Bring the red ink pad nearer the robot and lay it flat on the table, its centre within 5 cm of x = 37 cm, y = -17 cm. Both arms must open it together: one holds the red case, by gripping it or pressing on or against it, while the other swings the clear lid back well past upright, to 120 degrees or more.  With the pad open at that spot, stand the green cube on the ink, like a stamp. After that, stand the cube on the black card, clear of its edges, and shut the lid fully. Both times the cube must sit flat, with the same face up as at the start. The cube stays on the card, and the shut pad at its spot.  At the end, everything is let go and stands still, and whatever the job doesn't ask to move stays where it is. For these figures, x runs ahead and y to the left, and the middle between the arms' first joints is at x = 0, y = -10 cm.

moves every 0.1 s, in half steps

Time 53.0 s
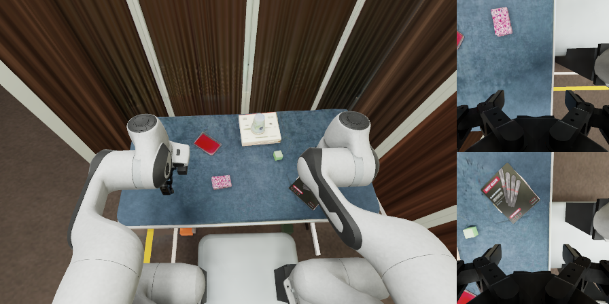C561 R574704335502600499503499400085e577619217 L448704331501600498503498400085e451618214

L501514526500504500465
L501528552500508500465
L500542574500512500469
L501554588496516500478
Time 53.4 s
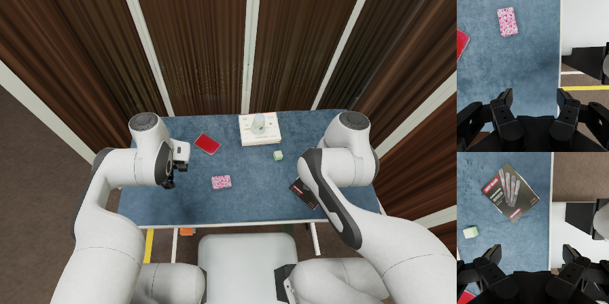C561 R574704335502600499503499400085e577619217 L448706337501600500500500400058e451616219

L501558594494516500487
L503558596494518500500
L501558598496518500500
L500556600496518500500
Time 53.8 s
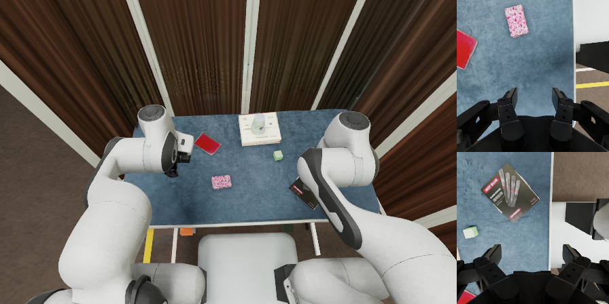C561 R574704335502600499503499400085e577619217 L448714349501600500493500400049e450612236

L499556598496516500500
L499556598496516500500
L499556598496516500500
L499556598496516500500
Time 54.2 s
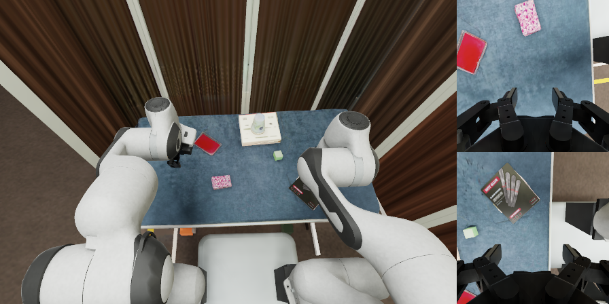C561 R574704335502600499503499400085e577619217 L448721362501600500486500401049e450611252

L500558600496518500500
L500558600498518500500
L500560600498516500500
L500560600498516500500
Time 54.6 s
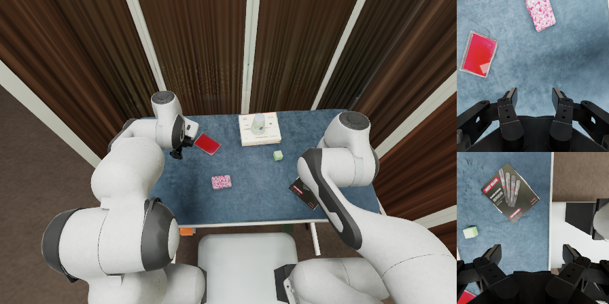C561 R574704335502600499503499400085e577619217 L448727375500600500478500402049e450613267

L500560600498516500500
L500560600498516500500
L500560600498516498500
L502560602498516498500
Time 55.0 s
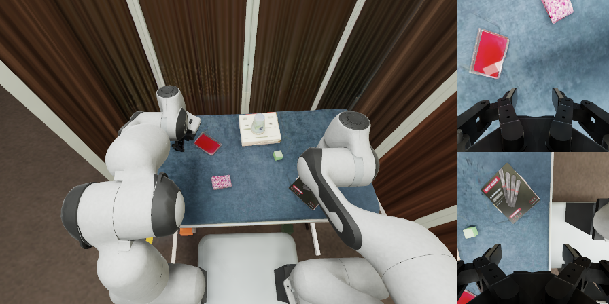C561 R574704335502600499503499400085e577619217 L448734387500600500471500404049e450617281

L502560602498516498500
L502562602498516498500
L504562602498516498500
L504562602498516498500
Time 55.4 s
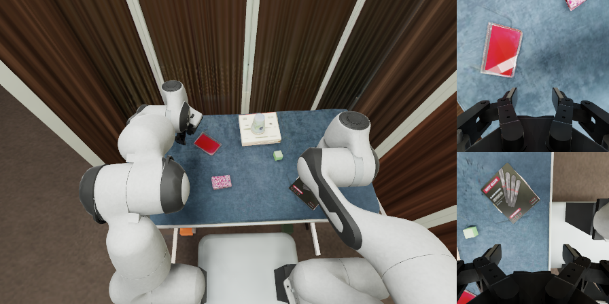C561 R574704335502600499503499400085e577619217 L447741400499600500464500407049e451624294

L504564602498516498500
L506566601498516498500
L507566599498516498500
L507572593496516496500
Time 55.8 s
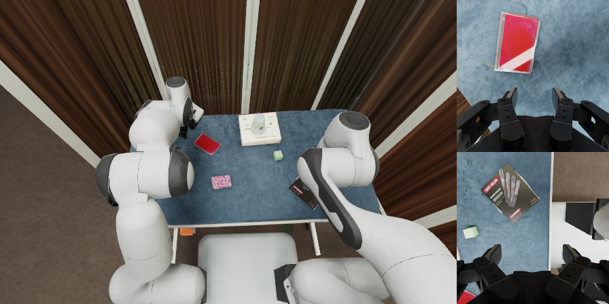C561 R574704335502600499503499400085e577619217 L447749414499600501457501410049e451634306

L505576588496514496500
L503580582496514496500
L502588570496510496500
L501588556494506496500
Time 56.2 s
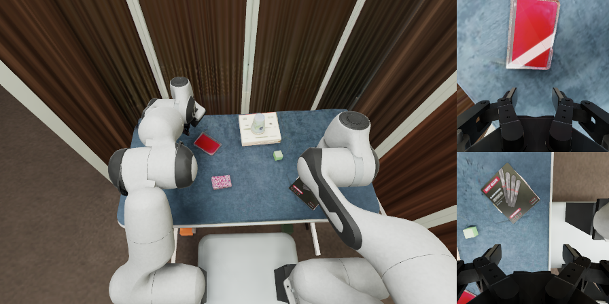C561 R574704335502600499503499400085e577619217 L448759424499600502453501412049e451644315

L502582544494504498500
L502572536496504498500
L502552528
L503544520
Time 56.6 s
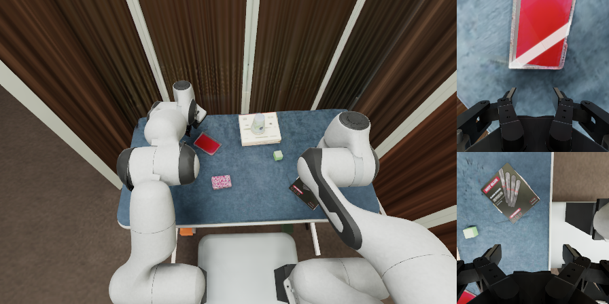C561 R574704335502600499503499400085e577619217 L448769428499600501452500412049e450653320

L503536514
L502532508
L502530506
L502526506
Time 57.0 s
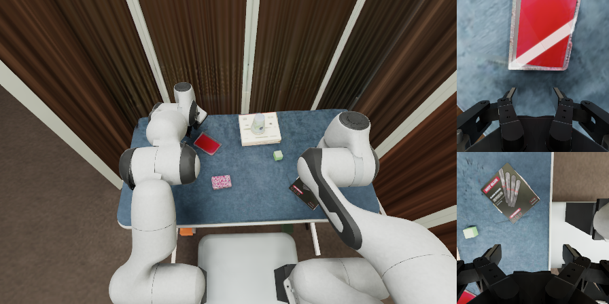C561 R574704335502600499503499400085e577619217 L448772428499600500452499412049e450656322

L502524508
L502522508
L502520508
L502520508
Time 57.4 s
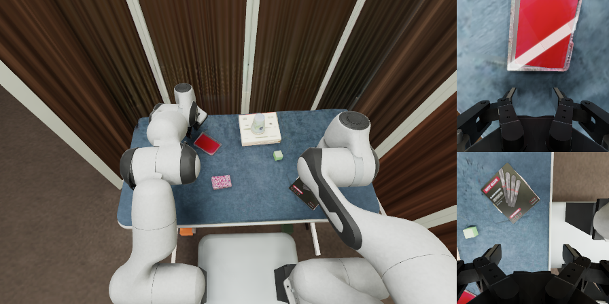C561 R574704335502600499503499400085e577619217 L448774428499600500452499412049e450656322

L502522508
L502522508
L502522508
L502522508
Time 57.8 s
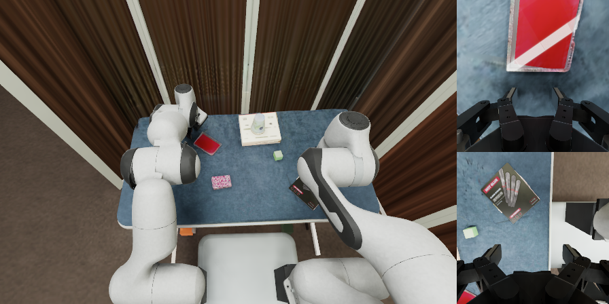C561 R574704335502600499503499400085e577619217 L448775428499600500452499412049e450657323

L502518508
L502516508
L502514508
L502514506
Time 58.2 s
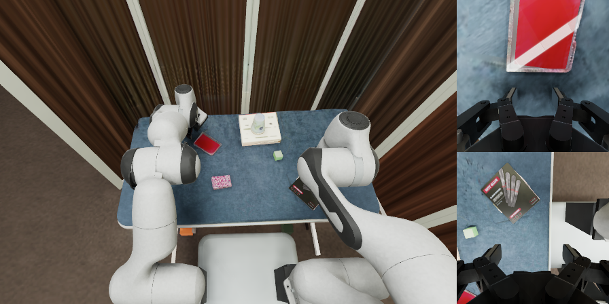C561 R574704335502600499503499400085e577619217 L448776429499600500451499413049e450658323

L502512506
L502510504
L500504504
L500502502
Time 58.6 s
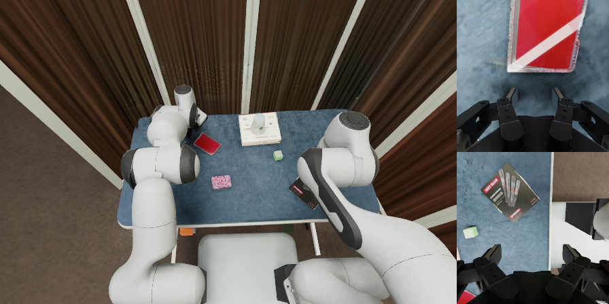C561 R574704335502600499503499400085e577619217 L448777429500600500451500413049e450659324

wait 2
L502504498
L502506498
L500508498
L500508498
L502508498
L502508498
L500508498
L500508498
L500508498
L500508498
L500508498
L500508498
L500498500
L498486502
L498486502
L498486502
L498488500
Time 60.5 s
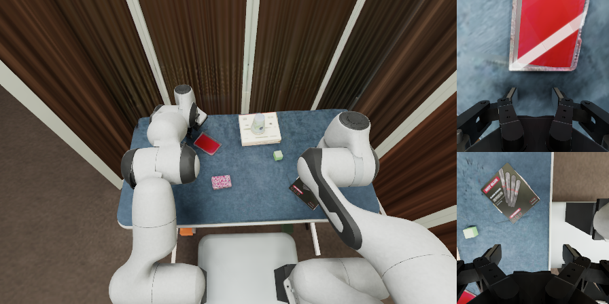C561 R574704335502600499503499400085e577619217 L448777430500600500451500413049e450659324

L498488498
L498490498
L498492496
L500492494
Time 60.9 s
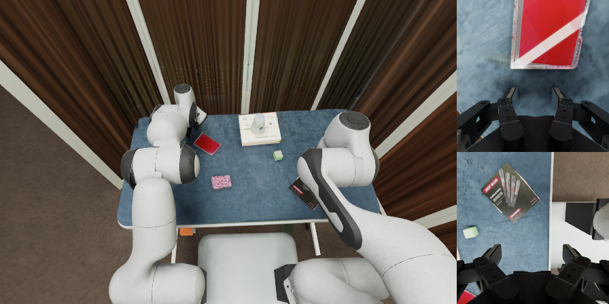C561 R574704335502600499503499400085e577619217 L447776431500600501451501413049e450659324

L500494494
L500494494
L500496494
L500496496
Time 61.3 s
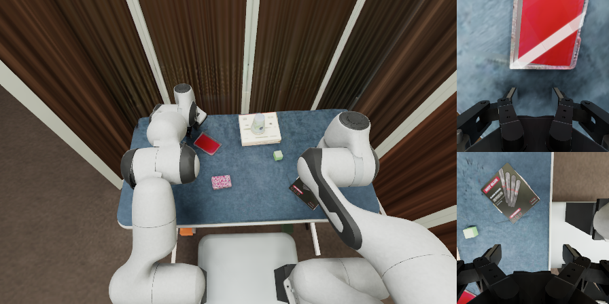C561 R574704335502600499503499400085e577619217 L447776430500600500451500413049e450659324

L500496496
L500496496
L500498496
hold
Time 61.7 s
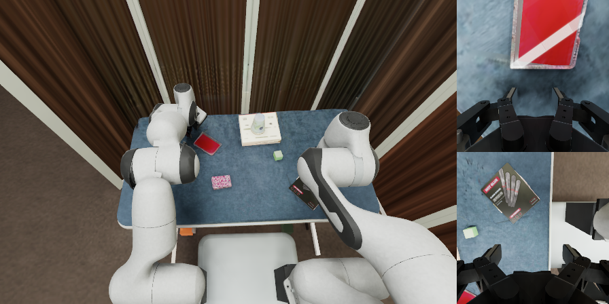C561 R574704335502600499503499400085e577619217 L447775430500600500451500413049e450659324

L500500496
L500502496
L500502496
L500502496
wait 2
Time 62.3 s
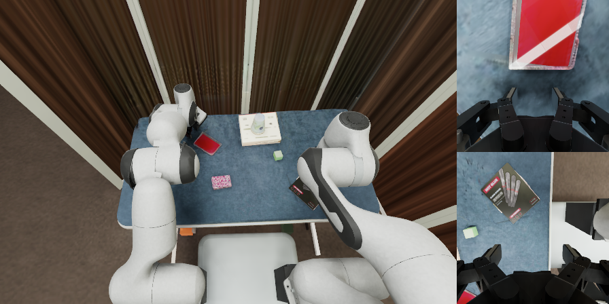C561 R574704335502600499503499400085e577619217 L447776430500600500451499413049e450659323

hold
hold
hold
R500508500500496502465 L510502495
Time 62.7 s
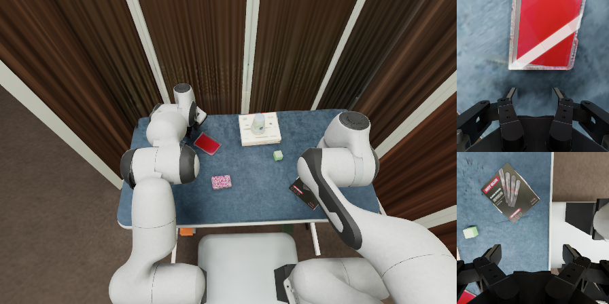C561 R574704335502600499503499400083e577619217 L447775429500600499451499413049e450658323

R500516500500494502465 L521506487
R500522502500490504469 L529506482
R500530502498488506478 L535504480
R498536504498488506488 L539502480
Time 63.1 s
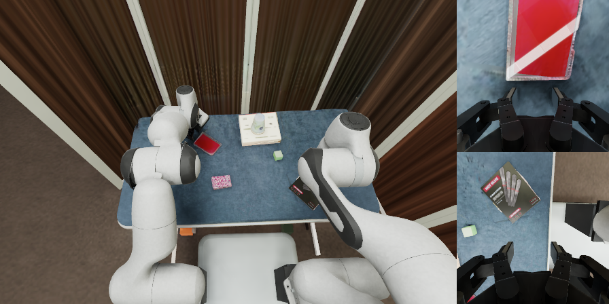C561 R575705335501600499506499400051e577619218 L451776427500600499450499414049e451657323

R496540504498488508500 L541500480502498500500
R494540504500486508500 L545500478502500500500
R494540504500486508500 L551500477
R494538504500486508500 L555500477504502500500
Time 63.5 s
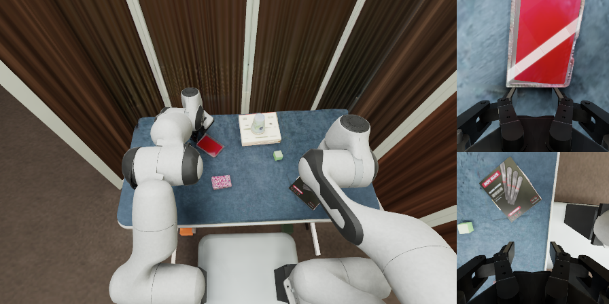C561 R575709335499600498512498401050e578618220 L457776423501600498448499415049e453654321

R494538504500486508500 L557500475504504500500
R492538504500488508500 L559500475504504502500
R492538504499488510500 L557500475502506502500
R492540504497488510500 L557500475502506502500
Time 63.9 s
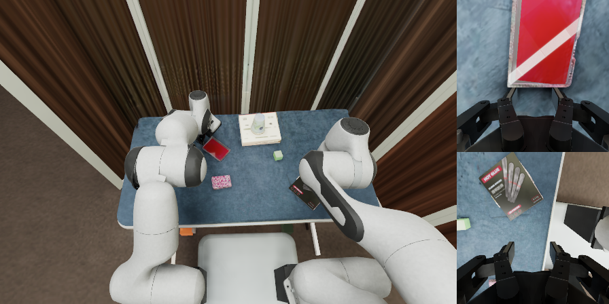C561 R575713335497600497517498402050e579617221 L467776419501600498444499417049e456651319

R492540504497486510500 L555500477504508502500
R492540504499486510500 L555500477504508502500
R490538503500488508500 L553500477504510504500
R490538503500488508500 L553498477504510504500
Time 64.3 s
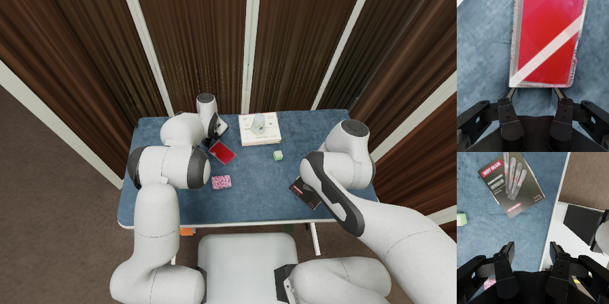C561 R575717336495600496523497403050e580616224 L475776415502600498440499420049e459649318

R490538503499488510500 L553498477504512504500
R490538503499486510500 L553498477504512504500
R492538504497488510500 L551498477504512504500
R492538504497488510500 L551498475506514504500
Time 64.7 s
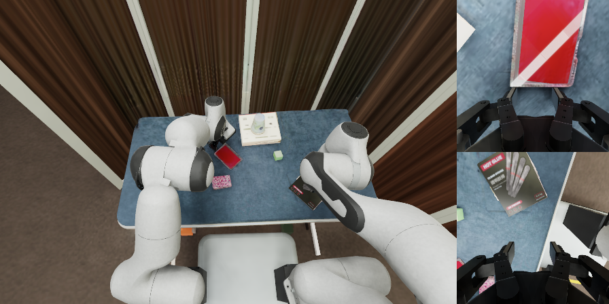C561 R575721336492600495528497404050e581615227 L484776410502600497435499424049e462647316

R492538504500488508500 L551500475506514504500
R492540504500488508500 L552500473506514504500
R490540501500488508500 L550498471504516504500
R490540501499488510500 L548498471504516504500
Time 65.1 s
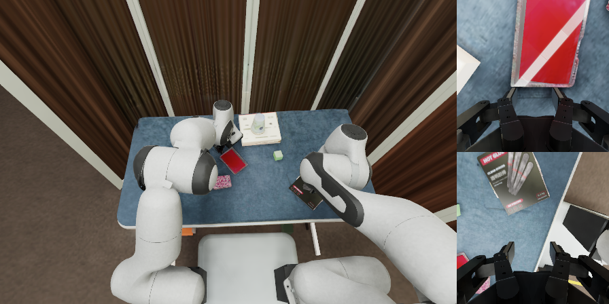C561 R575724336490599494534497406050e582614230 L493776405501600498429499430049e464645314

R490538501499486510500 L548498471504516502500
R492538504499486510500 L546500468506516502500
R492538504498488508500 L544500466506516502500
R492538504498488508500 L542500464504516502500
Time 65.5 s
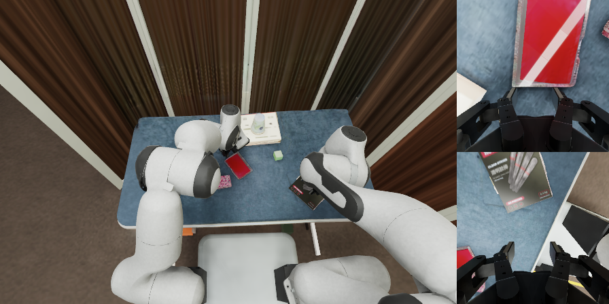C561 R575728337488599493539498408050e583613233 L500776399501600498424499435049e467643312

R492540502498488508500 L542498462504516502500
R492540504500488508500 L540498462504516502500
R494538504500488508500 L538498462506516502500
R494538502500488508500 L536498460506514502500
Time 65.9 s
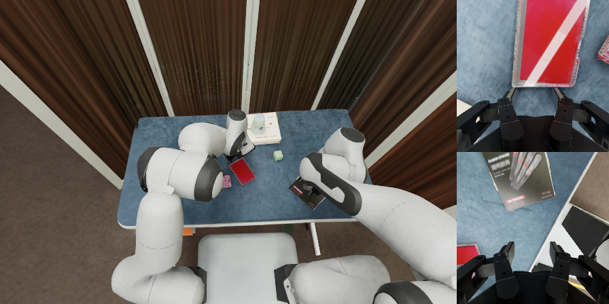C561 R575732337486599491544498410050e583612237 L507776392501600497420499440049e469641310

R492538502500488508500 L534498458506514502500
R492538502500488508500 L532498456504512502500
R492540502500488508500 L531498456504510502500
R494532502500492508500 L529496456506508502500
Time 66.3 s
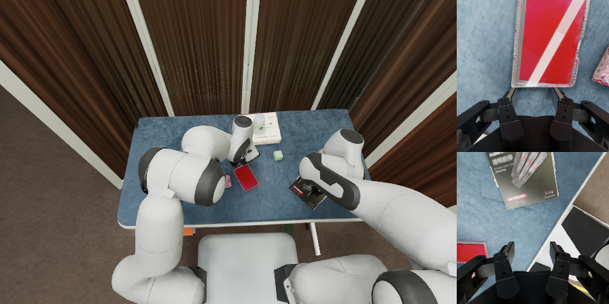C561 R575735337484598490549499413050e583612241 L512776384501600497416499445049e470638307

R494524502500494506500 L527496455506506502500
R494518502 L525496451506502502500
R494512502 L525496451
R494510502 L523496449506496500500
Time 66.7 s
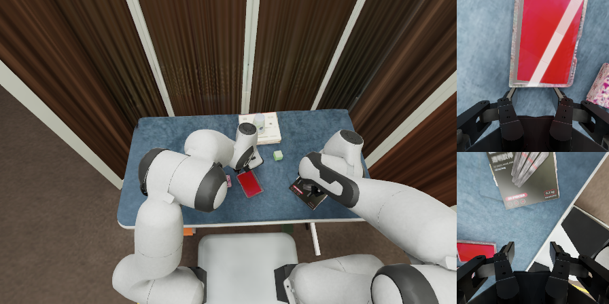C561 R575737337483598489551499414050e583612243 L515776376500600497415499447049e472635303

R494510502 L521496449506494500500
R494510502 L514496467506496500500
R496510500 L510496468506494502500
R498506498 L509496474506492502500
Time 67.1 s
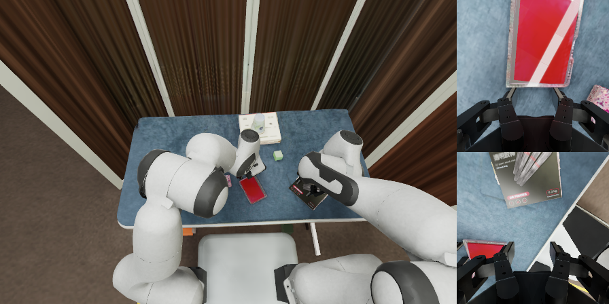C561 R574738338482598489551500414050e584611244 L517776369500600497416499446049e472633300

R500504498 L509498476506492500500
L509498484506494500500
L507498486504494500500
L507498490504492500500
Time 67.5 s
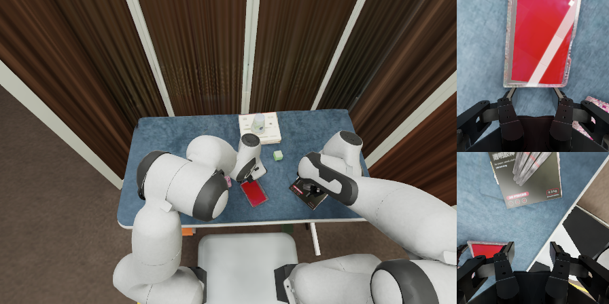C561 R574738337482598489551500414050e584611244 L517776365500600497417499444049e473631298

L509498490504492500500
L511498491506492500500
L513498491506492500500
L513498491506494500500
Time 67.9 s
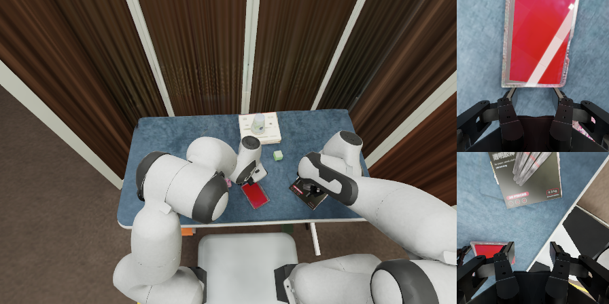C561 R574738337482598489551500414050e584611244 L518776362500600497419499442049e473630297

L510498499504494500500
L508496504504496500500
L507496510506496500500
L507498510506496500500
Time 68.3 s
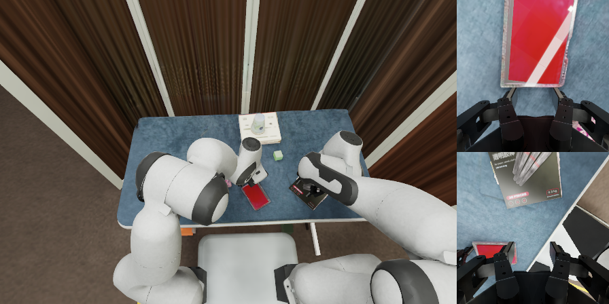C561 R574738337482598489551500414050e584611244 L518776360500600497419499441049e473630297

L507498512
L507498512
L505498512
L503500510
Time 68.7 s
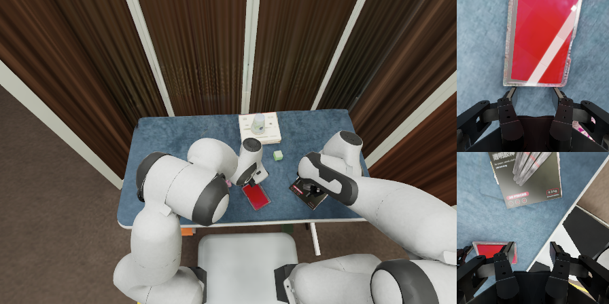C561 R574738337482598489551500414050e584611244 L519776361500600499420500440049e473630296

L502500508
L500500506
L500502506
L500502504
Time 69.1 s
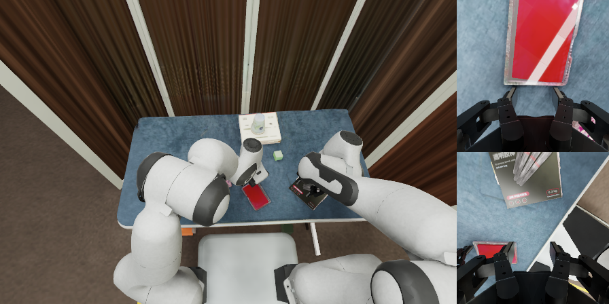C561 R574738337482598489551500414050e584611244 L518776362500600500420500440049e473630296

hold
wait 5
R476508495 L498492504490488501500
R452518491 L494480508482474505500
R431524488 L491468512476462507460
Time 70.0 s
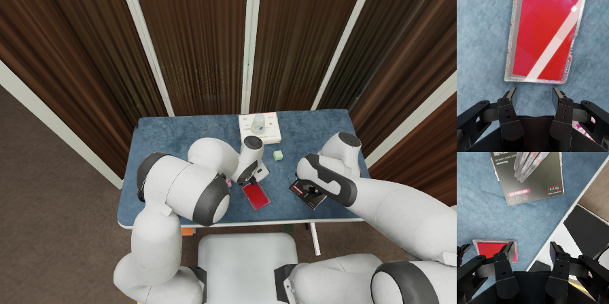C561 R571739337481598490551501414050e584611244 L518774362498600497424496435047e473630296

R419530485 L493462516472456506460
R417532487 L501460512470454504460
R417534487 L510462509468452504464
R420536490 L526474505468452502473
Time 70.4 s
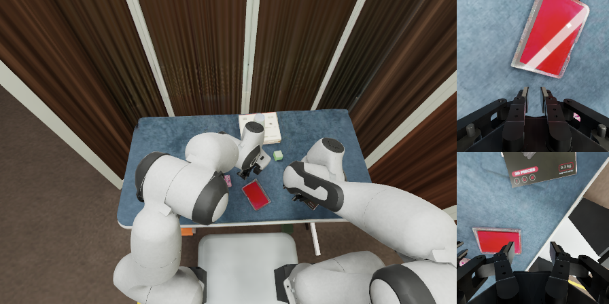C561 R559743334481598490552502415050e583611245 L517768365495599484441484421013e473630297

R420536490496504496500 L538484502468452502482
R420538492496504496500 L548496499468452502492
R418538491496504496500 L552502497466452502500
R418540491 L558504495466452502500
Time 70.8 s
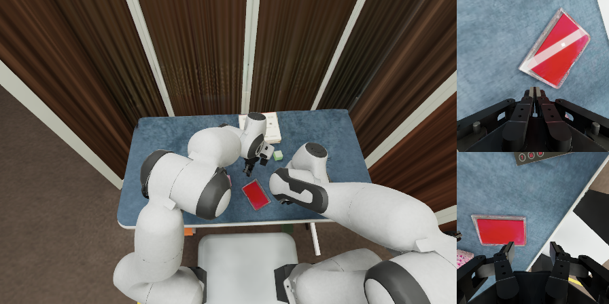C561 R547747332481598490551501414050e580611250 L521765365497596471462472412001e474634301

R418540491 L562504493466454502500
R418542489 L564502494466454502499
R418542491 L564500496466452502499
R416542491 L564498496466452502499
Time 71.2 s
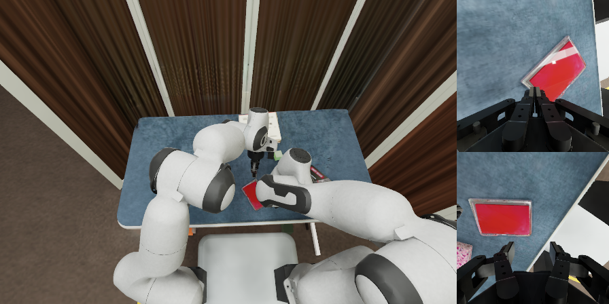C561 R536751329481598490551501414050e577611255 L528766364502591458484459410001e477639306

R414540493 L562496497466452502499
R412542499 L562496497466452502499
R412544505 L562496497466452500499
R413552515 L560500495466454500499
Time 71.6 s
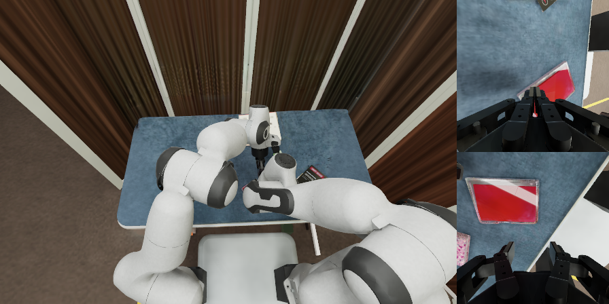C561 R525755328481598490551501414050e571611261 L535765363510584447507447416001e478645310

R417558521 L556502493466454500499
R424568534496504498500 L549508487466452500499
R431574544 L543514484466452500499
R441576549 L533516482468454498499
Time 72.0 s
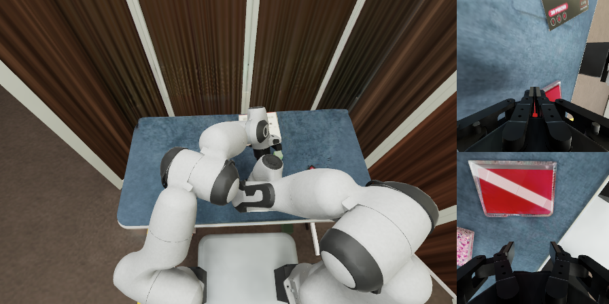C561 R517762331482598491549501413050e563613271 L540768361519578440528437427001e479651313

R449572549 L527514481470458496499
R455564546 L523510483474464497499
R464550534 L519502487480474495499
R475544525 L515502489486484493499
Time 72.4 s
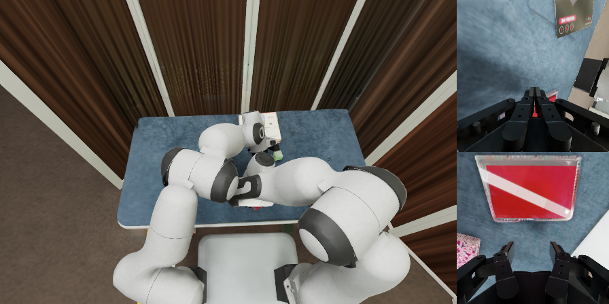C561 R513769336482598490549500413050e557617280 L542772359527573437539432438001e478654315

R485540519 L511504491490490491499
R489534513 L510504493492494492499
R489532511 L510504495494494492499
R487530511 L510504497494494492499
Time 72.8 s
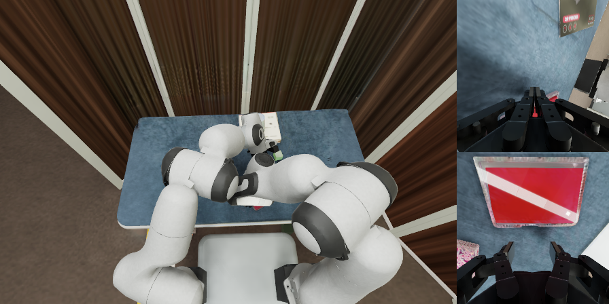C561 R514772337483598490549500413050e555619283 L541773359527572436540431440001e478655316

R483526509 L512504499495494490499
R483524509 L512504499497494490499
R483524509 L514500501497494490499
R483524509 L514498503497494490499
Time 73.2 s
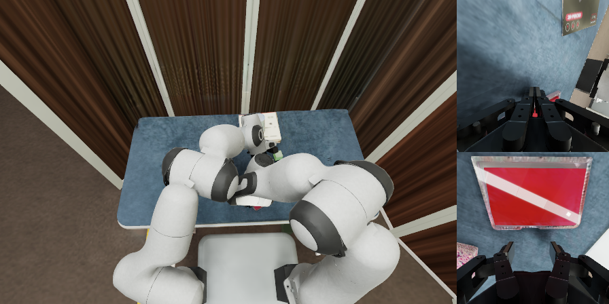C561 R514773337483598490549500413050e554620284 L541775358527571435541431440001e479655316

R484524507 L514496503497494490499
R484524507 L514496503497494490499
R484524507 L514496503497494490499
R484524507 L512496503499496490499
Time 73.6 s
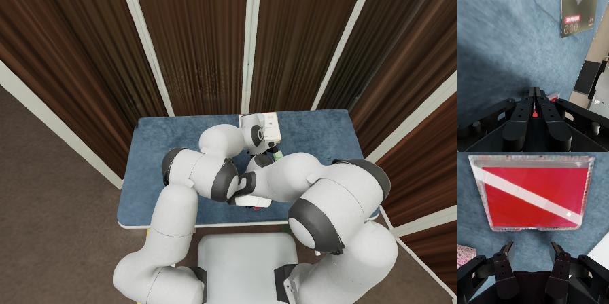C561 R514775337483598490549500413050e553620285 L542774358529570435541430442001e478655316

R483520509 L510498503498498492499
R483518509 L508498500
R483516509 L506498498
R484516507 L504498498
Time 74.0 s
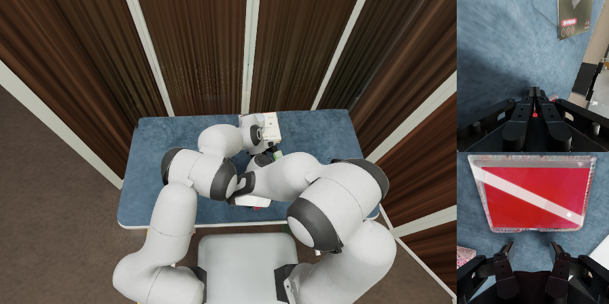C561 R514775337483598490549500413050e553621286 L543774358532569435539428443001e478656317

R484516507
R486514507
R492512506
R496506504
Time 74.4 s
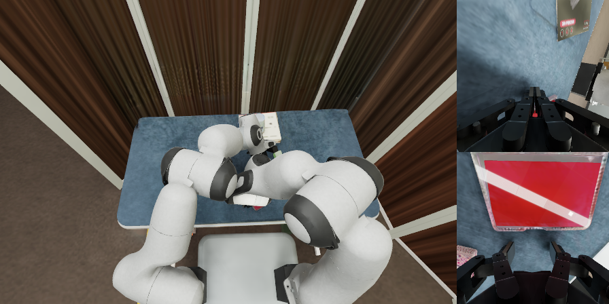C561 R512777338482598489549499413050e552622288 L543774358532569435539428443001e478656317

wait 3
R498496502 L494502498
R498488502 L486502493
R504488504 L480504491
R510488507 L477506485
R518490509 L477508483
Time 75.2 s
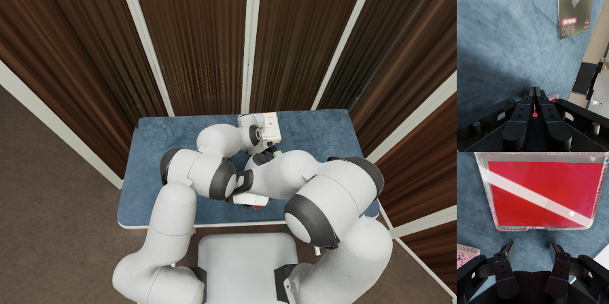C561 R512776339482598490549500413050e552622288 L542775358533569435538428443001e477656317

R524492507 L479510481
R526492507 L483508483
R526494507 L483510483
R520494503 L483510483
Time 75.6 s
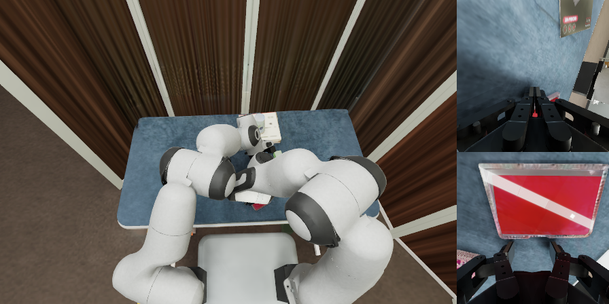C561 R514776341482598490549501413050e553622289 L541775358533569435538427443001e477656317

R520494501 L483512483
R520496501 L481512483
R518496499 L481512483
R520496501 L481510483
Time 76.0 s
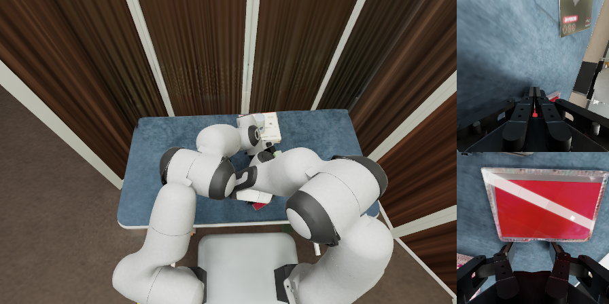C561 R516776342482598491549501413050e554622289 L541775358533569435538427443001e477656317

R522498501 L481508483
R520496501 L481506483
R518496499 L481506483
R514496497 L481506483
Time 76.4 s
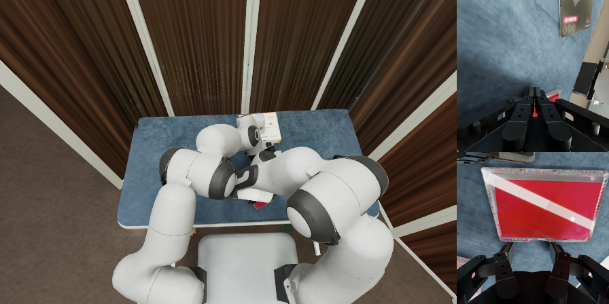C561 R517777342481598491549501413050e554622290 L541775358533569435538428443001e477655317

R512496497 L481506483
R512496495 L481506483
R512496495 L481506483
R508496494 L481506483
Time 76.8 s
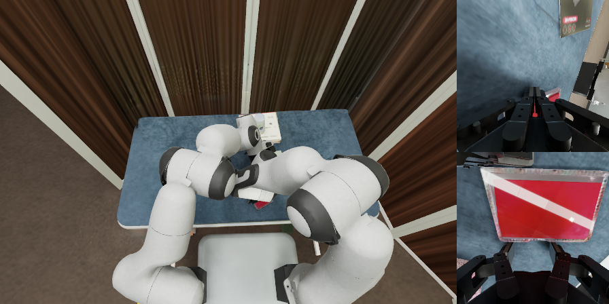C561 R518777343482598490549500413050e554622290 L541775358533569436538428442001e477655317

R506496494 L481506483
R504496494 L481506483
R504496496 L481506483
R502496496 L481506483
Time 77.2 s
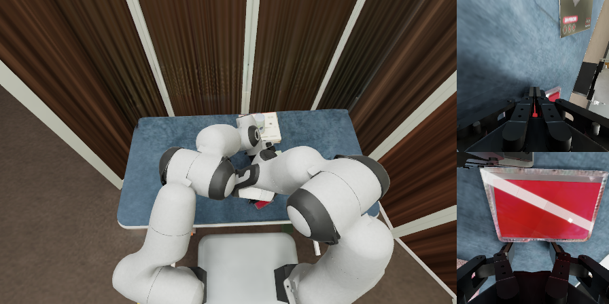C561 R518777342482598489550499414050e554622290 L541775358533569436538428442001e477655317

R506496498 L481506483
R508494500 L481506483
R512494503 L481506483
R514492505 L481506483
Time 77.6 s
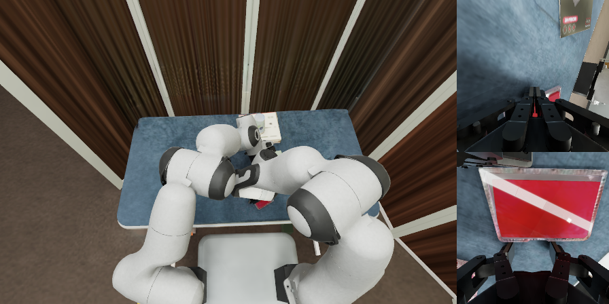C561 R519776342482598488551499414050e554622290 L541775358533569436538428442001e477655317

R514494507 L481506483
R514494507 L481506483
R512494507 L481506483
R512494507 L481506483
R512494507 L481506483
R512494507 L481506483
R512496507 L481506483
R512496507 L481506483
R514488507 L481506483
R514480509 L481506483
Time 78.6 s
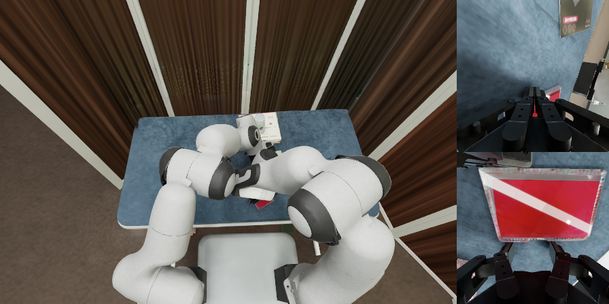C561 R519776342482598487551498414050e555621289 L541775358533569436538428442001e477655317

R518466509 L481506483
R519454511504504498500 L481506483
R523446513506506494500 L481506483
R527440516511506489500 L481506483
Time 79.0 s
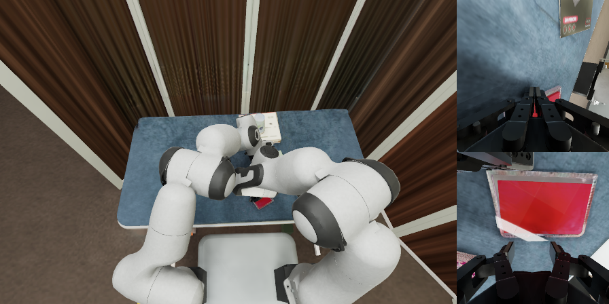C561 R519771342484598487552497415050e557619285 L541775358533569436538428442001e477655317

R533438518517506481500 L481506483
R537440520522506473500 L481506483
R545444525521506475500 L481506481
R549450527519506479500 L481506481
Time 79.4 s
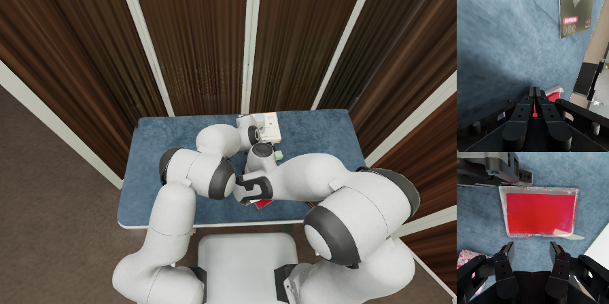C561 R523763345497600495552497415050e561616278 L541775358534569436538428442001e477655317

R549462525513506489500 L481506481
R545474523508506494500 L481506481
R537486516504506498500 L479506481
R522488509 L479506481
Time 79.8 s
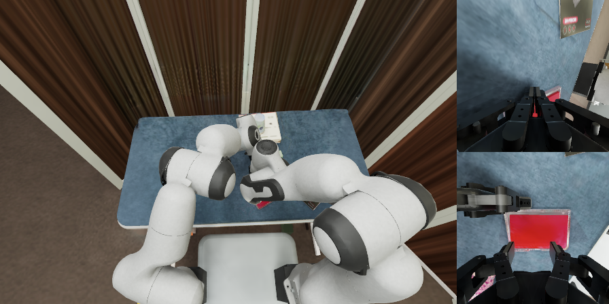C561 R530759349501600499550499413050e564614276 L541775358534569436538428442001e477655317

R508488502 L481506481
R504492502 L481506481
R504496502 L479506481
R506502504 L479506481
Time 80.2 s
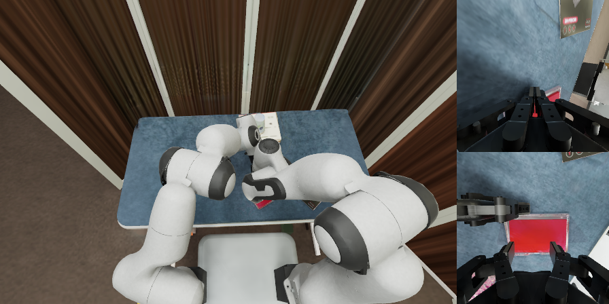C561 R532759349501600499549498413050e565614276 L541775358534569436538428442001e477655317

R504502504 L479506481
L479506481
L481506481
R494500502 L479506481
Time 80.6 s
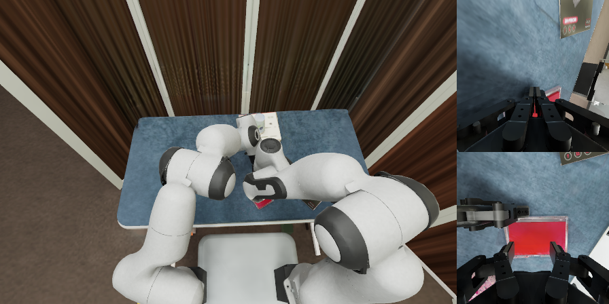C561 R533759350501600499548498413050e565614276 L541775358534569436538428442001e477655317

R494500502 L479506481
R494500502 L479506481
R494500502 L481506481
R494500502 L481506481
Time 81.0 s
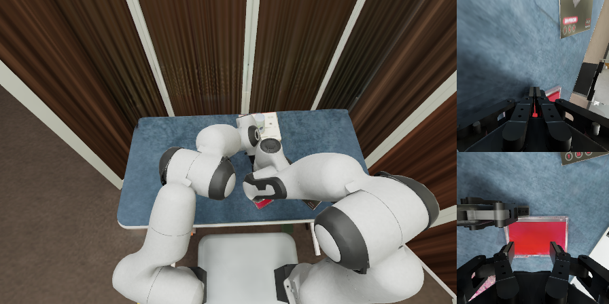C561 R533759350501600499549498413050e565614276 L541775358534569436538428442001e477655317

R494502502 L479506481
R496502500 L479506481
L479506481
L479506481
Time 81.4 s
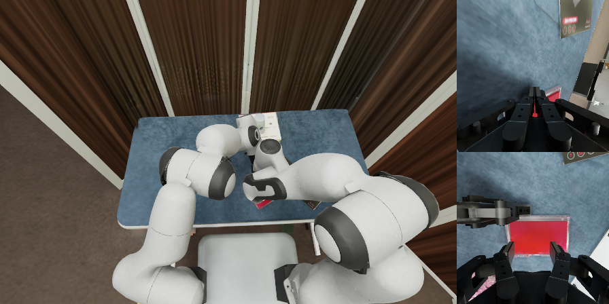C561 R533759350501600500550499413050e565614276 L541775358534569436538428442001e477655317

L481506481
L479506481
L481506481
R500500498 L498492500500502506499
R502500496 L515478521502502506499
R502500494 L532464538504502506499
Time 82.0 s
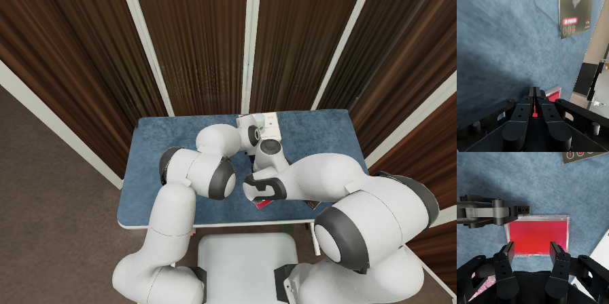C561 R533759350500600500549499413050e565614276 L542774359534569436538428442001e477655317

R507500488 L521456563511504513499
R509498484 L502456578519504519499
R509496486 L491470560515506519499
R509494484 L469478560515504519499
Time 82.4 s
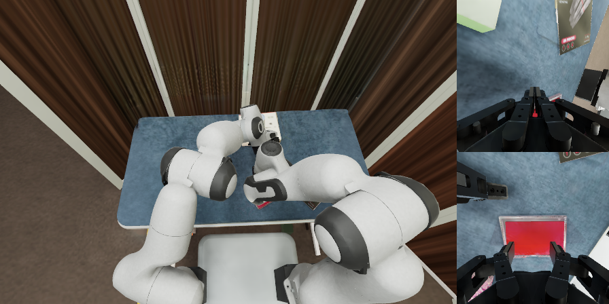C561 R534760348501600499549499413050e565614275 L544769369532576443540434436001e477655317

R511492483 L452480563517504521499
R509490484 L457484550513504519499
R511490483 L440484531507504514499
R511488481 L425482510499504510499
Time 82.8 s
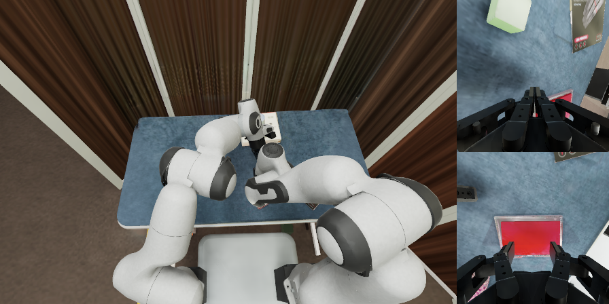C561 R535760346500600499549499413050e566614274 L538768377528580447543440432001e477655317

R509488484 L436484500498504508499
R507490488 L423484478494504506499
R506490494 L416484457490504501499
R504490496 L429484452490504501499
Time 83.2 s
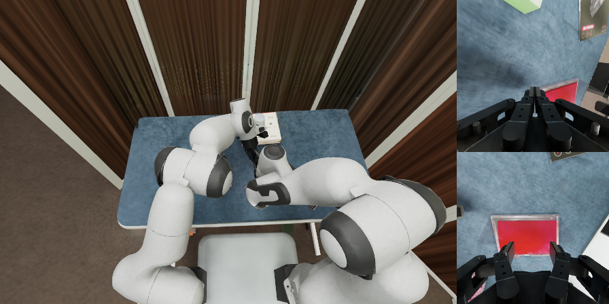C561 R535760345500600499549499413050e567613273 L529769376529579445543438434001e474654317

R504490498 L438484430486504499499
R504490498 L449486413480504495499
R504492498 L479488403476502491499
R504494498 L503490408477500489499
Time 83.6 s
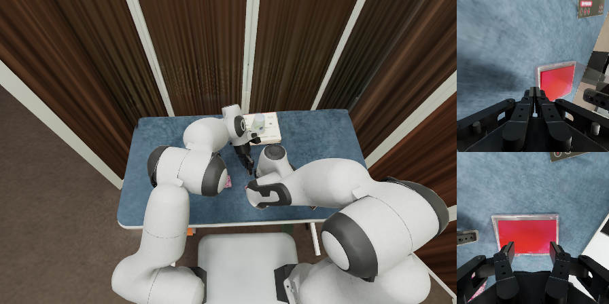C561 R535759345500600500549500413050e567613272 L522770367530573439541432439001e470651317

R504496498 L521488419479500489499
L519484441484500493499
L516490457490500495499
L510496468
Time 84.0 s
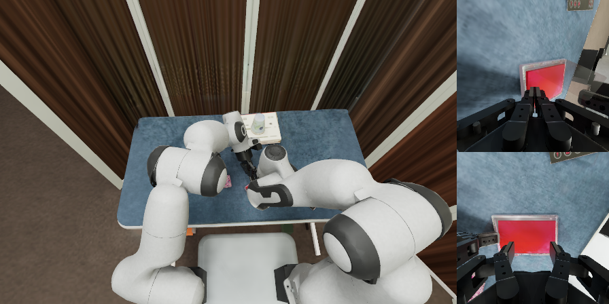C561 R535759344500600500550500413050e568613272 L525772359533568434538427444001e470651316

L507500474
L505504480
L503506486
L499506490
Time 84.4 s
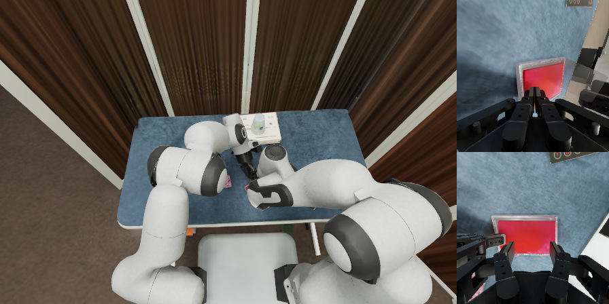C561 R536759345500600500550500413050e568613272 L526773357533567433538426445001e470651316

L497506490
L495506490
L492508492
L492508492
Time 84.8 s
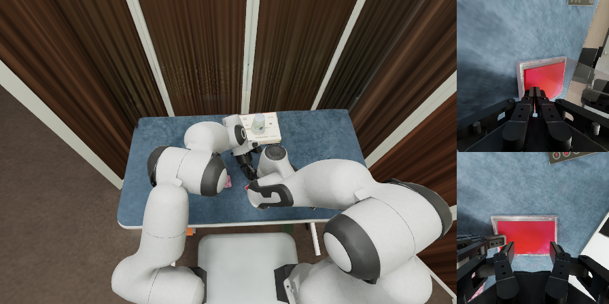C561 R536759344500600500549500413050e568613272 L525774356533567433538426445001e470651317

L492510492
L492510492
L492510492
L492510492
L492510492
L492510492
L492510492
L492510492
L492510492
R516496509 L492510492
R535494516 L492510492
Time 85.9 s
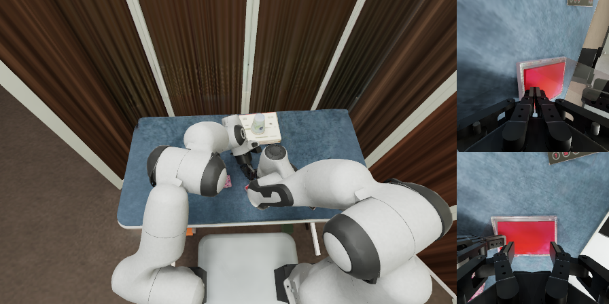C561 R536759345500600500549499413050e568613272 L525774356534566433537425445001e470651317

R545494523 L492510492
R549494525 L492510492
R549498525 L492510492
R547500525 L492510492
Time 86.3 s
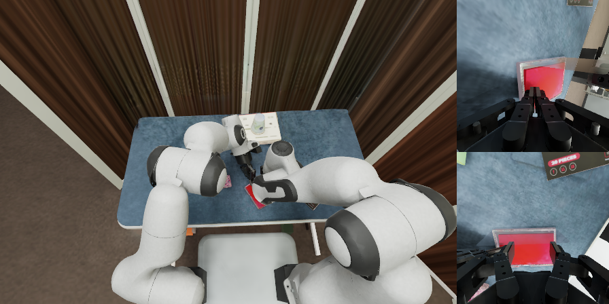C561 R543758348501600500548500412050e569613272 L525774356534566433537425445001e470651317

R533502516 L492510492
R529508516 L492510492
R525512513 L492510492
R525514515 L492510492
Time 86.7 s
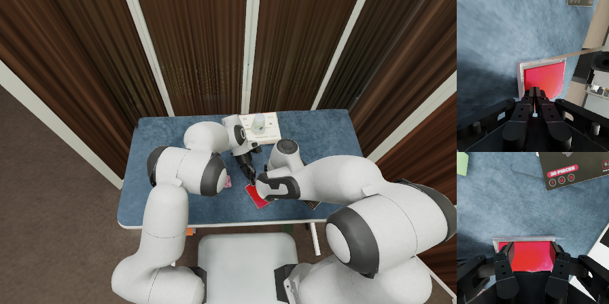C561 R546758350501600500548499412050e570613273 L525774356534566433537425445001e470651317

R521512513 L492510492
R519514515 L492510492
R517516515 L492510492
R519516515 L492510492
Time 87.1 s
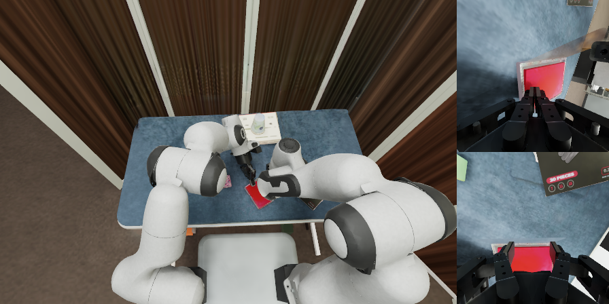C561 R549759351501600499548499412050e570613274 L525774356534566433537425445001e470651317

R519518515 L492510492
R517518515 L492510492
R511514515 L492510492
R507512512 L492510492
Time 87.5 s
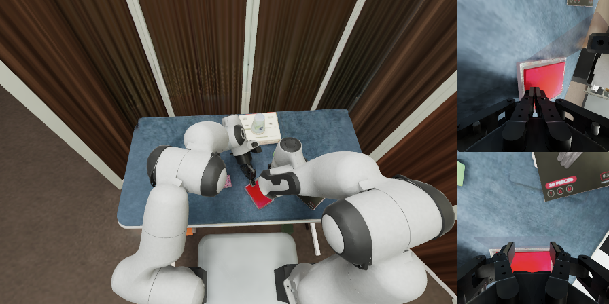C561 R551760351502600498549498413050e569614276 L525774356534566433537425445001e470651317

R503510512 L492510492
R503508510 L492510492
R501508510 L492510492
R501508510 L492510492
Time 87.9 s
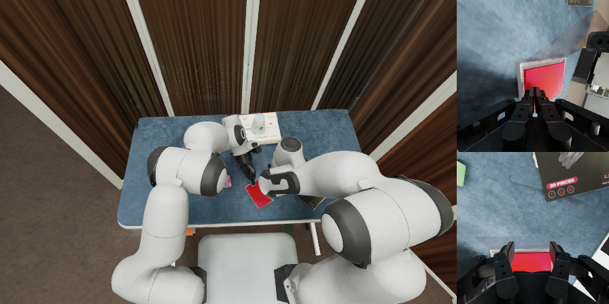C561 R551761352501600499549498413050e569614276 L525774356534566433537425445001e470651317

R502508508 L492510492
R502506504 L492510492
R500504502 L492510492
L492510492
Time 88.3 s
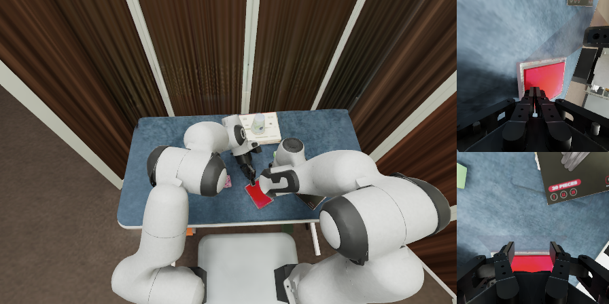C561 R552762353500600500549499413050e569614277 L525774356534566433537425445001e470651317

R496500500 L492510492
R496498500 L492510492
L492510492
L492510492
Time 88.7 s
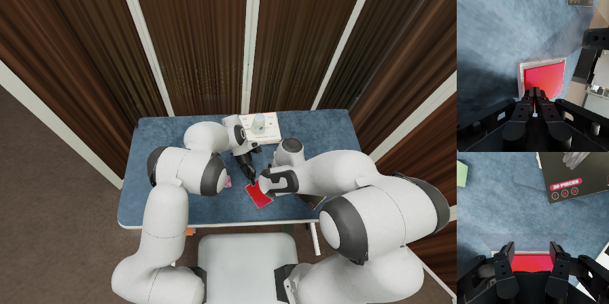C561 R551762353500600500549500413050e569614277 L525774356534566433537425445001e470651317

L492510492
L492510492
R496456500500500500518 L470472504
R492412502500500500518 L445432519
R497406526500502500514 L423414518508502504499
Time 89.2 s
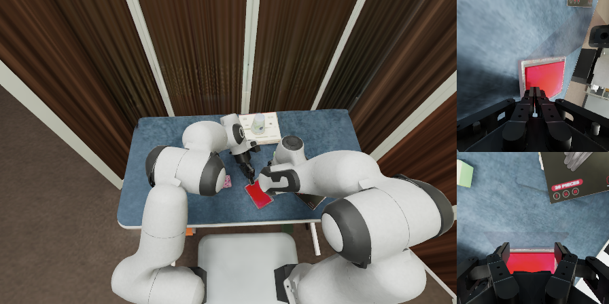C561 R550758354500600500550500413065e570614275 L523772358535567434538426445001e469649316

R505414548500508500505 L409402513516506509499
R518438565498512498500 L404402501521508513499
R521466549496510496500 L429420486517510513499
R523486555496512496500 L427430478519510513499
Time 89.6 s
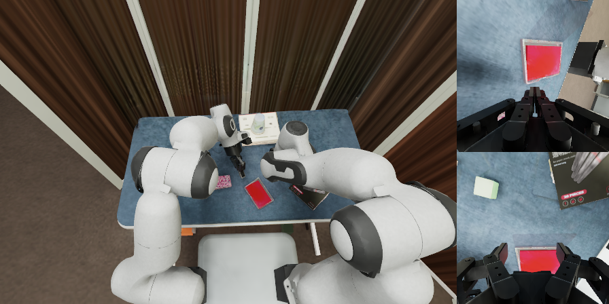C561 R551747363498600502547503412068e572613273 L512760362532573439539432438001e465640310

R523500563494514496500 L423440474523510513499
R524506577494516496500 L411444475527508516499
R520508565494514496500 L423452476521506513499
R520508569494514496500 L421446476523508513499
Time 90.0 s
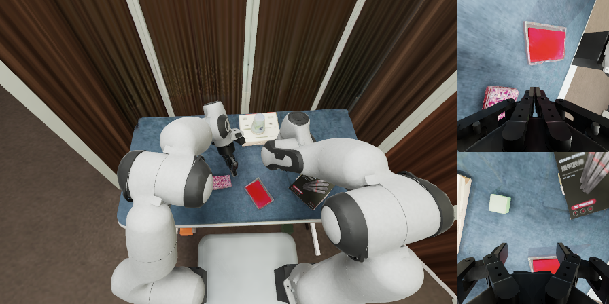C561 R554747373499600503542503409068e570615279 L502755360527580447541440431001e462631301

R520506573494516498500 L417442475525508513499
R521504583494518498500 L409438477527508514499
R518502567494514498500 L425446478521506511499
R518512569494514498500 L423444476523506511540
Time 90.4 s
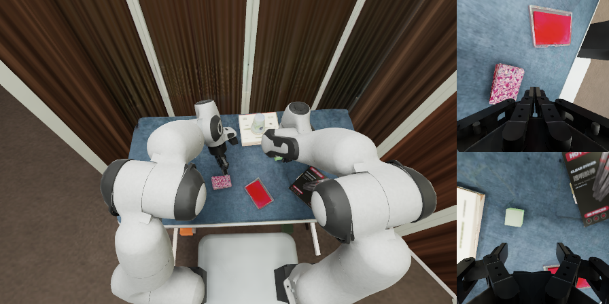C561 R556748384499600502536503407068e567618287 L492749359522587456541450424003e459623292

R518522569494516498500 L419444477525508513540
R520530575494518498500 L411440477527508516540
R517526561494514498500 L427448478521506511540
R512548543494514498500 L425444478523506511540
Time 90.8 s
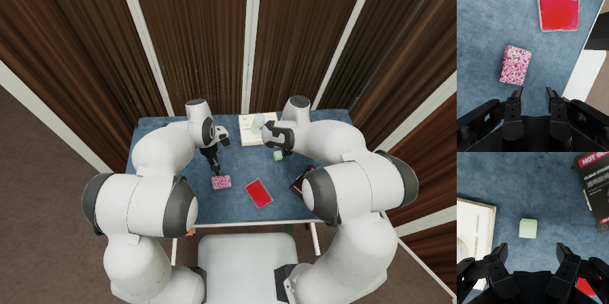C561 R559751393499600502530502405068e565622295 L481743358517592465542461418036e456618281

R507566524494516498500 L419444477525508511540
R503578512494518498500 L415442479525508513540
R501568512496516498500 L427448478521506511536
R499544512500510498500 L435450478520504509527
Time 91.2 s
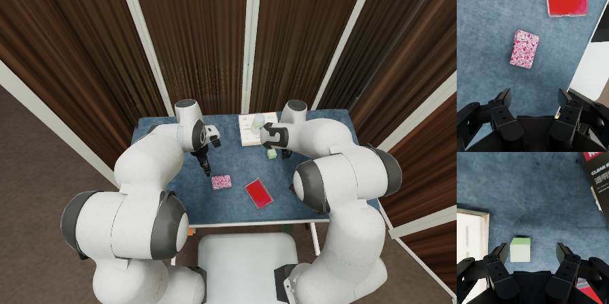C561 R559762394499600499524499403068e563627301 L471737357512596475541472413071e453614271

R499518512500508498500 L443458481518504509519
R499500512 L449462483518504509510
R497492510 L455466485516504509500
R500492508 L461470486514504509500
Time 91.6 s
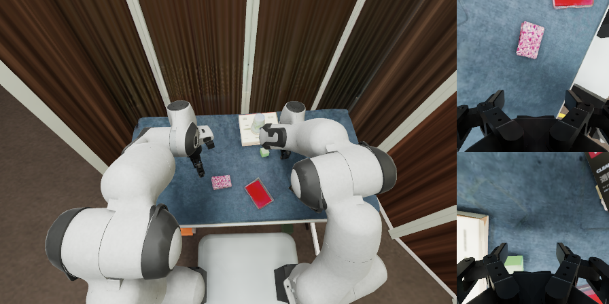C561 R559764395500600499523499403068e562629303 L465733356509598482541480411085e452612264

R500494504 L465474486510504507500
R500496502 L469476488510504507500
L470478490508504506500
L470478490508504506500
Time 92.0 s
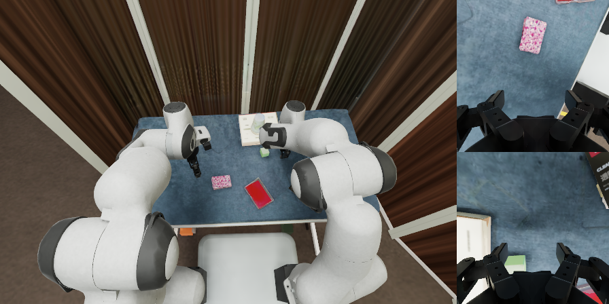C561 R559763396500600500521500402068e562629303 L462731355507599485540483410085e451611260

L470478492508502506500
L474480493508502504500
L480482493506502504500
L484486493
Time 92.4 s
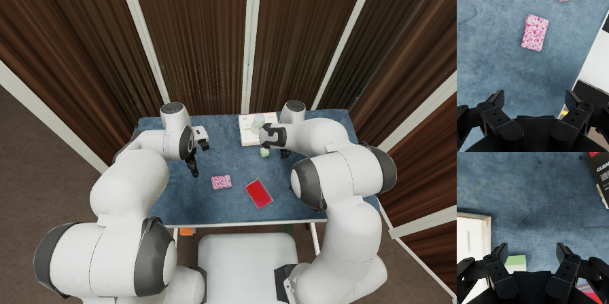C561 R559763396500600500521500402068e562629303 L460730355507599487540486409085e450611258

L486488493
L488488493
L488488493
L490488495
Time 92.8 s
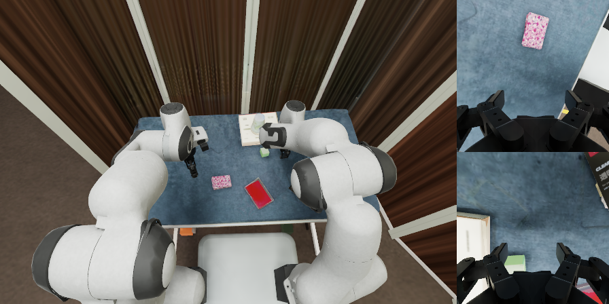C561 R559763396500600499521499402068e562629303 L459729355505599488539487409085e450611257

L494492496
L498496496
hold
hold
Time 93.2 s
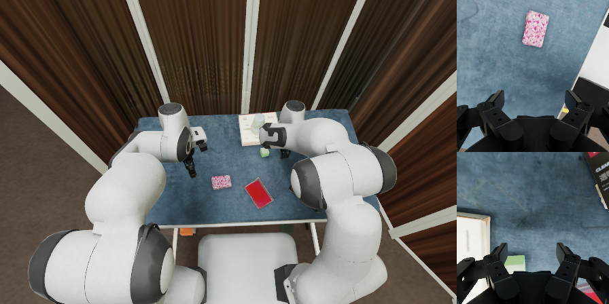C561 R559763396500600499521499402068e562629303 L458728354505599489539488409085e450611255

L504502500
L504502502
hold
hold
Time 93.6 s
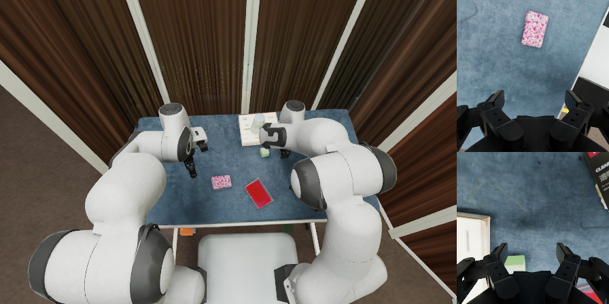C561 R559763396500600499521499402068e562629303 L458728354505599489539488409085e450611255

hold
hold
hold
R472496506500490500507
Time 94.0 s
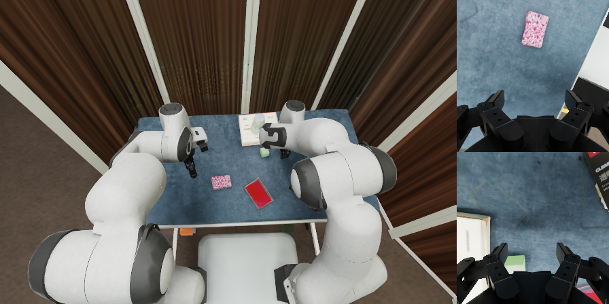C561 R559763396500600499521499402069e562629303 L458728354505599489539488409085e450611255

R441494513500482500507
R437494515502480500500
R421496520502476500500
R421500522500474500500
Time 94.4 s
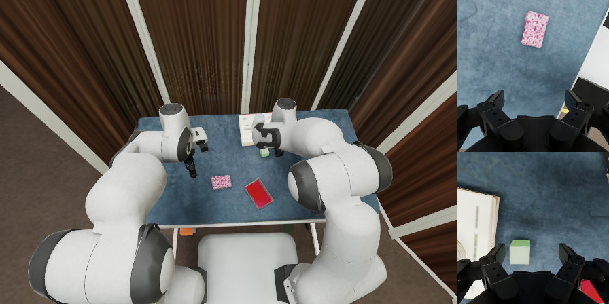C561 R550761397501600500530500405075e559629303 L458728354505599488539488409085e450611255

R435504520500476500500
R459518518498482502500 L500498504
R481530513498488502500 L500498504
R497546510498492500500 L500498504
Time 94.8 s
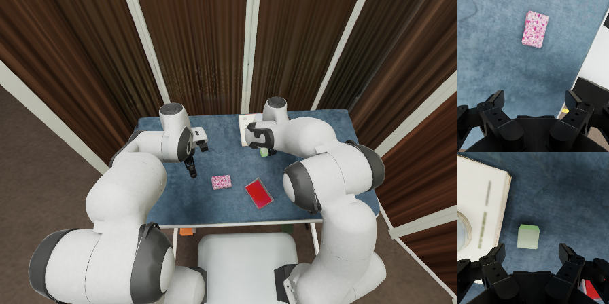C561 R543762399501600499536499407075e557631304 L458728354505599488539488409085e450611255

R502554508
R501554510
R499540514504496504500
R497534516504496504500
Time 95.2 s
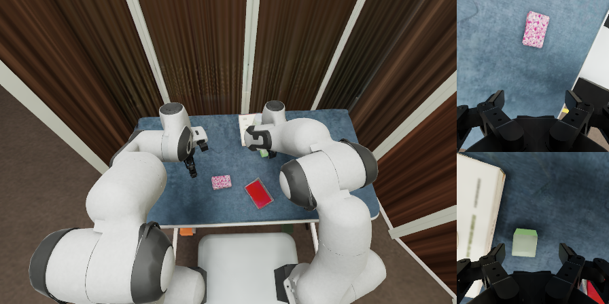C561 R543768398503600497537497407075e556633307 L458728355505599489539488409085e450611255

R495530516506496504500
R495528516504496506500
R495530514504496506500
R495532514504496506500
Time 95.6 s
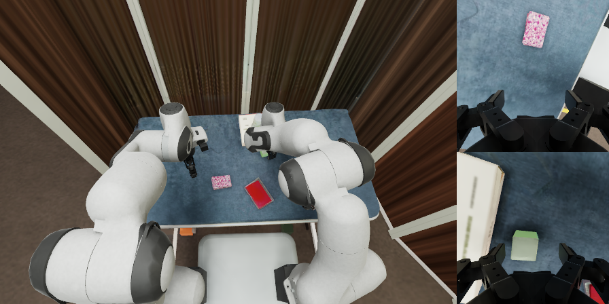C561 R544770398503600497537496407075e556635308 L458728355505599489539488409085e450611256

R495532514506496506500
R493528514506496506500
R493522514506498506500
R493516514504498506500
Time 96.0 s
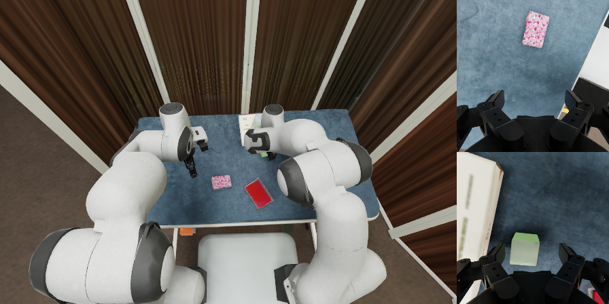C561 R544773398503600498537497407075e555636310 L458728355505599489539488409085e450611256

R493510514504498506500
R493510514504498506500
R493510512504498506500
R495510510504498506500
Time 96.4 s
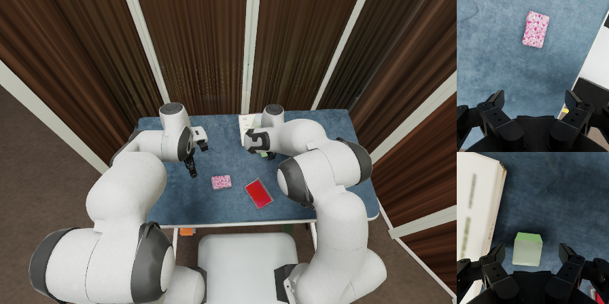C561 R543773399502600499538498408075e556636310 L458728355505599489539488409085e450611256

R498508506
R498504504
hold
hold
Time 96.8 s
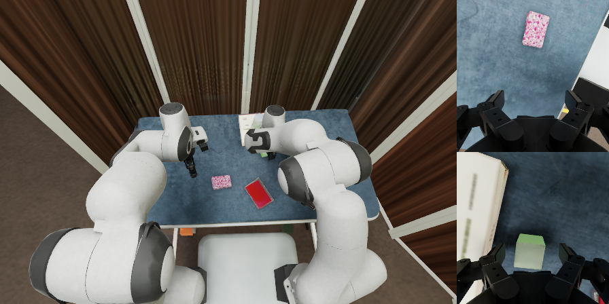C561 R543774400500600500538500408075e556637311 L458728355505599489539488409085e450611256

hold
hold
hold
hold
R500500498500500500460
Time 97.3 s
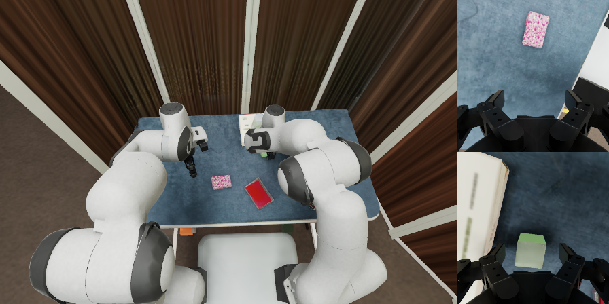C561 R543774400500600500539500408073e556637311 L458728355505599489539488409085e450611256

R500500498500500500460
R500500498500500500460
R500500498500500500460
R500500498500500500460
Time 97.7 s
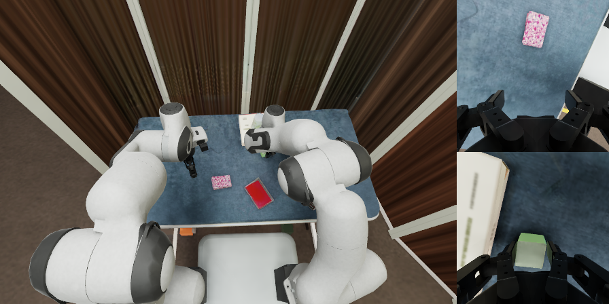C561 R543774400500600500539500408038e556637311 L458728354505599488539488409085e450611256

R500500498500500500460
R500500498500500500466
R500500498500500500466
R500500498500500498466
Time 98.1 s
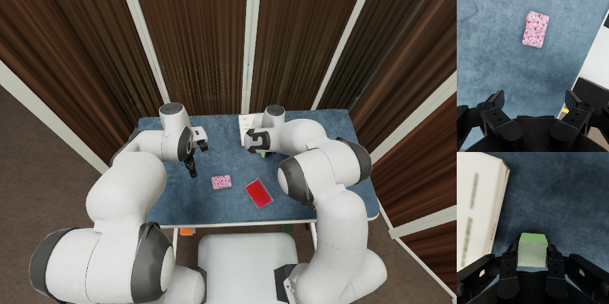C561 R543774400500600500539500408034e556637311 L458728354505599488539488409085e450611256

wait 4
R502486498
R502472498
R489448475500498500490
R475424453500496500490
R464430426498494498490
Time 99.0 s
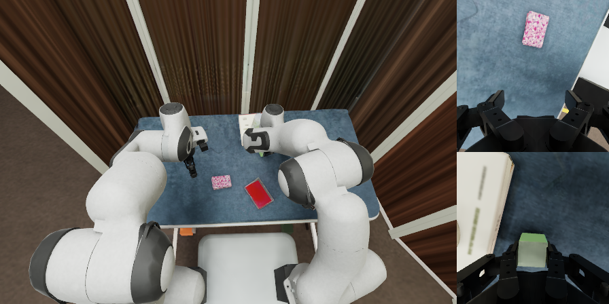C561 R539770399499600501540502409034e556635308 L458728354505599488539488409085e450611256

R457444403496494498490
R458464394496496496490
R464478390496496496490
R470484394
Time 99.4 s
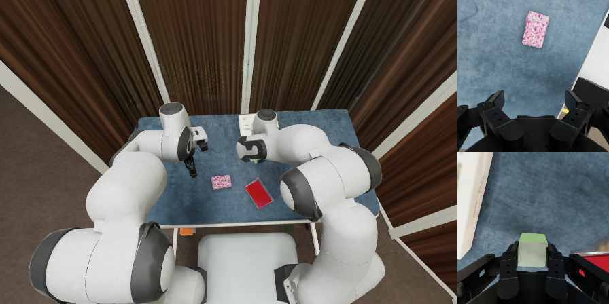C561 R531766386499600499544500410034e555628300 L458728354505599488539488409085e450611256

R472486398500496498490
R482486397
R490484395502496498490
R496482394
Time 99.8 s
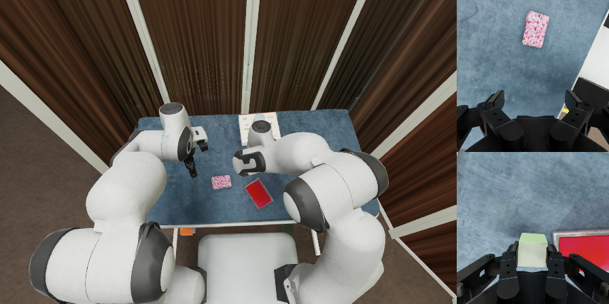C561 R526766372500600499546499411034e555624294 L458728354505599488539488409085e450611256

R510482392502496498490
R522482393502496500490
R530482393502496500490
R533492404
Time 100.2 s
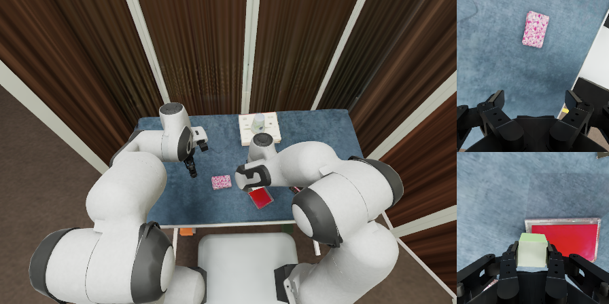C561 R528766358500600499549499413034e558620287 L458728354505599488539488409085e450611256

R531500416502498500490
R526506429
R521508443
R516504457
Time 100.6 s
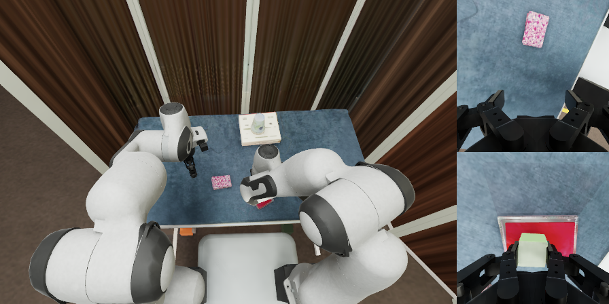C561 R532769349500600499549499413033e560618283 L458728354505599488539488409085e450611256

R510506472
R505508484
R503510490
R500512494
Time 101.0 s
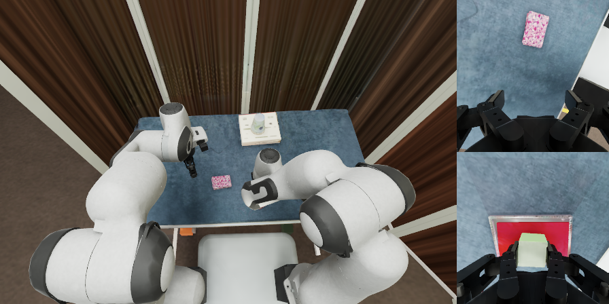C561 R533770347500600499549499413033e560617283 L458728354505599488539488409085e450611256

R500516496
R500516498
R500518498
R500516498
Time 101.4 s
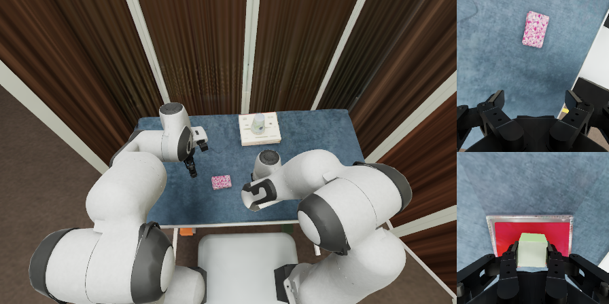C561 R533772346500600500550500413033e559618284 L458728354505599488539488409085e450611255

R500514500
R500510500
R500508500
R500506502
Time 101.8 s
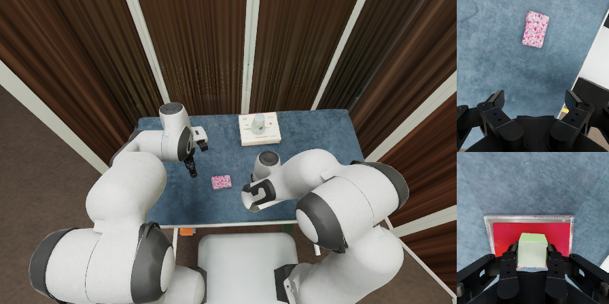C561 R533773346500600500550500413033e558619285 L458728354505599488539488409085e450611255

R500504502
hold
hold
hold
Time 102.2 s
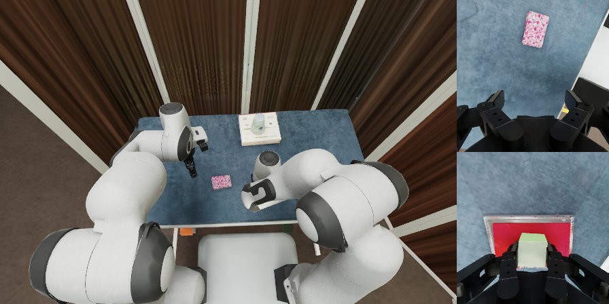C561 R533773346500600500549500413033e558619285 L458728354505599488539488409085e450611255

hold
hold
R500498500500498498514
R500494500500498498514
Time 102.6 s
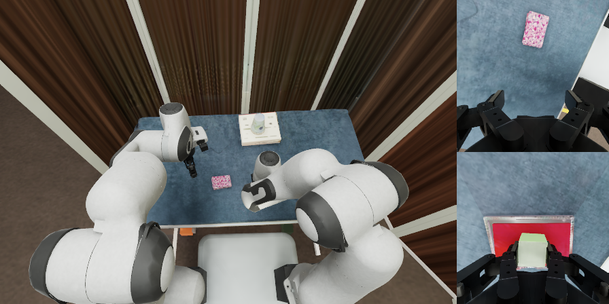C561 R533773346500600500549500413036e558619285 L458728354505599488539488409085e450611255

R500494500500498498514
R500494500500498498507
R500494500
R500494500
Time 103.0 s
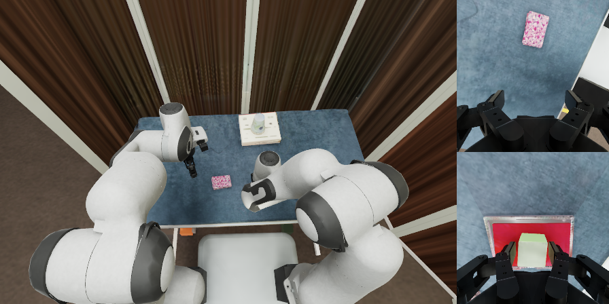C561 R533773346500600500549500413047e558619285 L458728354505599488539488409085e450611255

R500494500
R500494500
R500494500500500500460
R500496498500500500460
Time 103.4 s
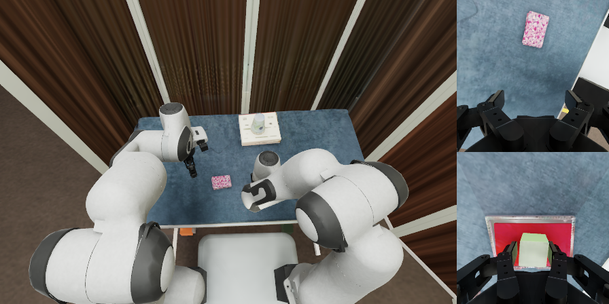C561 R533773346500600500550500413038e558619285 L458728354505599488539488409085e450611255

R502496498500500500460
R502496498498500500467
R502496496498500500467
R500496496498500500467
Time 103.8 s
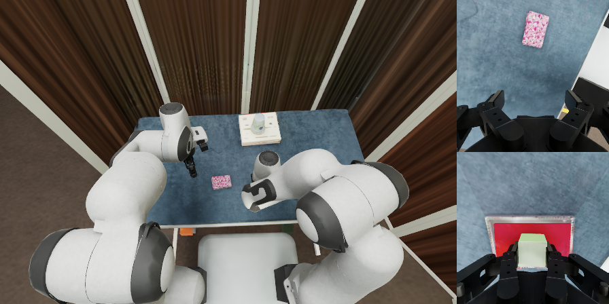C561 R533773346500600500550500413033e558619285 L458728354505599488539488409085e450611255

hold
hold
hold
hold
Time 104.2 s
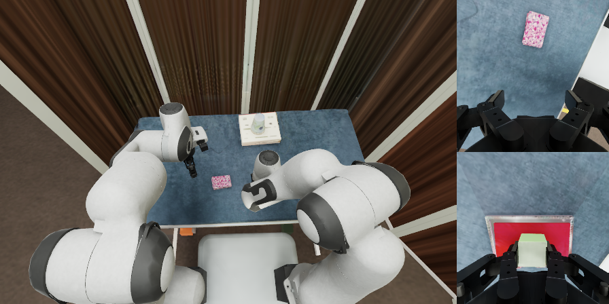C561 R533772346500600499550499413033e559618284 L458728354505599488539488409085e450611255

R500488500
R500474500
R500434500
R500398502
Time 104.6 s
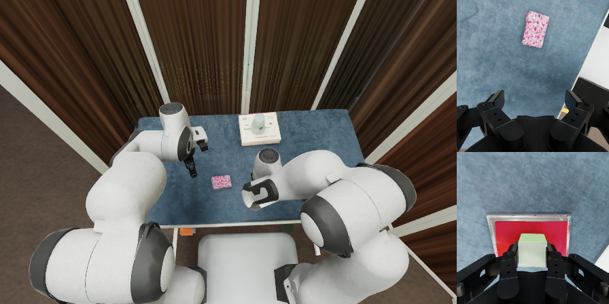C561 R533768346501600498550498413033e561617281 L458728354505599488539488409085e450611255

R512372503
R524360503
R552386505
R574418504
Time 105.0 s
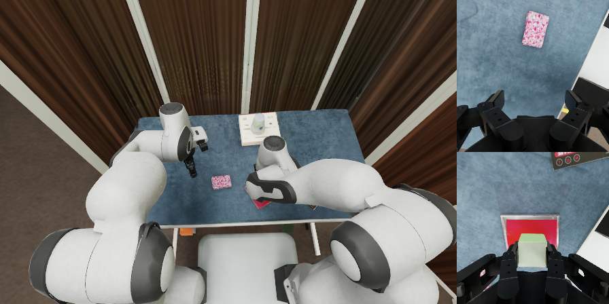C561 R536750348501600499550499413032e571612267 L458728354505599488539488409085e450611255

R584450503
R594478501
R596494501
R592502503
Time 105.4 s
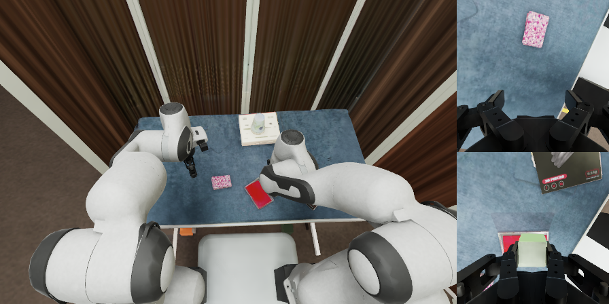C561 R549745349500600499548499412032e577611261 L458728354505599488539488409085e450611255

R594504505
R594502507
R590502507
R592502507
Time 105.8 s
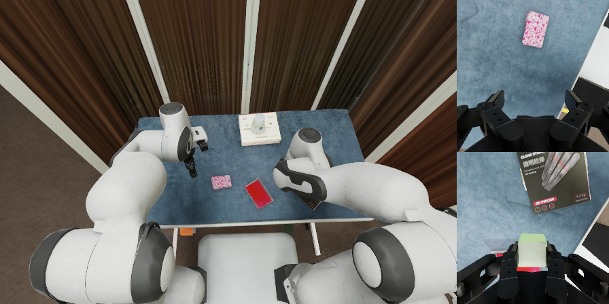C561 R563745351501600499548499412032e580611260 L458728354505599488539488409085e450611255

R594502505
R590502505
R592502507
R594502509
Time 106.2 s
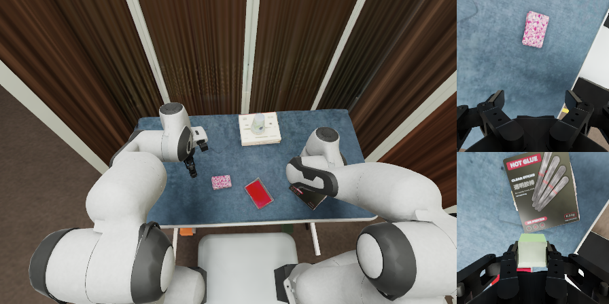C561 R576745352500600499548499412032e582611260 L458728354505599488539488409085e450611255

R587502513
R589512517
R591522519
R587532521
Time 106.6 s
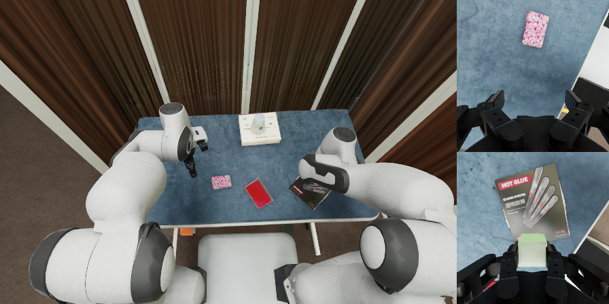C561 R589746352499600499548499412032e583611261 L458728354505599488539488409085e450611255

R573558522
R557582523
R541590522
R529598522
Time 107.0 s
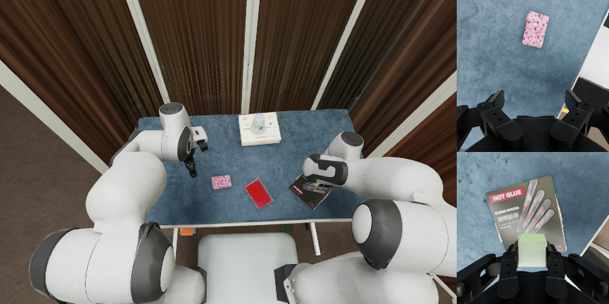C561 R596754353499600499549500413032e581612269 L458728354505599488539488409085e450611255

R521594519
R515584519
R511574521
R509562521
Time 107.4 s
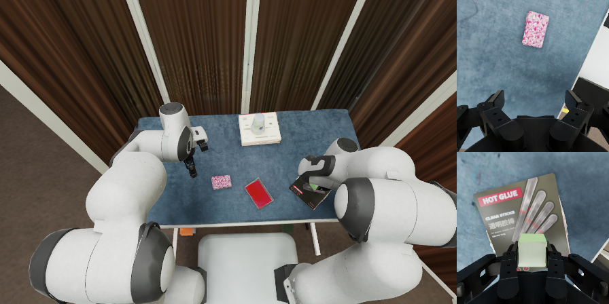C561 R597764353499600498549499413032e578615281 L458728354505599488539488409085e450611255

R511552519
R513544517
R513538515
R513534515
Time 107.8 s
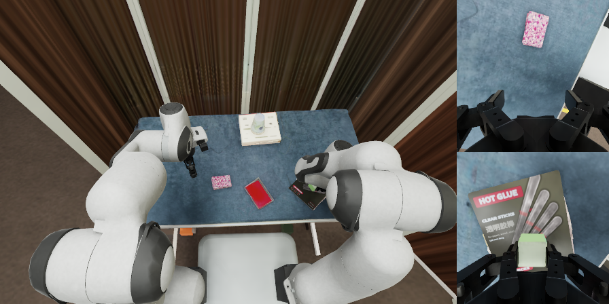C561 R596769354499600498549498413032e576617286 L458728354505599488539488409085e450611255

R513532513
R513530513
R511528513
R511526513
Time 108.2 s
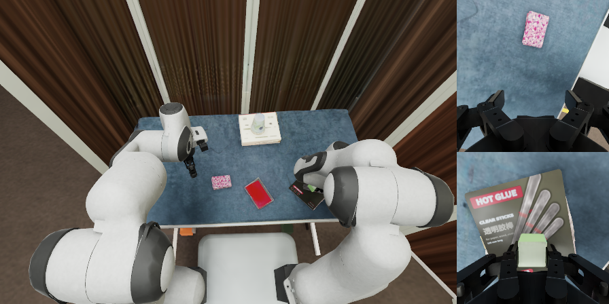C561 R597771354499600498549498413032e575618289 L458728354505599488539488409085e450611255

R511524513
R511522513
R511520513
R511518513
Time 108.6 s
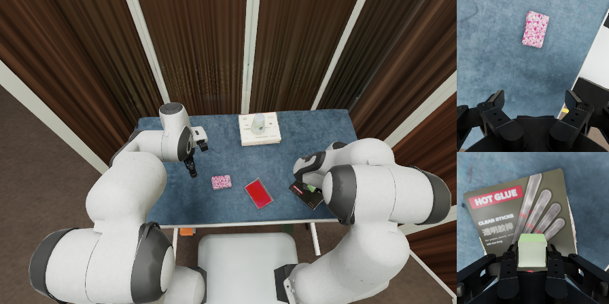C561 R597772354499600498549498413032e575619290 L458728354505599488539488409085e450611255

R511516513
R511516511
R510514509
R508510504
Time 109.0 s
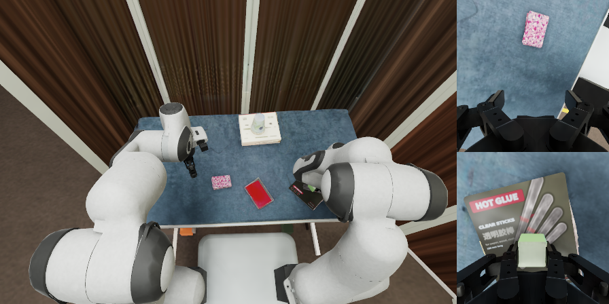C561 R598773355500600499550499413032e575620291 L458728354505599488539488409085e450611255

R504506504
R504504504
R504502504
R504502504502500498528
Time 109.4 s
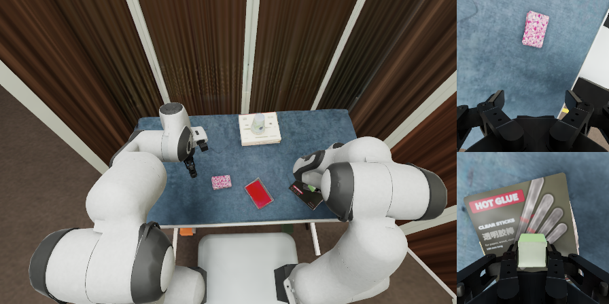C561 R598773355500600499550499413032e575620292 L458728354505599488539488409085e450611255

R504502502502500498528
R502504502500500500528
R500502500500500500520
R498500500500500500511
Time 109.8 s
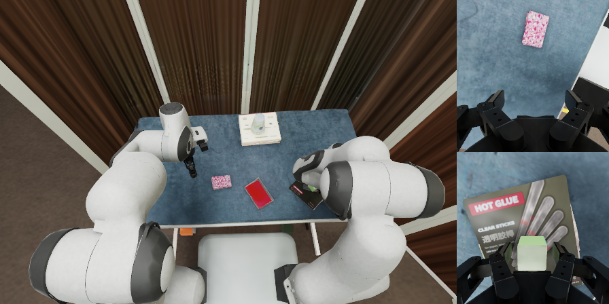C561 R598774355501600500550499413059e575620293 L458728354505599488539488409085e450611255

R498496500
R498496498
R498496498
R498496498
R498496498
R498496498
R498496498
R498496498
R496454498
R496414498
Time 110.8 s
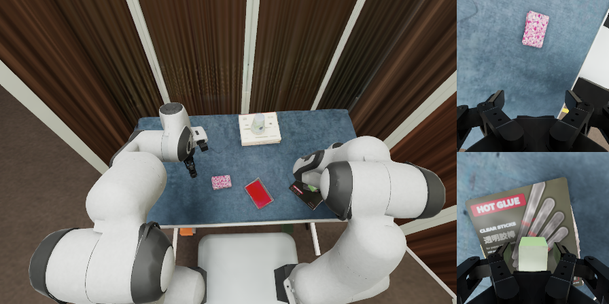C561 R599773356501600500551499414060e575620291 L458728354505599488539488409085e450611255

R467396508493502512500
R435396512489504523500
R413428521484502527500
R406464529482502527500
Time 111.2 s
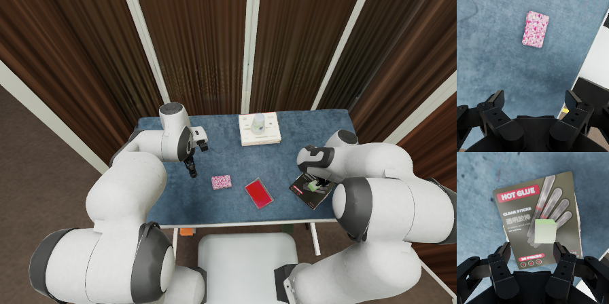C561 R591759359492600497550501413060e577615281 L458728354505599488539488409085e450611255

R408494531483502523500
R410514531483500521500
R412524533481498521500
R418526534481498521500
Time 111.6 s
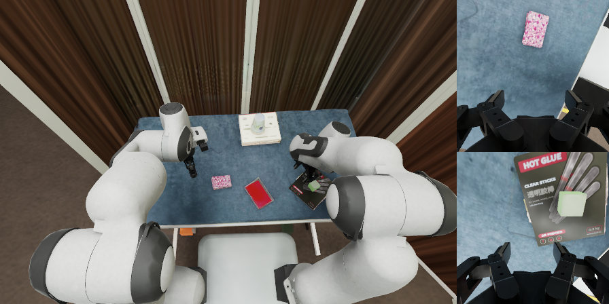C561 R577758363480598491549502413060e574616284 L458728354505599488539488409085e450611255

R421538520481498521500
R420548506481498523500
R428552492483498521500
R435540482487498515500
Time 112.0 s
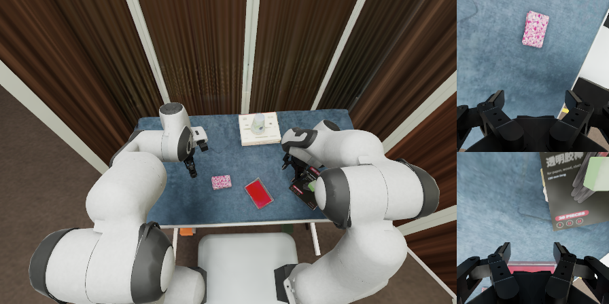C561 R565763364471594484549501413060e571619291 L458728354505599488539488409085e450611255

R443524477489498509500
R443502475494498504500
R442486469498500500500
R440472463505502490500
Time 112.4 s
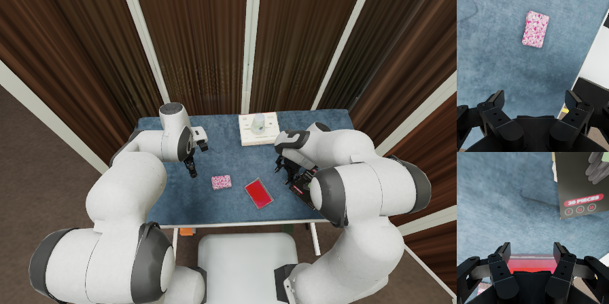C561 R557765361469594482551500414060e569620291 L458728354505599488539488409085e450611255

R438460457511502479500
R433462448518502467500
R427466442522502459500
R421484436524502457500
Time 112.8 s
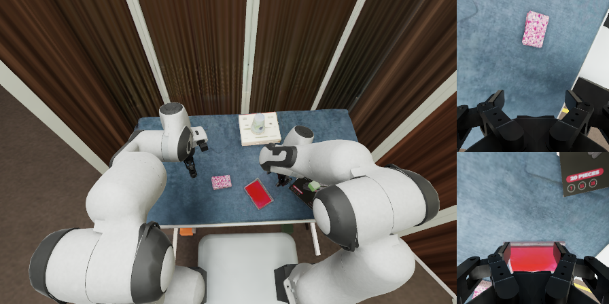C561 R546760357485598490551499414060e567616282 L458728354505599488539488409085e450611255

R422502434524502459500
R429526438518504473500
R443542447511504485500
R468540464504504494500
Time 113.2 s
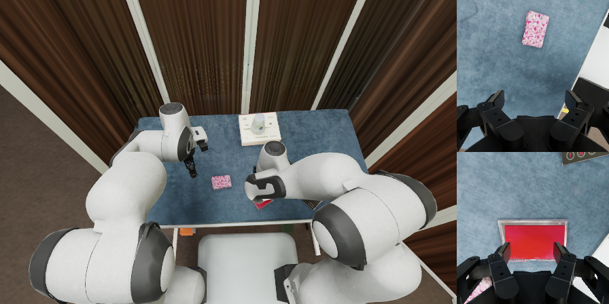C561 R534762348499600499551500414060e564615277 L458728354505599488539488409085e450611255

R483546479
R489550487
R489552489
R487552489
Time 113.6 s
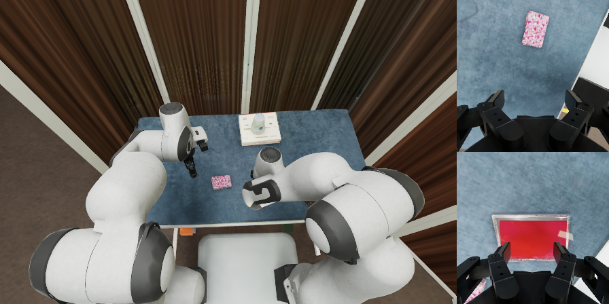C561 R532767346499600500551500414060e561616280 L458728354505599488539488409085e450611255

R487546489
R488540491
R490532495
R494528498
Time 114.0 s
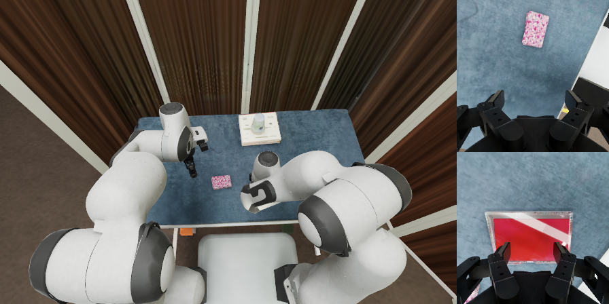C561 R531772345500600500551500414060e559618283 L458728354505599488539488409085e450611255

R494528500
R494526502
R496526502
R496524502
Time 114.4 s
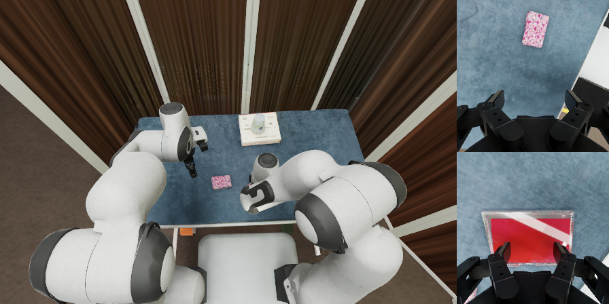C561 R531774344500600500551500414060e558619285 L458728354505599488539488409085e450611255

R496524504
R496520504
R496518506
R496514506
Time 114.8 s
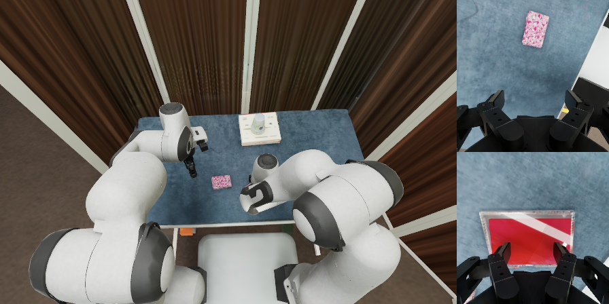C561 R531775344500600500551500414060e557619286 L458728354505599488539488409085e450611255

R496514506
R496512504
R498512504
R498512504
R500510504
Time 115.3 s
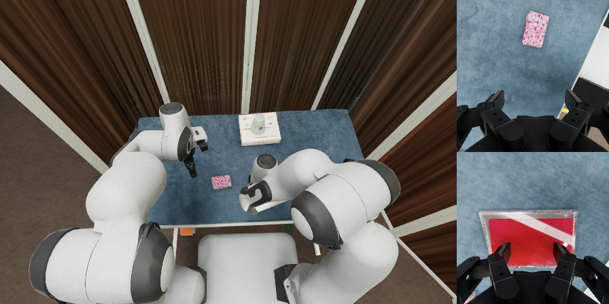C561 R531776345500600500550500413060e556620286 L458728354505599488539488409085e450611255

R500506502
R500506502
R500506502
R500506502
R504464500
R506420500
R526384499500500498525
R546354497500500498525
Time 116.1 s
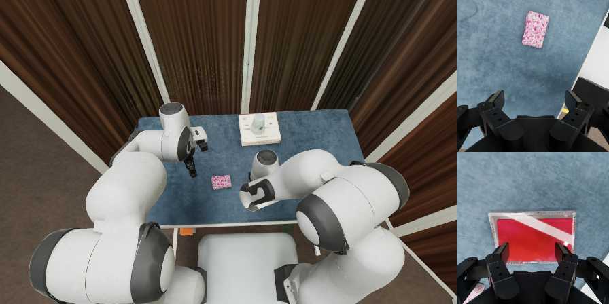C561 R531769347500600500550500413069e560617282 L458728354505599488539488409085e450611255

R569344490500500498521
R583346481500500500512
R594354473
R598362467
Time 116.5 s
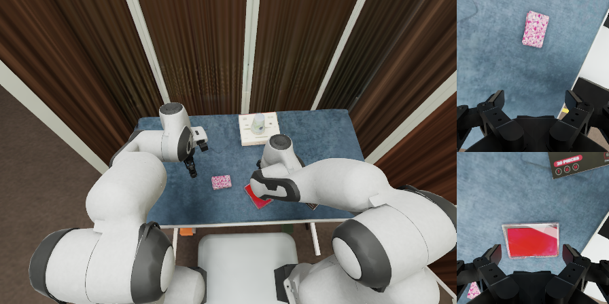C561 R540749350500600500548500412085e572612267 L458728354505599488539488409085e450611255

R574402466
R550440465
R528474465498494498500
R518492467496494496500
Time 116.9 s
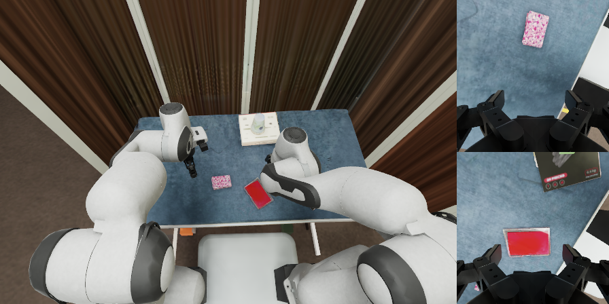C561 R546739349498600501547502412085e579611256 L458728354505599488539488409085e450611255

R518498471496494496500
R516496473496494496500
R513494479
R509492484
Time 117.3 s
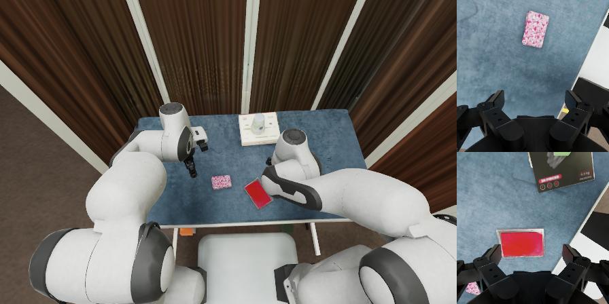C561 R548740346501600499549499413085e580611255 L458728354505599488539488409085e450611255

R504492492
R500494496
hold
hold
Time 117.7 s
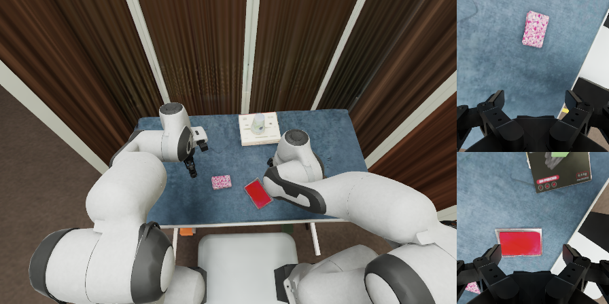C561 R548738345500600500550500413085e581611252 L458728354505599488539488409085e450611255

R498504502
R498504502
R500504502
R500504502
R500504504
R500504504
R500504504
R500502504
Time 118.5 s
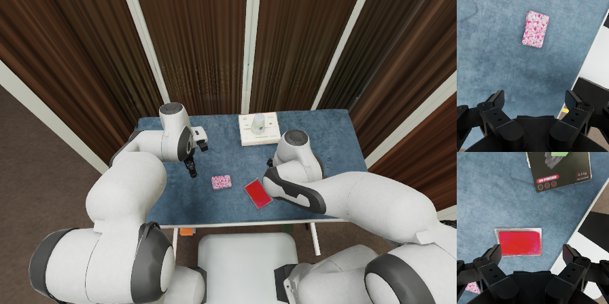C561 R548739345500600499550499413085e581611253 L458728354505599488539488409085e450611255

R500502504
R498500504
R498500506
R498498506
R498498506
R498498504
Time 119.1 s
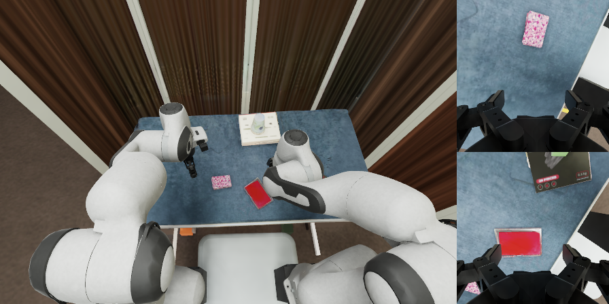C561 R548739345500600499550499413085e581611253 L458728354505599488539488409085e450611255

hold
hold
hold
hold
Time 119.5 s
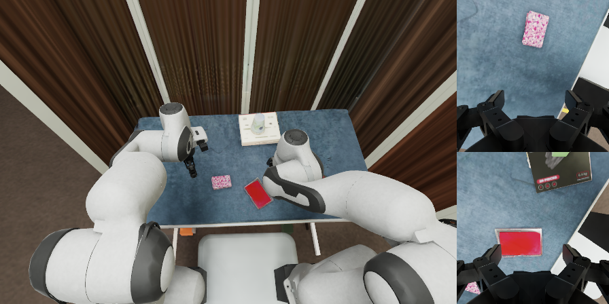C561 R548739346500600499550499413085e581611253 L458728354505599488539488409085e450611255

hold
hold
hold
hold
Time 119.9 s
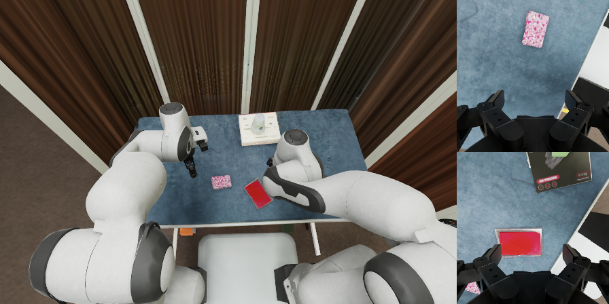C561 R548739346500600499550499413085e581611253 L458728354505599488539488409085e450611255

hold
hold
hold
hold
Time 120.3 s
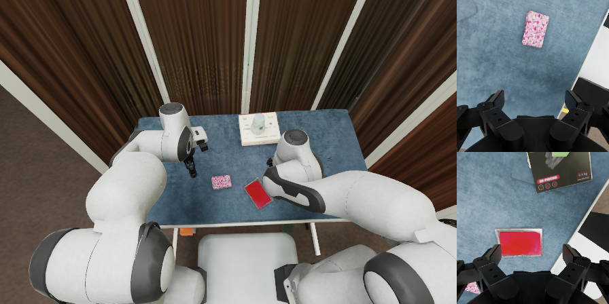C561 R548739346500600499550499413085e581611253 L458728354505599488539488409085e450611255

done
